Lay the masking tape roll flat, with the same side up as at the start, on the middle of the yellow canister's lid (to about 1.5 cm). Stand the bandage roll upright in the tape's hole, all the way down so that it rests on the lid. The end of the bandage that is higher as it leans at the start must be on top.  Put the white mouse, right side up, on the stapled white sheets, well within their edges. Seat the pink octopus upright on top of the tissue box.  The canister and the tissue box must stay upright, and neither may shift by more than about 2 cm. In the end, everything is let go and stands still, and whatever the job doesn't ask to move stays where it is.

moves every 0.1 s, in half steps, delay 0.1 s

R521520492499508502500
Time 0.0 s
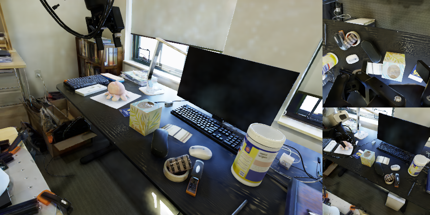C526 R460524384526596491424527559088e376443292

R542540486499516502500
R559554482499522504500
R573564480499526504500
R582568480497526505500
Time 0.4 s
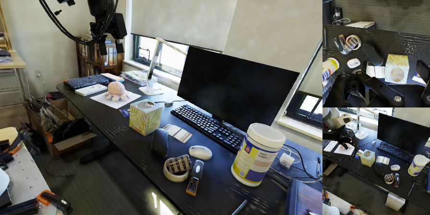C526 R464529382523597489427525564088e378442295

R580564482497526503500
R581564484497526503500
R583562485497526503500
R582558488497526503500
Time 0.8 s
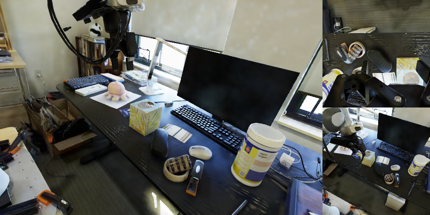C526 R473540378518597485435524572088e385439303

R586558487497526503500
R588558486497528503500
R586556489497526503500
R588558488497526503492
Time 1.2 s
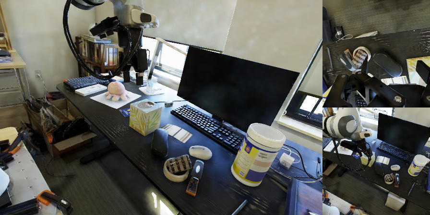C526 R483549375513597481444523580088e394438311

R588562488497526503492
R588560488496526501494
R589562486496526501500
R589562486496528501500
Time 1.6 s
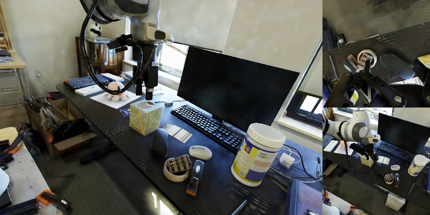C526 R492558372508597479454523586080e405438318

R588560486497526503500
R589562486497526503492
R591564485497526503492
R590564488497526503494
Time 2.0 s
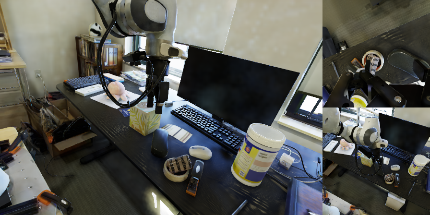C526 R502567368502597477465523591075e417441324

R590566488497526503500
R590566488497528503500
R586564489499528502500
R586566489499528502500
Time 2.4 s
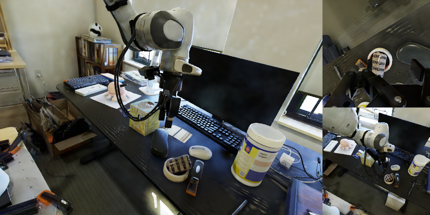C526 R513577365497597474476524594072e429446330

R584566489499528504500
R579562493499528504500
R562546498501522504500
R554538500501520504500
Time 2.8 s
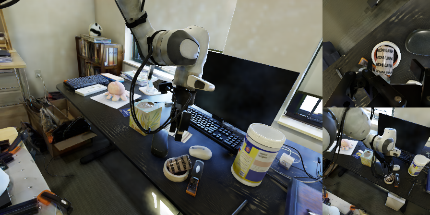C526 R523586362493596474487525596072e440453334

R546530500501518504500
R541524499499516504500
R536522496500514506500
R531518498500514506500
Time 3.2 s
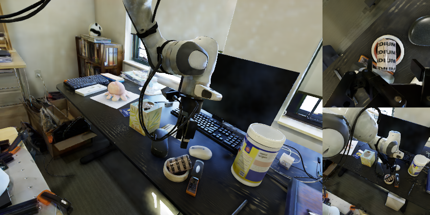C526 R528591361490596474493525596072e446458336

R529514498501512504500
R525512499501512504500
R522510498501512504500
R522510498499512504500
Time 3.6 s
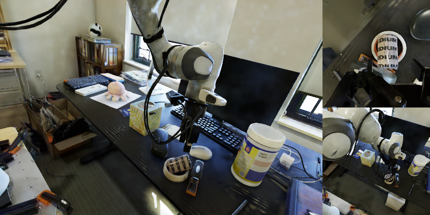C526 R531594360489596474496525597072e450461337

R520508499499510504500
R516506500501508504500
R511502501501506502500
R509498502501506502500
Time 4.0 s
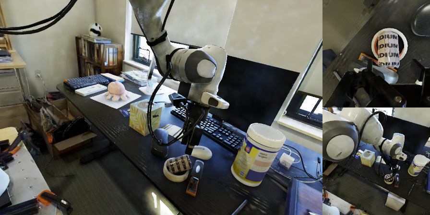C526 R533596360487596474498526597072e452463337

R507496502501506502500
R507496502501506502500
R506498500
R504500499
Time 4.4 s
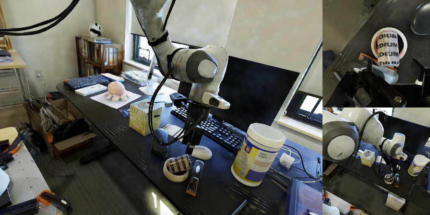C526 R534596360487596474499526597072e452464337

hold
hold
hold
hold
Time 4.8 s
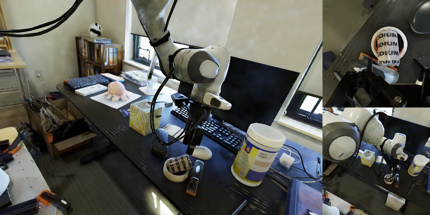C526 R534596360486596475500526597072e453465337

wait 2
R495522495500498500500
R491540490500496500500
R488552487
R493546489501494498500
R495542489501494498500
R497534488503494497500
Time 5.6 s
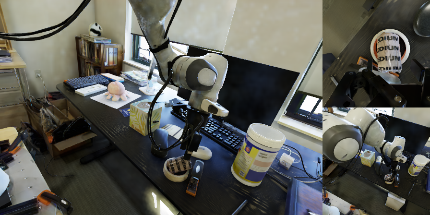C526 R532602359484595474500526596072e455467338

R497530488503494495500
R497528488503494495500
R497526490501494496500
R497524490501494496500
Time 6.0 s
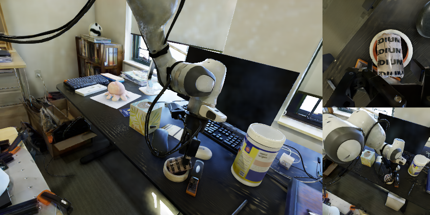C526 R532606358484595474500526597072e456468339

R497524490501494496500
R497524490501494496500
R498518492501494496500
R500512492501494496500
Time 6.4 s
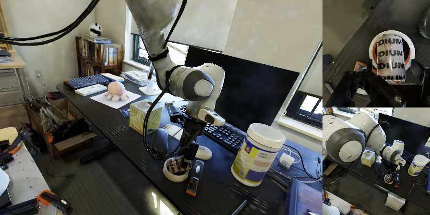C526 R531609357484595474500526597072e457470339

R500506494501494496500
R500504494501494496500
R501504496503494495500
R501504496503494495500
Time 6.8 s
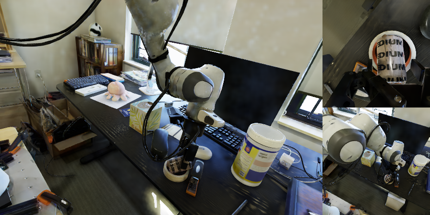C526 R531610357484595474500526597072e457470339

R498502494501494496500
R498498492499494498500
R498494494
R499492496
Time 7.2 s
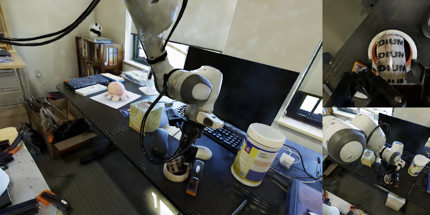C526 R532611357486596475498525597072e457470339

R499492498
R499492498
R498496499
hold
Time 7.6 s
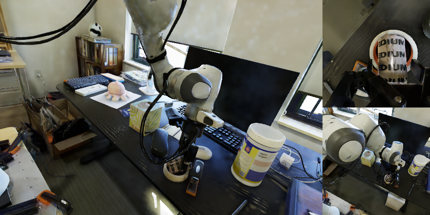C526 R532610357486596474497525597072e457469339

hold
hold
hold
hold
R502502501500500500460
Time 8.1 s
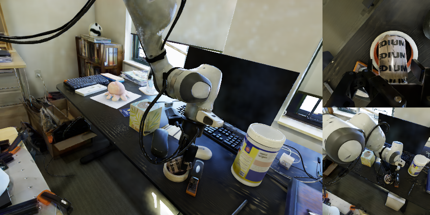C526 R531610356486596474497526597072e456469339

R502502501500500500460
R502502501500500500460
R502502501500500500460
R502502501500500500460
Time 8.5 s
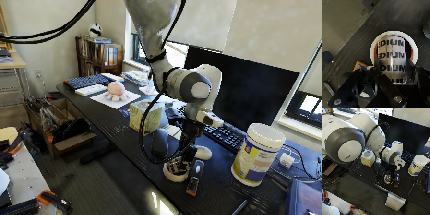C526 R531610356486596474497526597048e456469339

R501502502500500500460
R501502502500500500460
R501502502500500500460
hold
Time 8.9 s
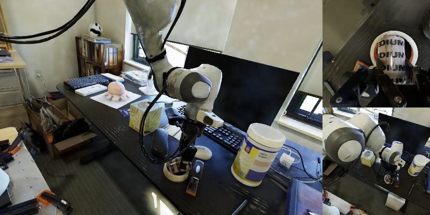C526 R531610356486596474497526597044e456468338

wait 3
R501474502
R501444502
R505416503501504487490
R506394500499506475490
R511388501498510461490
R516390504497514453490
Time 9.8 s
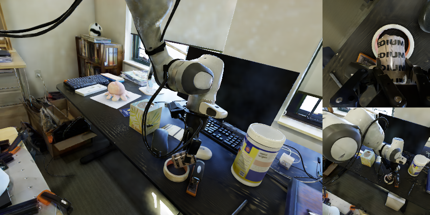C526 R535601357494597475500525597044e453464337

R524404510498516449490
R533416514500516448490
R546432516500516448490
R557444518500516448490
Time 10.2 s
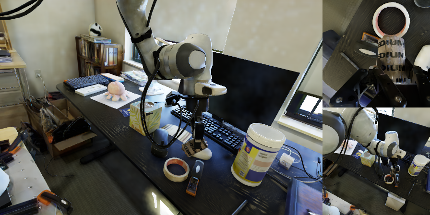C526 R542587360518595474512525596044e444457337

R568456521502516448490
R575466525502516448490
R581482530502516448490
R588496532502516446490
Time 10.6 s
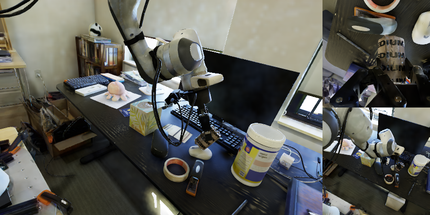C526 R553580363541587472523520595044e441456341

R597510538499516444490
R603520542499516444490
R604532546499514442490
R604540548498512440490
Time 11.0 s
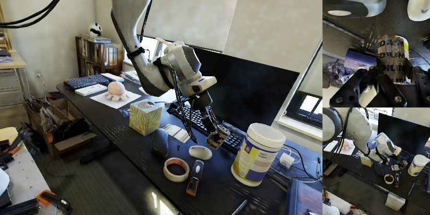C526 R563582366559574468535512593044e441464352

R598552546500510446490
R592560547499508452490
R578566543499504467490
R564564538500500477490
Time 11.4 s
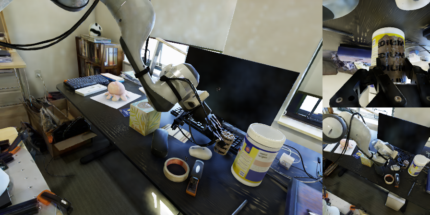C526 R572591371572559464543504590044e443480366

R554548529500498485490
R543536521501498489490
R535526515502500491490
R528522513502500493490
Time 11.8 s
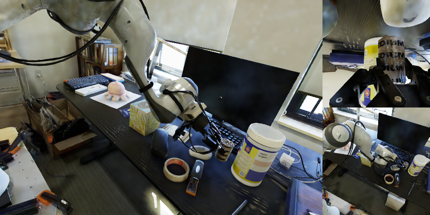C526 R577601374575555463542503591044e445492372

R524520512502500493490
R520516511505500495490
R520514511505500495490
R520510511505500495490
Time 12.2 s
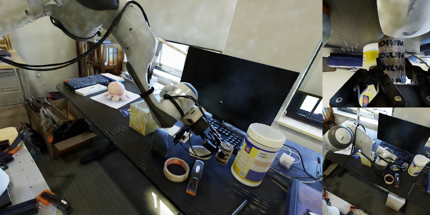C526 R578605374576554463542503591044e446496373

R520508511505500495490
R520510511
R517508510
R517502510
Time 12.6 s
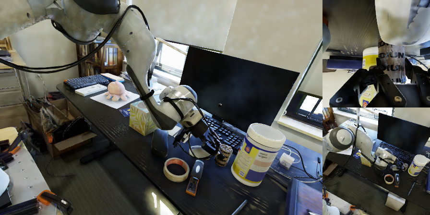C526 R578608374576554463542503591044e447498373

R517498510
R517498510
R515498510
R515498510
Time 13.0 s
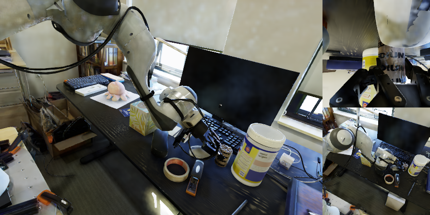C526 R578608374576553463542502591044e447499373

R515498508
R510498506
R507498502
hold
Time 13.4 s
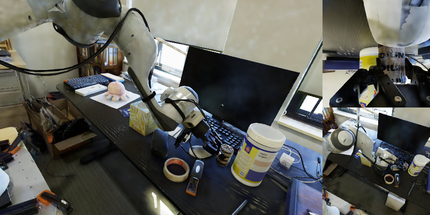C526 R580608375577553464542500591044e448500373

hold
hold
hold
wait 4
R498498501500502500535
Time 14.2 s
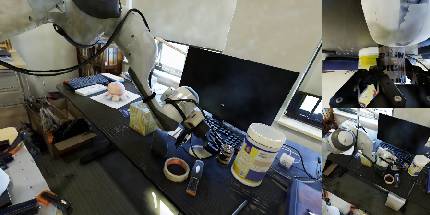C526 R580608375577553464542500591044e448500373

R498498501500502500535
R498498501498502501535
R498498501498500501527
R498498501498500501518
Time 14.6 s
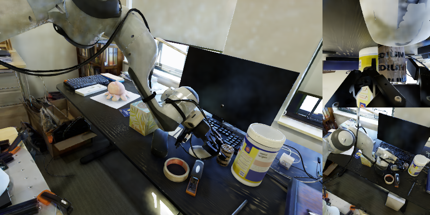C526 R580608375577553464543499590065e448500373

R498498499498500501509
hold
hold
hold
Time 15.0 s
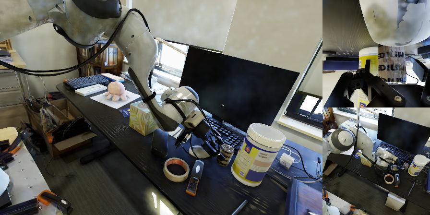C526 R580608375577553464543499590079e448500373

hold
hold
hold
hold
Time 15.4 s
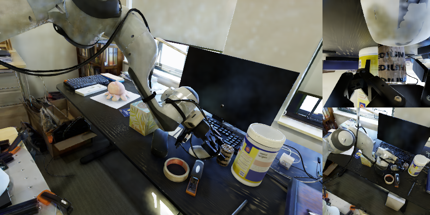C526 R580608375577553464542500591079e448500373

R476484511
R454470521
R433456529
R418448527
R406452511508506514500
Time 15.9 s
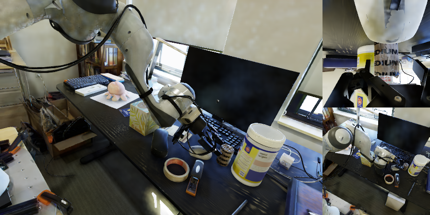C526 R576605379577552464542500591079e444497374

R399460495515512525500
R394472475523516537493
R389478466527518545493
R388484462530518548481
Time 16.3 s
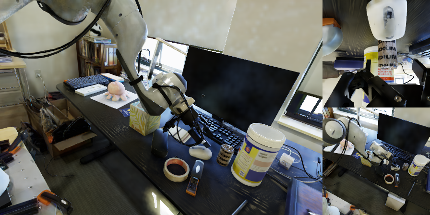C526 R564600381570561464546499589074e439485372

R388486462532518547486
R387492460532518547475
R389500460531518545485
R417500469522512533487
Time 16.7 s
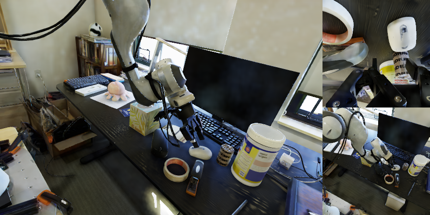C526 R550600377550580469555499584053e441470360

R429506468521510530485
R438514469518510528490
R442520468518512526492
R460514474514510519500
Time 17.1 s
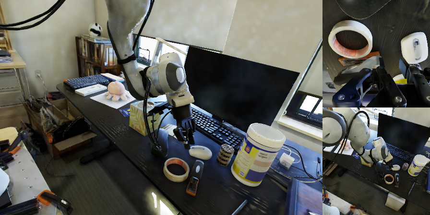C526 R540602373535590475559500581034e443464350

R470514475509508512500
R478514479508506508500
R480516481506504507500
R483516484508504506500
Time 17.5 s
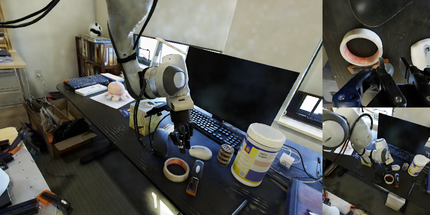C526 R536605369528593477561501579034e445463346

R488514485507504504500
R490514486507504504500
R492514488509504502500
R492514488509504502500
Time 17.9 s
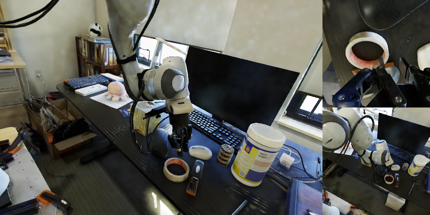C526 R534607367525594477562503578034e446463345

R495512491508502500500
R496508495506502500500
R499506498506502498500
R500504500506502498500
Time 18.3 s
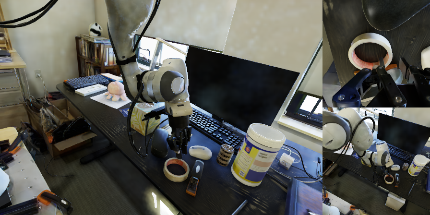C526 R533608366524595478562503578034e446463345

R502504499506502498500
R502504499506502498500
R501504498
hold
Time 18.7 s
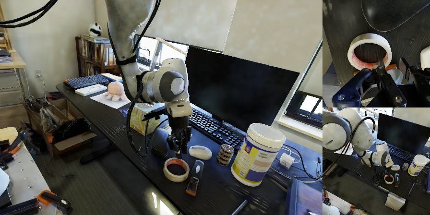C526 R533608366524595479563501578034e447463344

hold
hold
hold
hold
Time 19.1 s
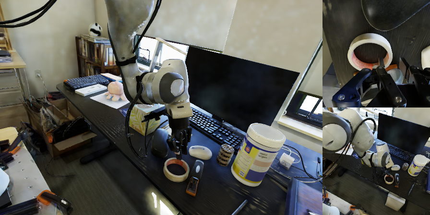C526 R533608366524595480563500578034e447463344

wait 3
R504514499
R507524496
R509534495
R511538495
R515536496
R518532497
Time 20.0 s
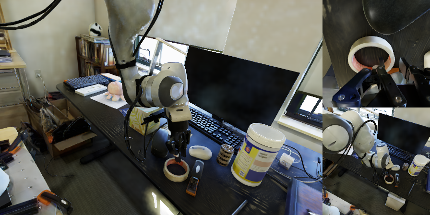C526 R533611365523595481563500578034e448464345

R522528498
R523526500
R523526500
R521520500
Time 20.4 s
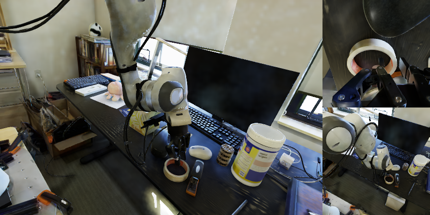C526 R533615365523595481563500578034e450466345

R521516500
R519512501
R518508499
R518508499
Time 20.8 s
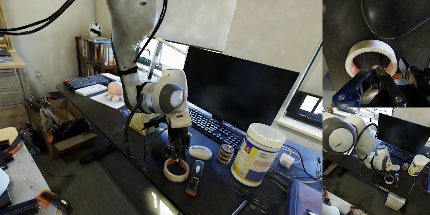C526 R533616365523595481563500578034e451467346

R518508499
R515508500
R510506499
R506504500
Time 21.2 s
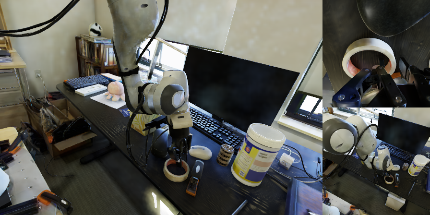C526 R535617364524595481563500578034e451468346

hold
hold
R498496501
R496496501
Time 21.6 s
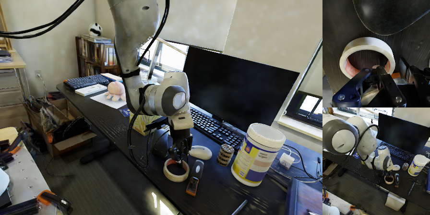C526 R536617364524595481563500577034e452469347

R496496501
R496498501
R498498499
R498498499
R497498497
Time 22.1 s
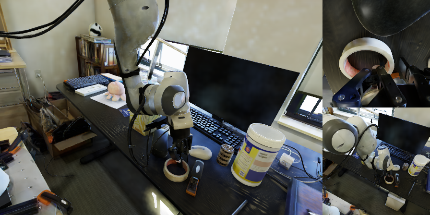C526 R536617365524595480563500578034e452469347

R497498497
R498498499500500500466
R496498499500500500466
R496498499500500500469
R496498499500500500478
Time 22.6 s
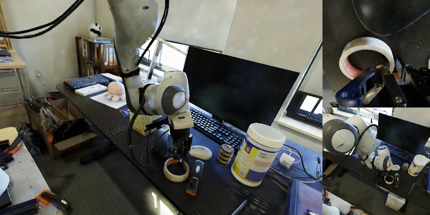C526 R536617365524595480563500578017e452469347

R496498499500500500488
R496498499501500502490
R498498499501500502490
R498498499501500502490
R498498499
R498498499
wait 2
R498470499
R498440499
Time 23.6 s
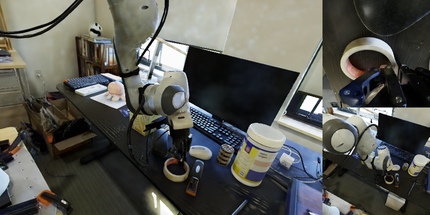C526 R536617364524595480563500577011e451468347

R488416495
R478402489
R469398484
R464400481
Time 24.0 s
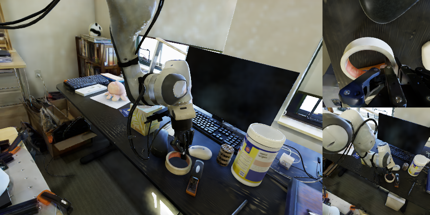C526 R536606364525595481564499577011e447462343

R463402479
R463404479
R468404480
R472402481
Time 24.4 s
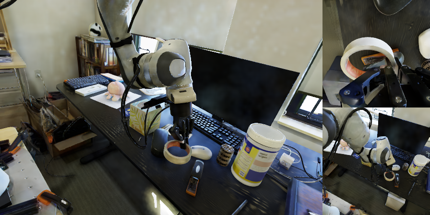C526 R532592361525595480564499577011e438453336

R481402484
R488402485
R501402487
R509404489
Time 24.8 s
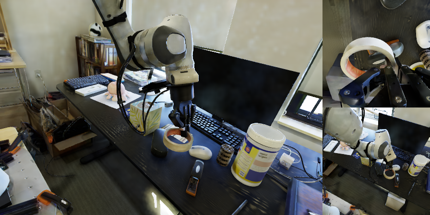C526 R530577359524595480564500577011e429446329

R523408494501496502490
R539410500498494501490
R558418507498486501490
R570426512498478501490
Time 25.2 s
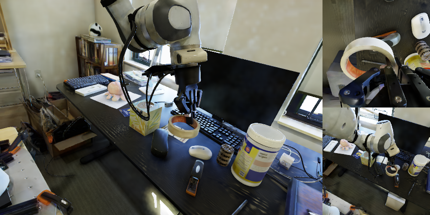C526 R532563357525595481562499578011e424443324

R581438517499474502490
R590446517499472502490
R599456522497470503490
R608468524496470501490
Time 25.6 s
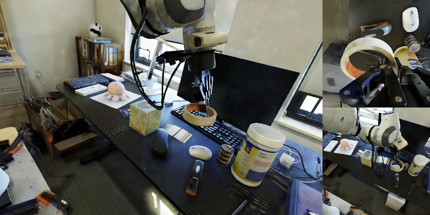C526 R541552358528595486551498586011e424443324

R614480529496470501490
R617488532497470503490
R619496534497470503490
R624498535497470503490
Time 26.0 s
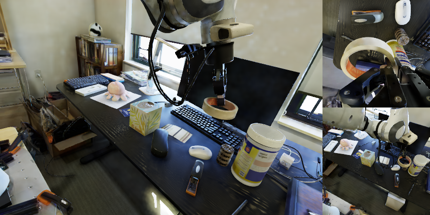C526 R553547361530595490538498593011e430446326

R624504535496470501490
R626506536496470501490
R624512536496470501490
R624514536497470503490
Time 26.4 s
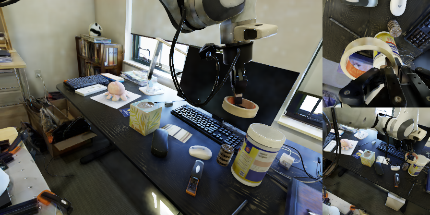C526 R568545364531595494523499597011e439451330

R626518536499470502490
R626522536499472502490
R627528533498480501490
R625534534498488501490
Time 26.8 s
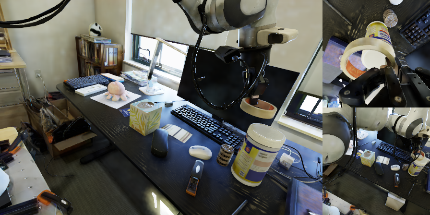C526 R582546367531595497509500600011e450460332

R611550528500494500490
R596562524
R573558517
R552556515
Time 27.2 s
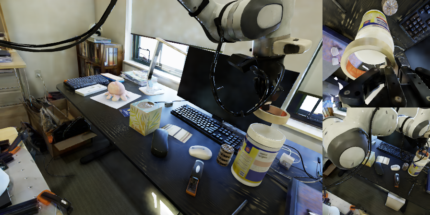C526 R594551369531595498507500600011e460471334

R535550515
R525544516
R521538515
R520534513
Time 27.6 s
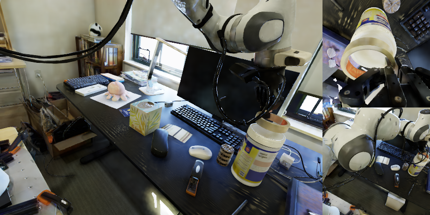C526 R597558369530595498507500600011e464477335

R520532513
R520528513
R522530513
R520530513
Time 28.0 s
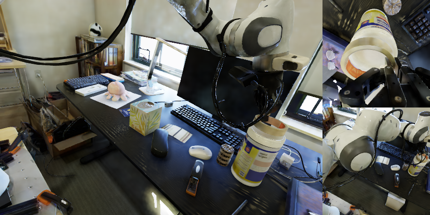C526 R597561369530595497507501600011e465478335

R520528513
R520524513
R520518513
R518516514
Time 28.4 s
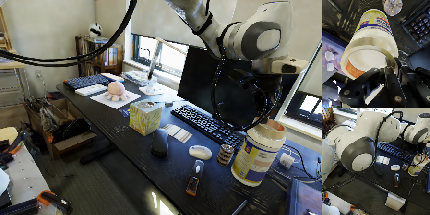C526 R597563369530595497507501600011e465479335

R518514514
R518514514
R518512512
R515508508
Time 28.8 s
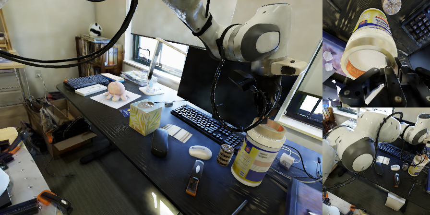C526 R598564370530595498506500600011e465480336

R510504506
R505500503
hold
hold
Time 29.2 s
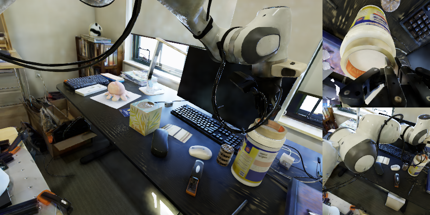C526 R600564371532595499506500600011e466482336

hold
R497500497
R497500497
R497500497
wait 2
R497500497
R497500497499500502526
R498500499499500502526
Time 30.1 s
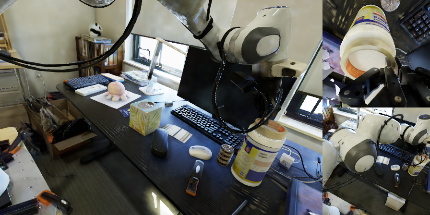C526 R600564371532595499506500600011e467482336

R498500499499500502526
R496500499499500502517
R498500501500500500508
hold
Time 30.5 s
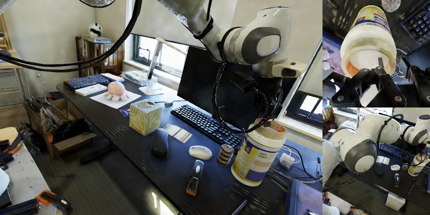C526 R599565371531595498506500600037e467482336

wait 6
R490472501
R482446501
R466430511
R448426521
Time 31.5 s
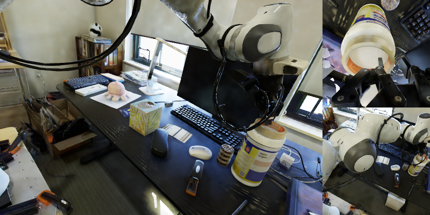C526 R600561371532595499505499600037e466480336

R427452537
R415480544
R410516543497506503500
R413536536496508501500
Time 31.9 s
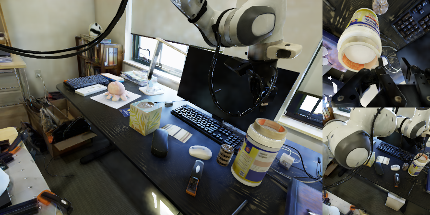C526 R593554378532595501504498600037e461474337

R421554522494510493509
R429562507493512489509
R436570493494514487514
R440574485494516487507
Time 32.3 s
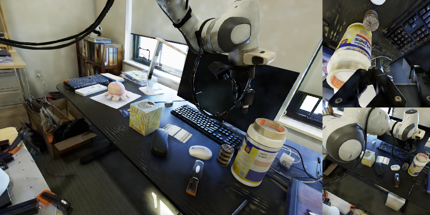C526 R583562385532595499507499600047e456470340

R448576475494516485513
R453576471496514485508
R462576469497510488514
R468576467497508490508
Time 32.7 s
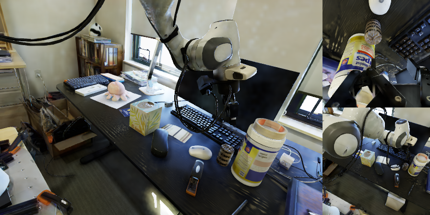C526 R577575384537593495513500599062e454469343

R481574468498504492507
R490568472498502494500
R496560476496502495500
R500540485498502494500
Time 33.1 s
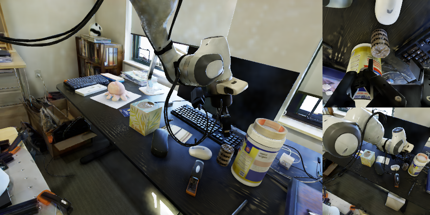C526 R574586380538592494515500599070e455470344

R503532489498502494500
R504528491
R505526488
R505526488
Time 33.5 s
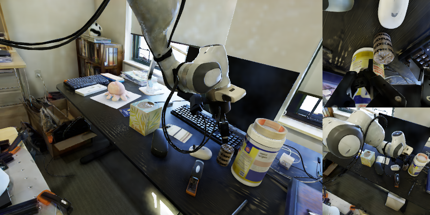C526 R574591378538592494516500599070e456473345

R506524490
R506524490
R506522492
R508522492
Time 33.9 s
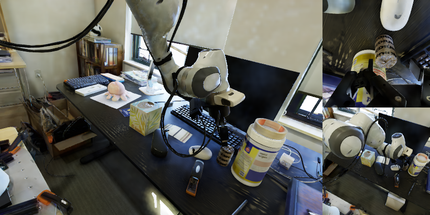C526 R574594377538592494516500599070e457474346

R507516494
R507510494
R507506496
R507504496
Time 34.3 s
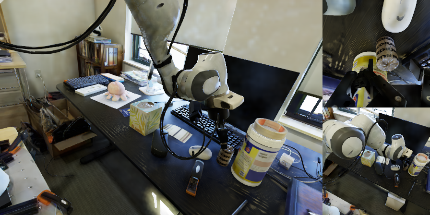C526 R574596377538592494516500599070e458475346

R507504496
R507504496
R505504496
R503504497
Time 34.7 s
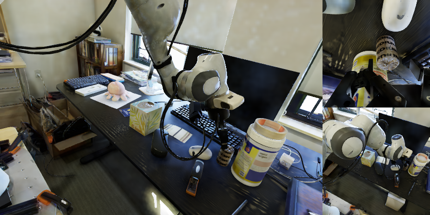C526 R574596377539592494516500599070e458475346

hold
hold
hold
hold
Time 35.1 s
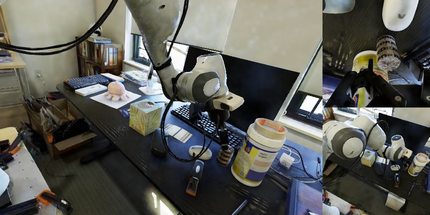C526 R575597376540591493516500599070e458476346

R510516499
R520530497
R526540497
R525534499
R526532503
R523528508
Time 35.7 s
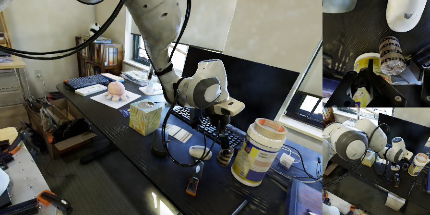C526 R577601374540591493517501599070e460479346

R521524509
R519522509
R519522509
R517520510
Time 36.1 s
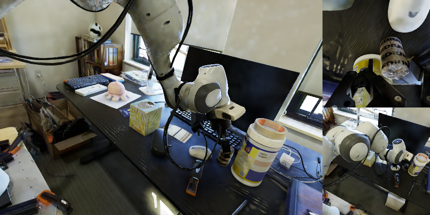C526 R578605374540591492517501599070e462483346

R517520510
R515518510
R511512511
R509508512
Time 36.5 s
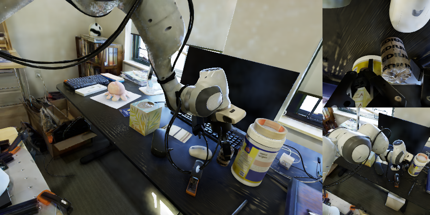C526 R580607374540591492517501599070e463485347

R508504512
R508502512
R506502513
R505504509
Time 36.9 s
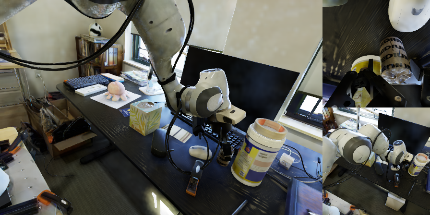C526 R580608374541591492517501599070e464486347

R502504506
hold
hold
hold
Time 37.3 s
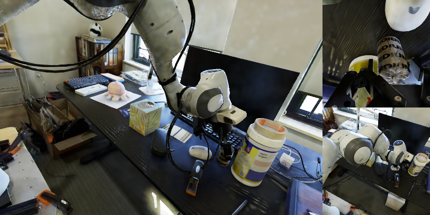C526 R581608375541591493516500599070e464487346

hold
hold
hold
R498500499498500501460
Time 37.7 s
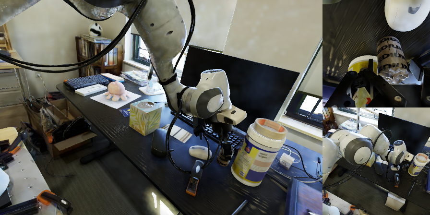C526 R581608375540591494516500599070e464487346

R498498499498500501460
R498498499498500501460
R498498501500500500460
R498498501500500500460
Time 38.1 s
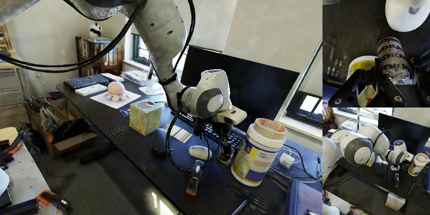C526 R581608375540591494516500599047e464487346

R498500499500500500460
R498500499500500500460
R498500499500500500460
hold
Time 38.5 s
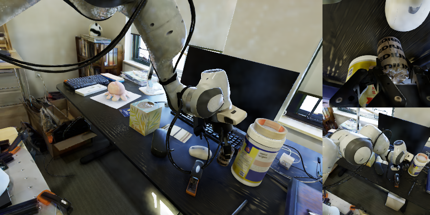C526 R581608375540591494516500599045e464486346

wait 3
R495458497
R491416496
R476380488
R457358481
R440352477
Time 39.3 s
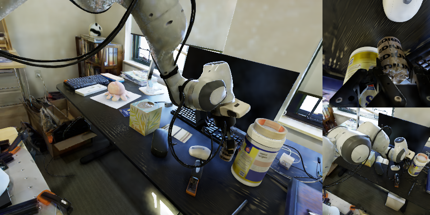C526 R582599375541591494516499599045e462481345

R430354478
R431356482
R436358485
R454358490
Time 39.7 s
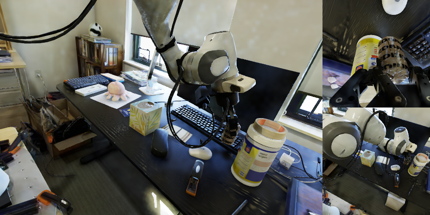C526 R576578375541591495516499599045e453467341

R469358492
R492360492
R511364493
R539372489
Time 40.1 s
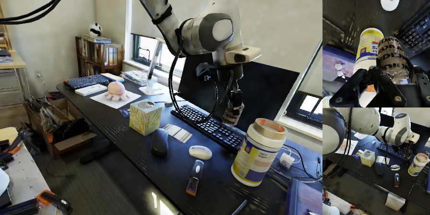C526 R573557375540591494516499599045e445457337

R563378487
R582406475
R594432466
R596458465
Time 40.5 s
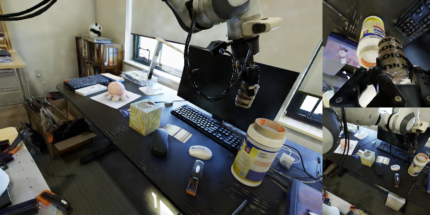C526 R579538373540592494516500599045e444456335

R599490460
R597512459
R591522461
R573518472
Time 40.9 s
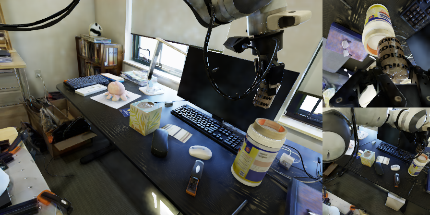C526 R589536366540592494516500599045e450460334

R555524483
R541526491
R532528495
R529526494
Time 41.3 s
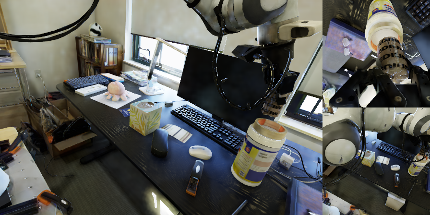C526 R595541362539592493516501599045e455465334

R529520494
R529516494502500493490
R530514496502500493490
R528514496502500493490
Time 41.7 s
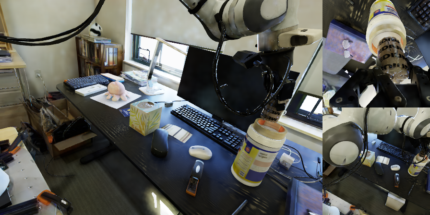C526 R596545361538592492516501599045e457467334

R528514495502500493490
R528510495502500493490
R526506495503500495490
R522500498503500495490
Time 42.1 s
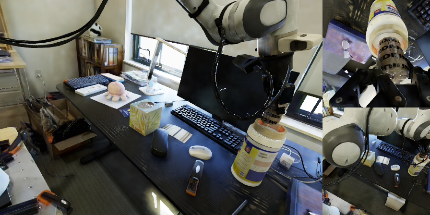C526 R597547361538592492516502599045e458468334

R523496500503500495490
R523496500502500493490
R523496500502500493490
R520498499
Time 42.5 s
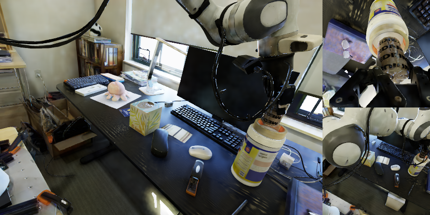C526 R597547361539592493516501599045e458469334

R515500500
R509500502
R504498501
R501498502
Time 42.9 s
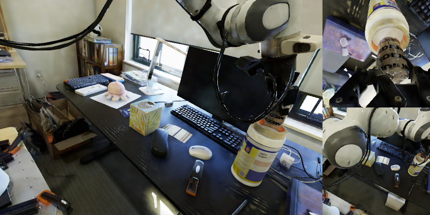C526 R600547360541591493516500599045e459470334

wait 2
R498514499
R498524499
R498532499
R498532499
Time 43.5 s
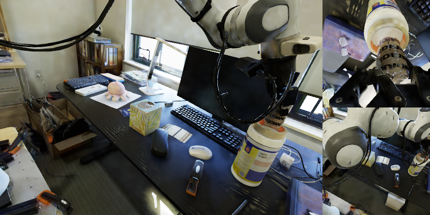C526 R600548361541591494516500599045e459470334

R497528497
R495524497
R495522495
R493522498
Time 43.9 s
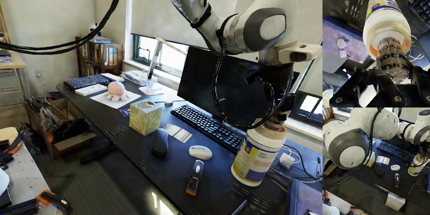C526 R601553361541591493515500599045e461472335

R493518496
R491514496
R491508496
R491504496
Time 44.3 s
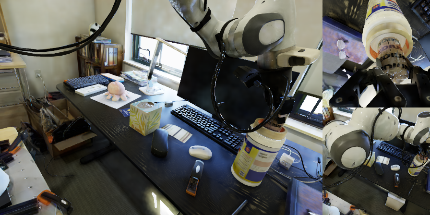C526 R601555361541591493515500599045e461473335

R489502497
R489502497
R489502497
R491500496
R491498496
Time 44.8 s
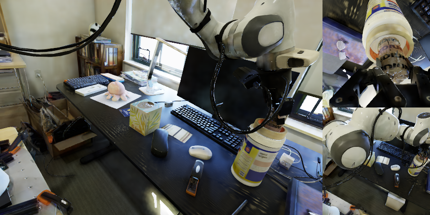C526 R601556361541591494516500599045e461473335

R491498498
R491498498
R494498500
R496498501
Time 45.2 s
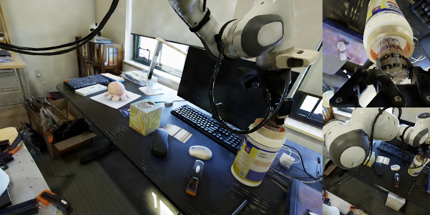C526 R600556360541591494516500599045e461472335

hold
hold
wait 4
R503498497
R503498497500500500534
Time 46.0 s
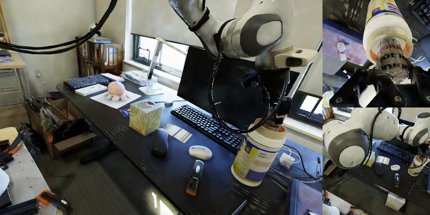C526 R599555361541591494516500599045e460472335

R503498497500500500534
R503500497500500500534
R503500497500500500526
R501500498500500500517
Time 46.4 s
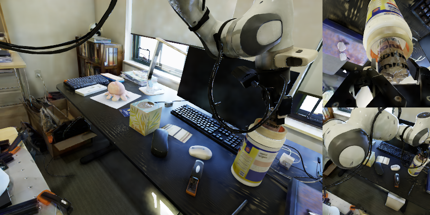C526 R599555361541591494516500599065e460472335

R501500498500500500509
hold
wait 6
R490474503
R476446504
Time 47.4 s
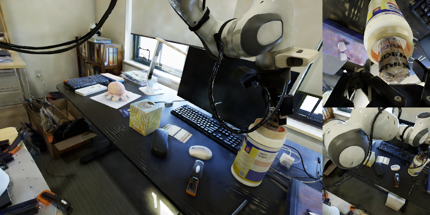C526 R600555360541591494516500599078e460471335

R460428513501502502500
R441424518502502506500
R420448534503506510500
R409474548503508512500
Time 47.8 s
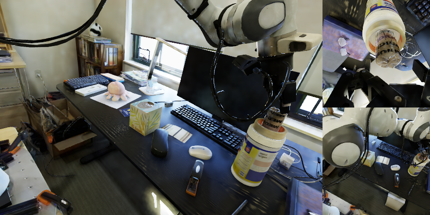C526 R597545363542591495516498599078e457467334

R403500556504510513500
R402516560504510513500
R404522559504510513500
R408522556504510513500
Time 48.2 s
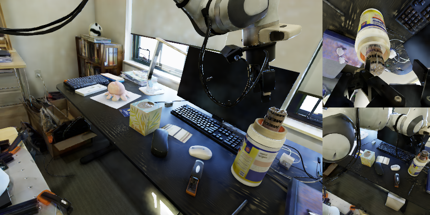C526 R587543372538592496520496598078e451462336

R407522555504510513500
R410522556506510513500
R408522556506510513500
R408524558506510515500
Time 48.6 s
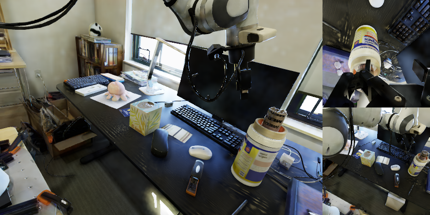C526 R576546382534594497524494597078e446459338

R408526558506510515500
R409526560506510515500
R409526562508510514500
R409526562508510514500
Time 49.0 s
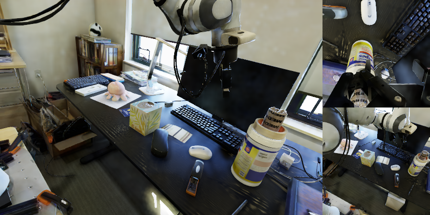C526 R565550391529596499528493596078e443457340

R409526562508512514500
R409528562508512514500
R407528563509512516500
R408528565511512516500
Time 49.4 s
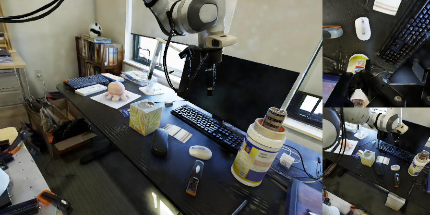C526 R555554401525597500533491594078e440456342

R410528564511512516495
R410528564511512516495
R412528564511512516494
R412528564511510516500
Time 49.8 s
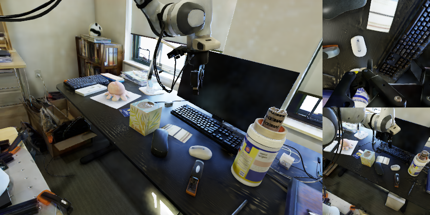C526 R544558411520598503537490592073e438456344

R414530563510510514500
R414530563510512514500
R416530565510512514495
R419532566510512514495
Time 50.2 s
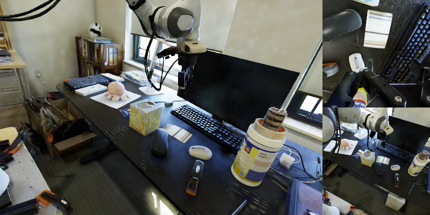C526 R533562420515599505541489590071e436456346

R421532567510512514494
R423536569509512512500
R424538571511512511500
R425542573511512511500
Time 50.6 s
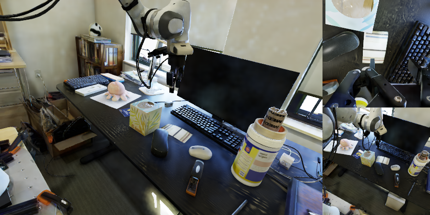C526 R522566429511599507546489588065e434456348

R426544572512512513500
R428544572510512514500
R428544572510512514494
R429542573509512512494
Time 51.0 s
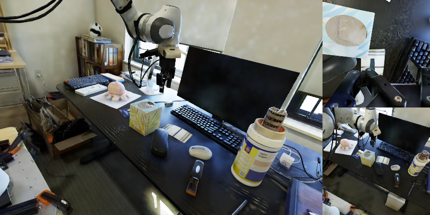C526 R511571439506599511550488586064e433458351

R429542575511512511493
R429542575511512511500
R429544575510514514500
R431544573510514514500
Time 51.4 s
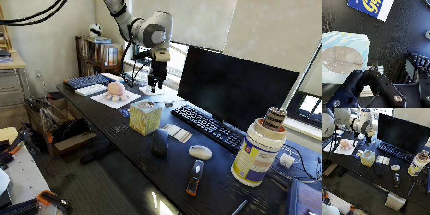C526 R501576448503599514554487583056e432460355

R431544575510514514500
R432544579510512514500
R433544581510512514493
R435544582510512514493
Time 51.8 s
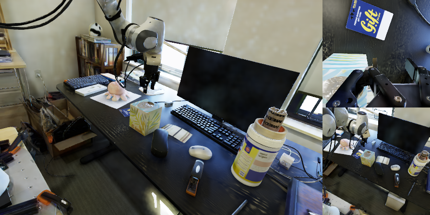C526 R490581457499598517558487580055e432462359

R435544582509514512494
R435544582509514512500
R433546583510514514500
R433546583510512514500
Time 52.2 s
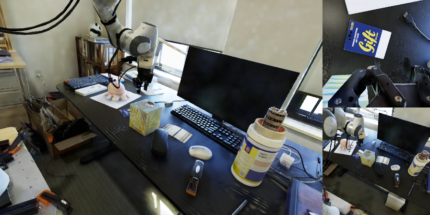C526 R480587466495598521562487577049e431466363

R435548582510512514500
R435548582510514514500
R435548582510514514500
R433550583510514514500
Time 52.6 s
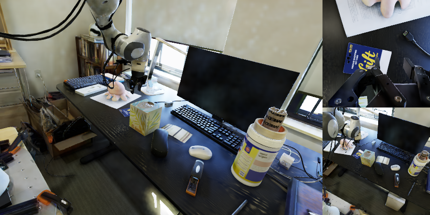C526 R470592476492597524566487574049e430471368

R439548579510512514500
R445544573509512512500
R455538564507512511500
R470528548507510509500
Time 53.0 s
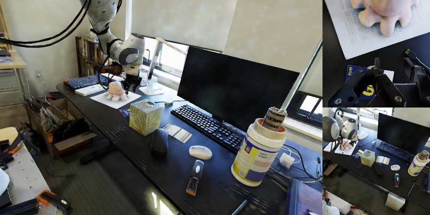C526 R461598484489595528569487571049e429476373

R474524542507508509500
R478520539507508509500
R477520537505508509500
R477520535505508509500
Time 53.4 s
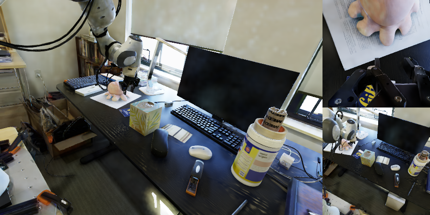C526 R458600488488595530571487570049e429479375

R476520534504508507500
R477520531504506507500
R477518531504506507500
R479518531504506507500
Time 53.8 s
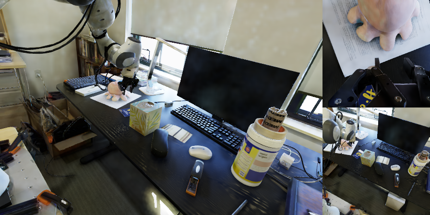C526 R456602490487594530571488569049e428481376

R483516528504506507500
R488514524504506507500
R489512522504506507500
R491510519504506505500
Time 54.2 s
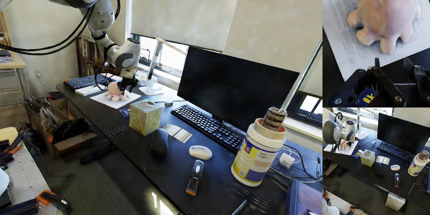C526 R455603492486594531572488569049e428482377

R490508517504506505500
R490508517504506505500
R492508515504504505500
R494508510
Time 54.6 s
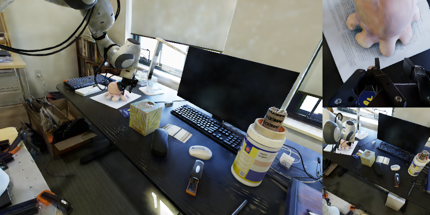C526 R454603493486594532573488567049e428483378

R500504506
hold
hold
hold
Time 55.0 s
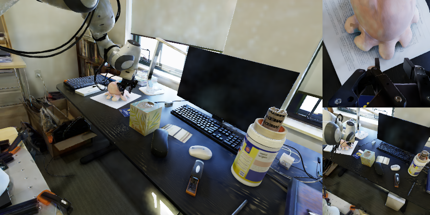C526 R454604494485593533574489566049e428485378

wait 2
R499500496
R499500496
R499500496
R499500496
R499500496
R495520504498498501500
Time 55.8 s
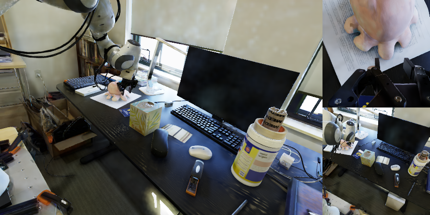C526 R454604495485593533574488566049e428485378

R490538509498496501500
R487550514
R492542515
R495536520
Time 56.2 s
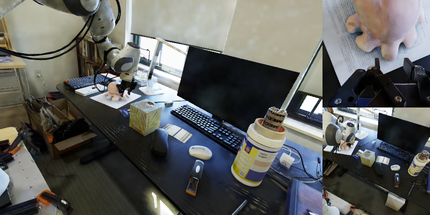C526 R452608494484593532573490567049e429487379

R498530521
R498526523
R500526521
R500524521501498498500
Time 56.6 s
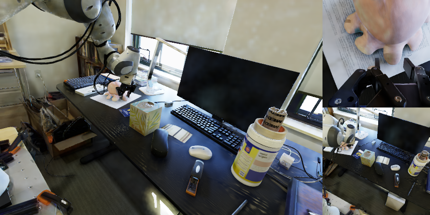C526 R451613495483593531573490568049e429491381

R499524519
R501522518
R499520519
R500516516
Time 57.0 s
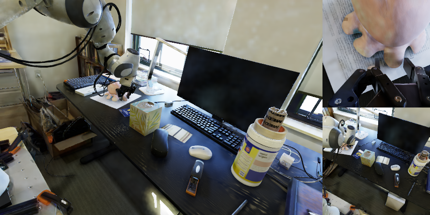C526 R451616496483593531573491568049e429494382

R502510514
R503506512
R503504512
R503504510
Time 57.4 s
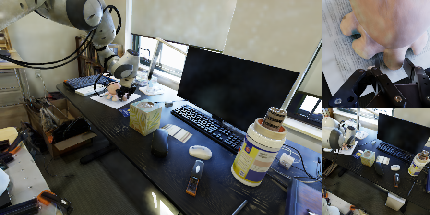C526 R451617497483593532573490568049e429495383

R503504510
R502504508
R504504505
R502502501
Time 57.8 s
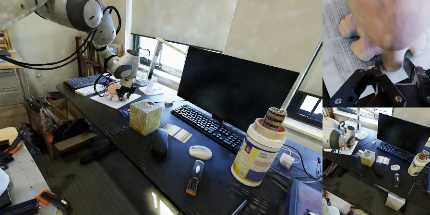C526 R450617498483593532572490568049e429496383

R504502499
R505500496
R503500497
R503500497
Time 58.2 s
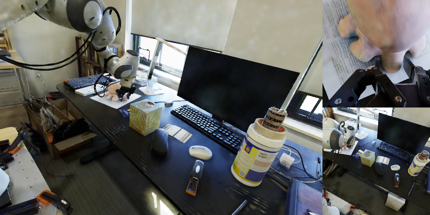C526 R451617499483593532572489569049e428496383

hold
hold
hold
R499500498500502500460
R499500498500500500460
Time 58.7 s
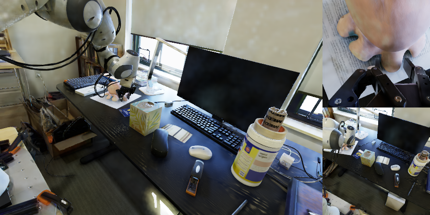C526 R451617499484593532572489569048e428496383

R499500498500500500460
R501502496500500500461
R501502496500500500462
R501502496500500500462
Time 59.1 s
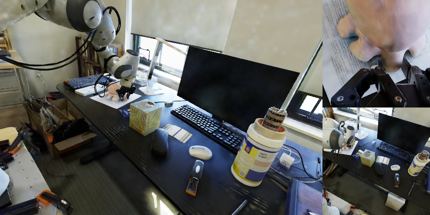C526 R451617499484593532572489568039e428496383

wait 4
R501472496
R501444496
R513424480500494500490
R522408465498488501490
R531408446499474502490
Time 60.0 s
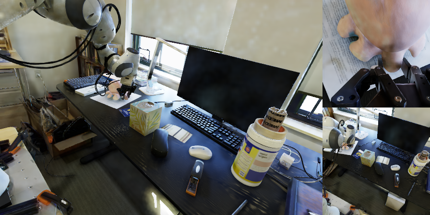C526 R453613499485593533572487568039e429494382

R535414430497462503490
R533420425497452505490
R531424425497448505490
R528426428498446507490
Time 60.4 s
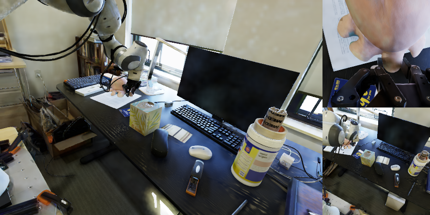C526 R462604491482594530560487579039e433486376

R527426430500446506490
R526426435500446506490
R528426434500446506490
R528426436500446506490
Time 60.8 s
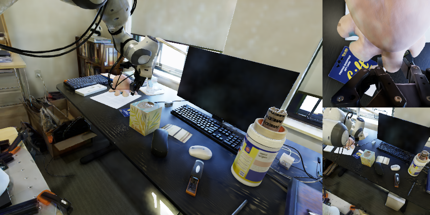C526 R469596481475594523539488591039e439481370

R531426440502446506490
R535426445502446506490
R537426446502446506490
R540428448502446506490
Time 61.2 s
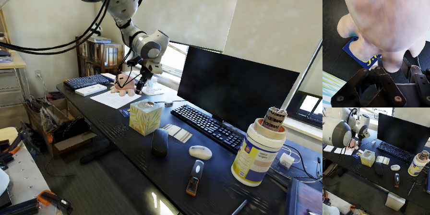C526 R477589470470594515516490598039e443478365

R542430449502446506490
R544432449502446506490
R546432450502448508490
R548436449502448508490
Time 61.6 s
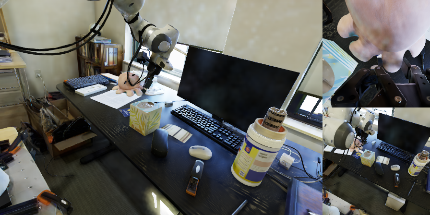C526 R485582461467594506491491599039e446477362

R551440451504448507490
R553448450504446507490
R553456452504446507490
R555466452502446508490
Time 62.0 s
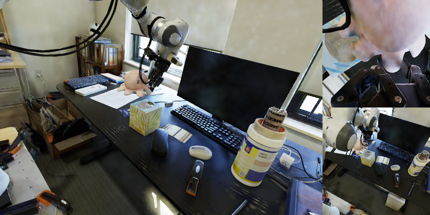C526 R494576451467594497468491594039e449478360

R557474451502448508490
R554492456502452508490
R550504463505460509490
R537506475505468509490
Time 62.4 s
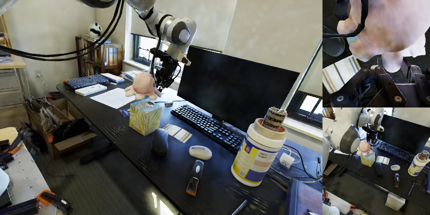C526 R503575442468594489447492584039e452481359

R520514488504480507490
R506516500504486507490
R498514507502490506490
R499512511504492505490
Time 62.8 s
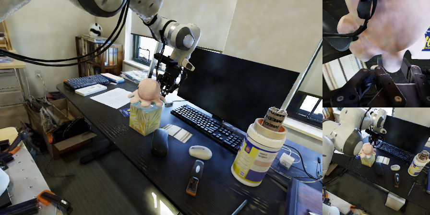C526 R507579438467593486440491580039e454484359

R501508512503494503490
R502506514505494503490
R502502516505494503490
R502500516505494503490
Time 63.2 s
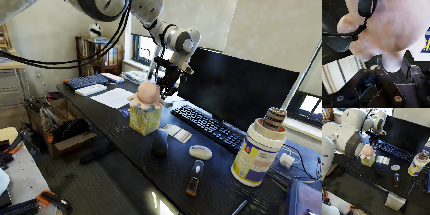C526 R507583437466593485440491580039e455486360

R502502516504494501490
R502500516506494500490
R502496516506494500490
R500492515505494503490
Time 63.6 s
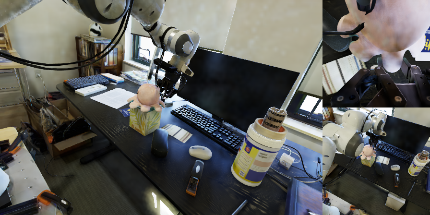C526 R507585438466593485440491580039e455487360

R499488513505494503490
R499486513505494503490
R499486513505494503490
R499486511503494503490
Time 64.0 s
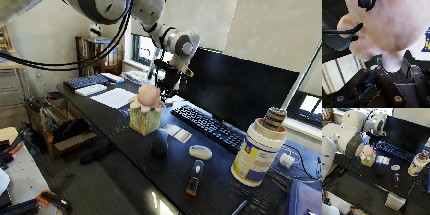C526 R507585438467593486439490579039e455488360

R498490509
R497494503
R496498501
hold
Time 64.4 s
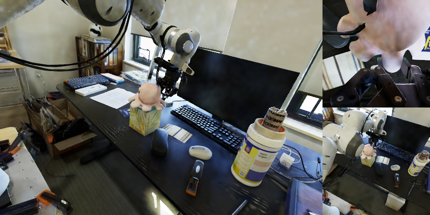C526 R507584439466593486438489577039e455488360

hold
hold
hold
hold
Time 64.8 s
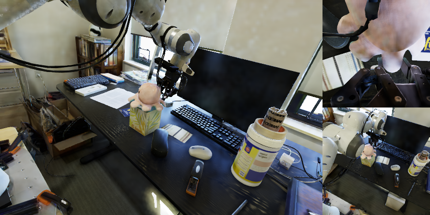C526 R507584439466593486438489577039e456489361

hold
R499500498499502498514
R499500498499502498513
R499500498499502498513
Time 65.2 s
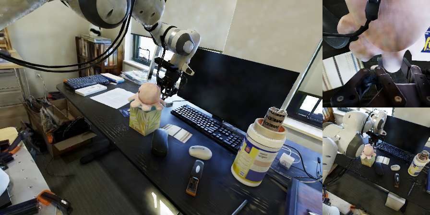C526 R507584439466593486438489577042e456489361

R499500498499502498507
hold
hold
hold
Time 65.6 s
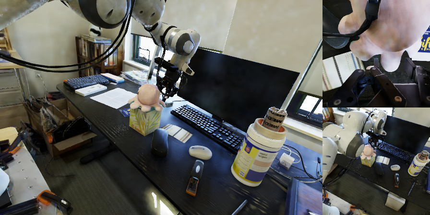C526 R507584439466593486438489577052e456489361

hold
hold
hold
hold
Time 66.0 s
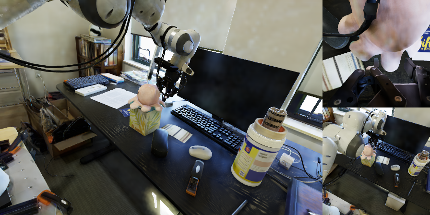C526 R507584440466593486438489578052e456489361

R516460504
R529418509
R551418490
R566432469
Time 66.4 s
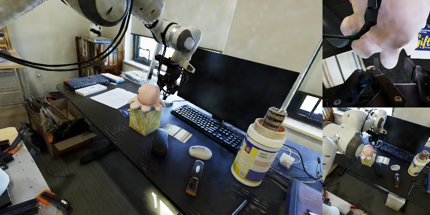C526 R509579440467593487438489578052e455488360

R566462461
R565500449500506500500
R563526441501516498500
R562540437500522494500
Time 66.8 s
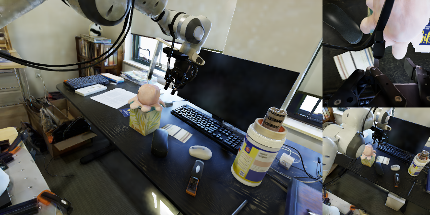C526 R518571434469594487441491580052e457488359

R557546435502528491500
R550544432501530489500
R540538433499530490500
R535538432500532492512
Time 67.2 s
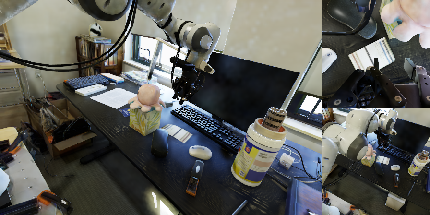C526 R529579424473596491452495588052e459486354

R534540435502534491512
R533542437502534491510
R533544437502534491508
R533546439504534491508
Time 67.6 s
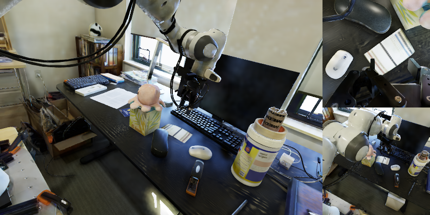C526 R537585414479598494467499594065e460482349

R532544443504534491506
R534546443503534489508
R534546443503534489508
R533546447504532491506
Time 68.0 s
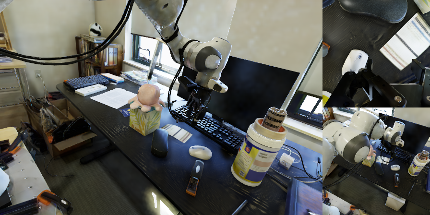C526 R544593404486599496484501599077e461480346

R535546447504532491500
R538546448504534491500
R537546453504532491500
R525536470505524495500
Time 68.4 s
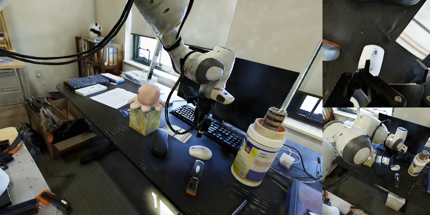C526 R551600393493600498501502600080e462479343

R523532479505520495500
R521530486505516495500
R522530488503516497500
R520530490503514497500
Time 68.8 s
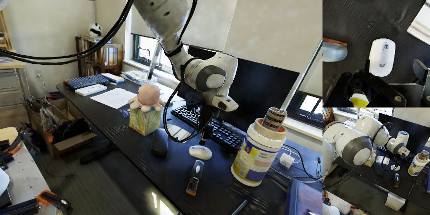C526 R555603387497600498512502599080e463479342

R519528495504512499500
R518526497504508499500
R515526500504508499500
R515526502504508499500
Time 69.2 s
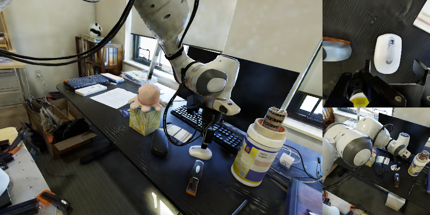C526 R557605384499600498517502598080e463480342

R515526502504508501500
R513526503504506501500
R512522507504504501500
R509520510
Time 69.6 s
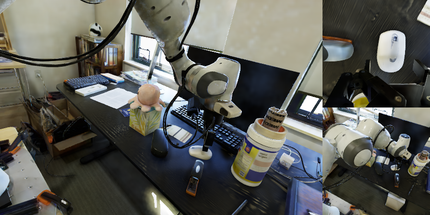C526 R558606382500600498521502598080e464481342

R508518514
R506516515
R506516515
R506516515
R506516515
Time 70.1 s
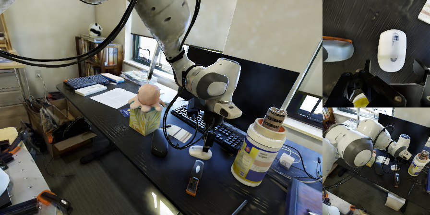C526 R558607382500600498522502598080e464481342

R508512512
R508506512
R507502509
R504498505
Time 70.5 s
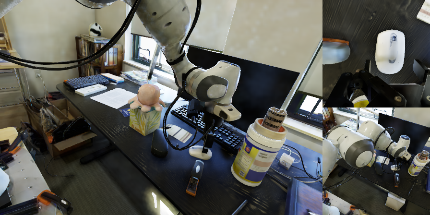C526 R559609383500600499523501597080e465483342

hold
R497498497
R495498497
R495498497
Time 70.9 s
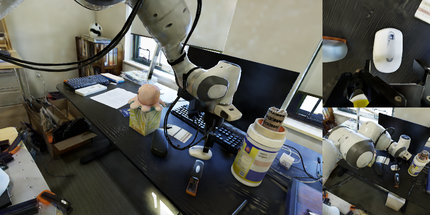C526 R560609384501600500522500598080e465484342

R495498497
R493498498
R495498497
R495498497
R498498499
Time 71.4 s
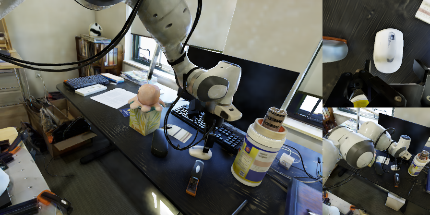C526 R560609384500600500522500598080e465484342

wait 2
R498512499
R498524499
R498534499500502500500
R498540501
R501538502
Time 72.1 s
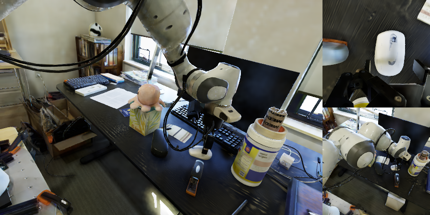C526 R559611383499600499522501598080e465484342

R505534505
R510530506503502495500
R512528507503504495500
R514528506503504495500
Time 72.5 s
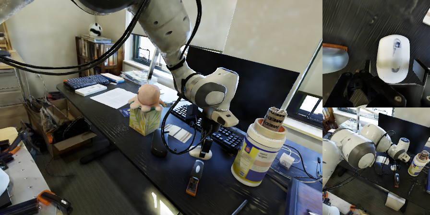C526 R557615383497600499522502598080e466486342

R514524506502502493500
R514518506502502493500
R514514506500502494500
R514510506501502496500
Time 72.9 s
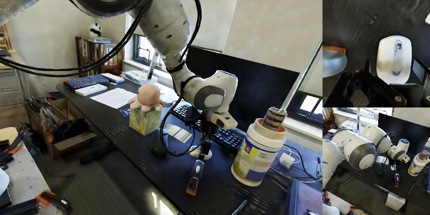C526 R557617383497600499522501597080e467487343

R514510506501502496500
R514510506
R512510505
R507508504
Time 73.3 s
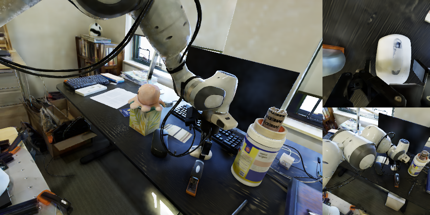C526 R558617383498600500522501597080e467488343

R505504503
hold
hold
hold
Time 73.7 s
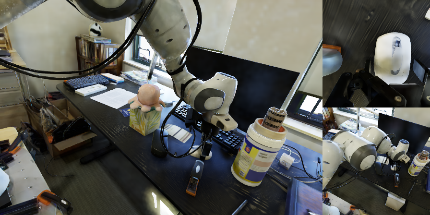C526 R559618383499600500523500597080e467489343

hold
hold
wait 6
R499498496499500498460
R499498496499500498460
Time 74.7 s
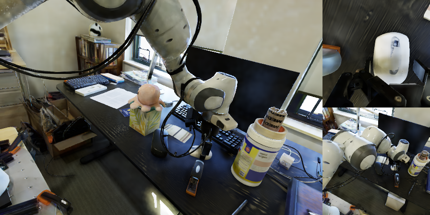C526 R559618384499600500523500597079e467489343

R499498496499500498460
R497500497500500500460
R497500497500500500460
R497500497500500500460
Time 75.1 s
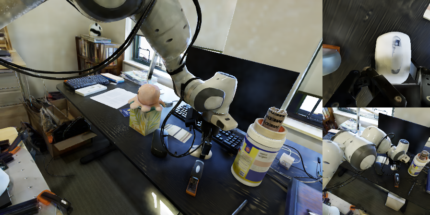C526 R559618384500600500523500597062e467489343

R497500497500500500460
R497500497
R497500497
R497500497
R497500497
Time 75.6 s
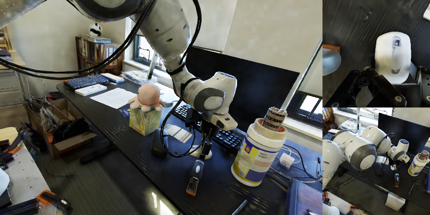C526 R559618384500600500523500597062e467489343

R495458504
R494414510
R489382534
R477362558
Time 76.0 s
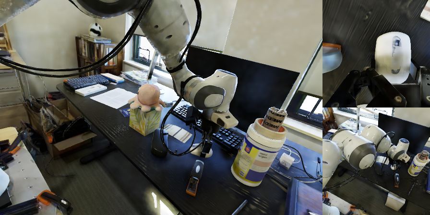C526 R560614385501600501524499597062e466486343

R464364580
R456376591
R451390594
R451398594
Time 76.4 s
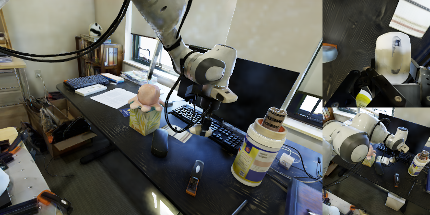C526 R556595397501600502524498597062e460478345

R450406597
R451408601
R455420593
R457430586
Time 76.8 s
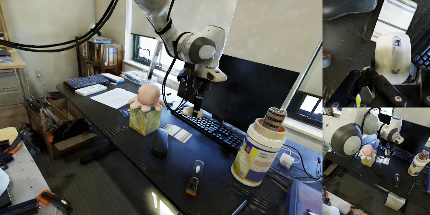C526 R547582412501600501524498597062e454473349

R463440577
R462448575
R460452573496498501490
R458454574
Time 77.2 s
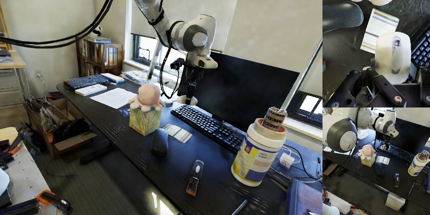C526 R540575423501600501524499597062e450471352

R452458575
R448460576
R448462574497498503490
R445468573
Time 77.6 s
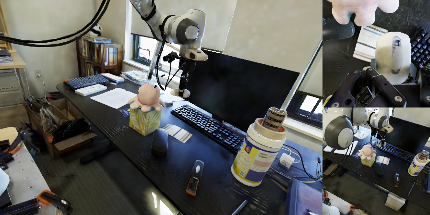C526 R532571435501600501523499597062e447471355

R443472574
R443476572499498502490
R441482572
R439486571498496501490
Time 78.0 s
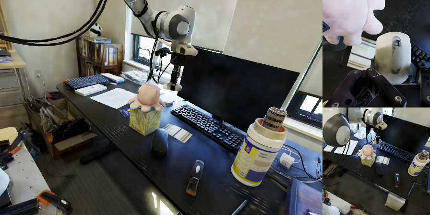C526 R522568445500600501522499598062e443471359

R438490569
R436496567
R436500567
R437502565
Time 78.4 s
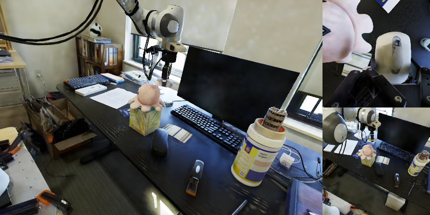C526 R511568455500600501521499598062e440471362

R436510563
R435514564498498501490
R437516565
R435520566
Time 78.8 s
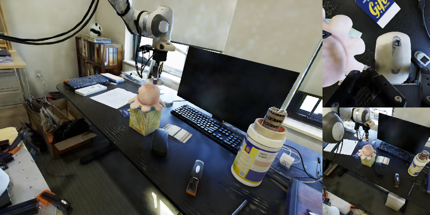C526 R499570462500600500520500598062e436471365

R437522565
R439524566502498499490
R437528567
R437530567
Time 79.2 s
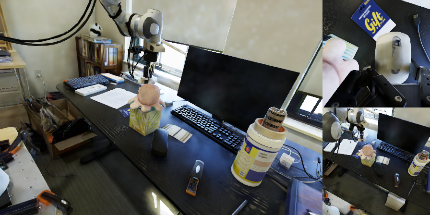C526 R487574469500600499519501598062e433473369

R437530565502498499490
R436532563
R436534563
R438534563502498499490
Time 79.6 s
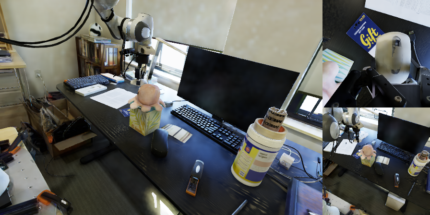C526 R476579476499600499518501598062e429475372

R436536563
R436538563
R436538563
R436540561502498499490
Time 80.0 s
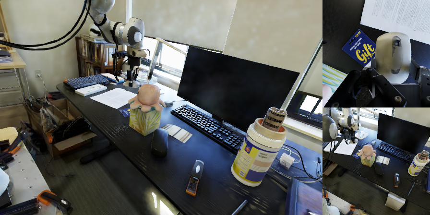C526 R464585482499600499518501598062e426479376

R436542561
R435544559
R435546559
R435548559
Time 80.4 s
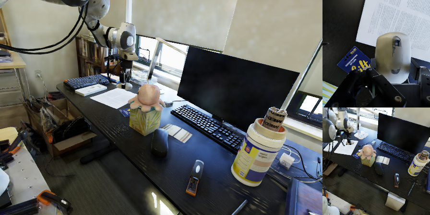C526 R453592487499600499517502599062e422483380

R437548557504498499490
R437552557
R438556554
R442554553
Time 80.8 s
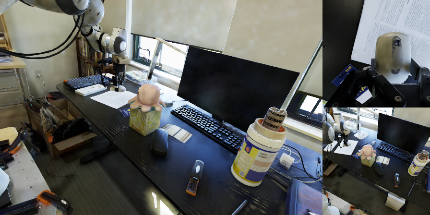C526 R441599491500600499516501599062e419488383

R461540546
R478540541
R491540536
R496542532
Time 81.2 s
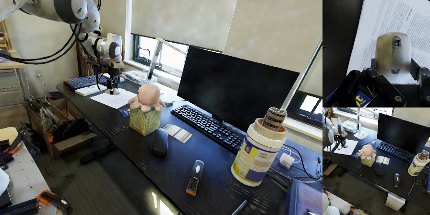C526 R434607494500600499515501599062e416494386

R498540530
R496536530
R495528528
R497522528
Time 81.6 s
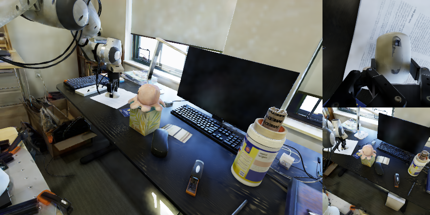C526 R433613495500600499516501599062e416498388

R497518528
R501518527
R501520525
R502516524
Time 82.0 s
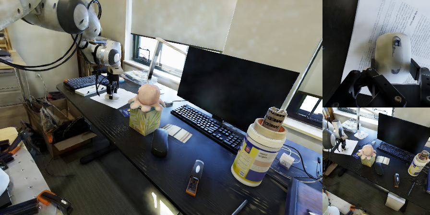C526 R432615496499600499516501599062e415500388

R502512524
R502506524
R502502522
R502500522
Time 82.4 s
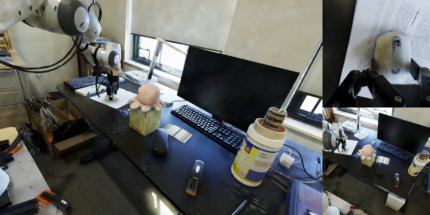C526 R432617496499600499516501599062e415502389

R502500522
R503500520
R502496516
R501498510
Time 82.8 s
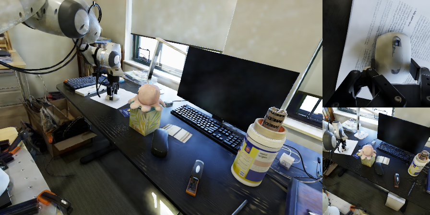C526 R433618498500600500516500599062e415504389

R501496504
hold
hold
R499496496
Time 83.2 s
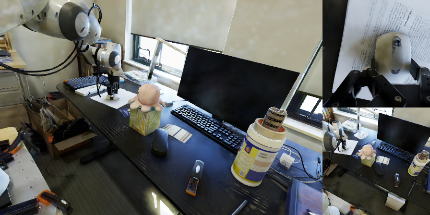C526 R433618499500600501516499599062e415505389

R499496496
R499496498
hold
hold
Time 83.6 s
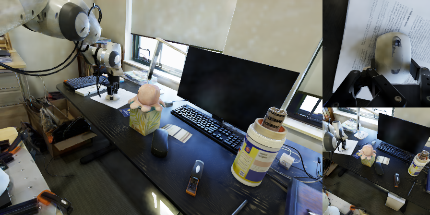C526 R433618499500600500516500599062e415505389

hold
hold
R499498498500500500520
R499498498500500500520
R499498498500500500520
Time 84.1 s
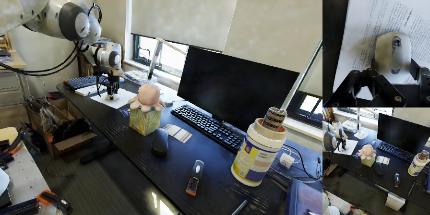C526 R433617499500600500516500599065e415505389

R501498498500500500513
hold
hold
hold
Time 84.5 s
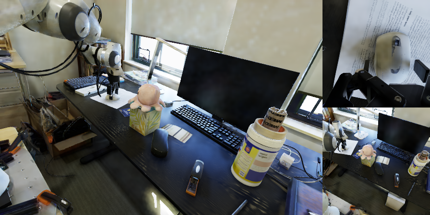C526 R433617499500600500516500599082e415505389

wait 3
R499502496
R499502496
R499466496
R499432496
R499400496
R498384492
R497380490
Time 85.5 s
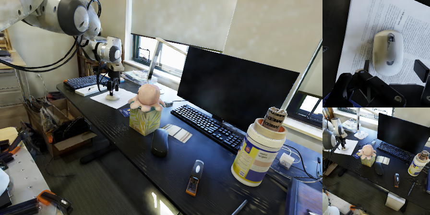C526 R433608500500600501516499599082e415500388

R497386488
R497424488
R497462488
R495494491
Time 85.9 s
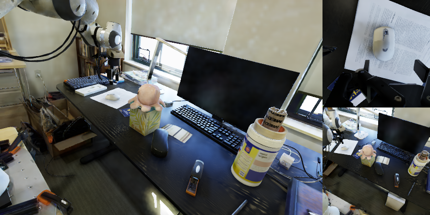C526 R433591500501600501516499599082e415491385

R496510493
R496510495
R498506499
R499502502
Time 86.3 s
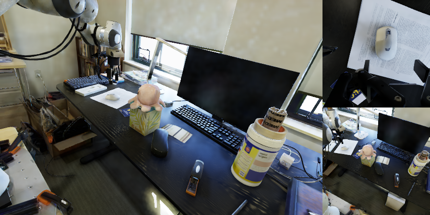C526 R433591498501600500516500599082e415489385

R497500505
R497500505
R497500505
R497500505
R497500505
R497500505
R499500504
hold
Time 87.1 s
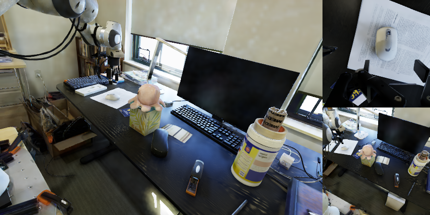C526 R433591498500600500516500599082e415489385

hold
hold
hold
hold
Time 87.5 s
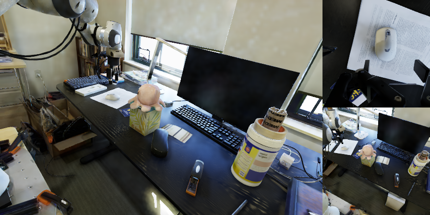C526 R433591499500600500516500599082e415489385

hold
hold
hold
hold
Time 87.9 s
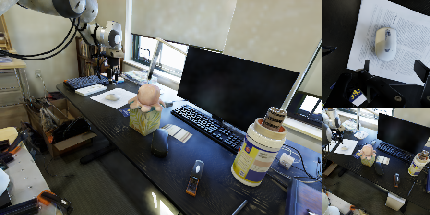C526 R433591499500600500516500599082e415489385

hold
hold
hold
hold
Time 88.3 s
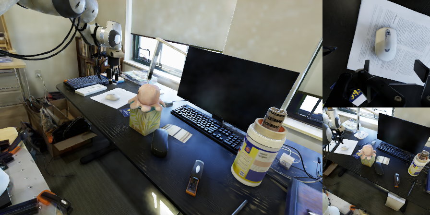C526 R433591499500600500516500599082e415489385

done
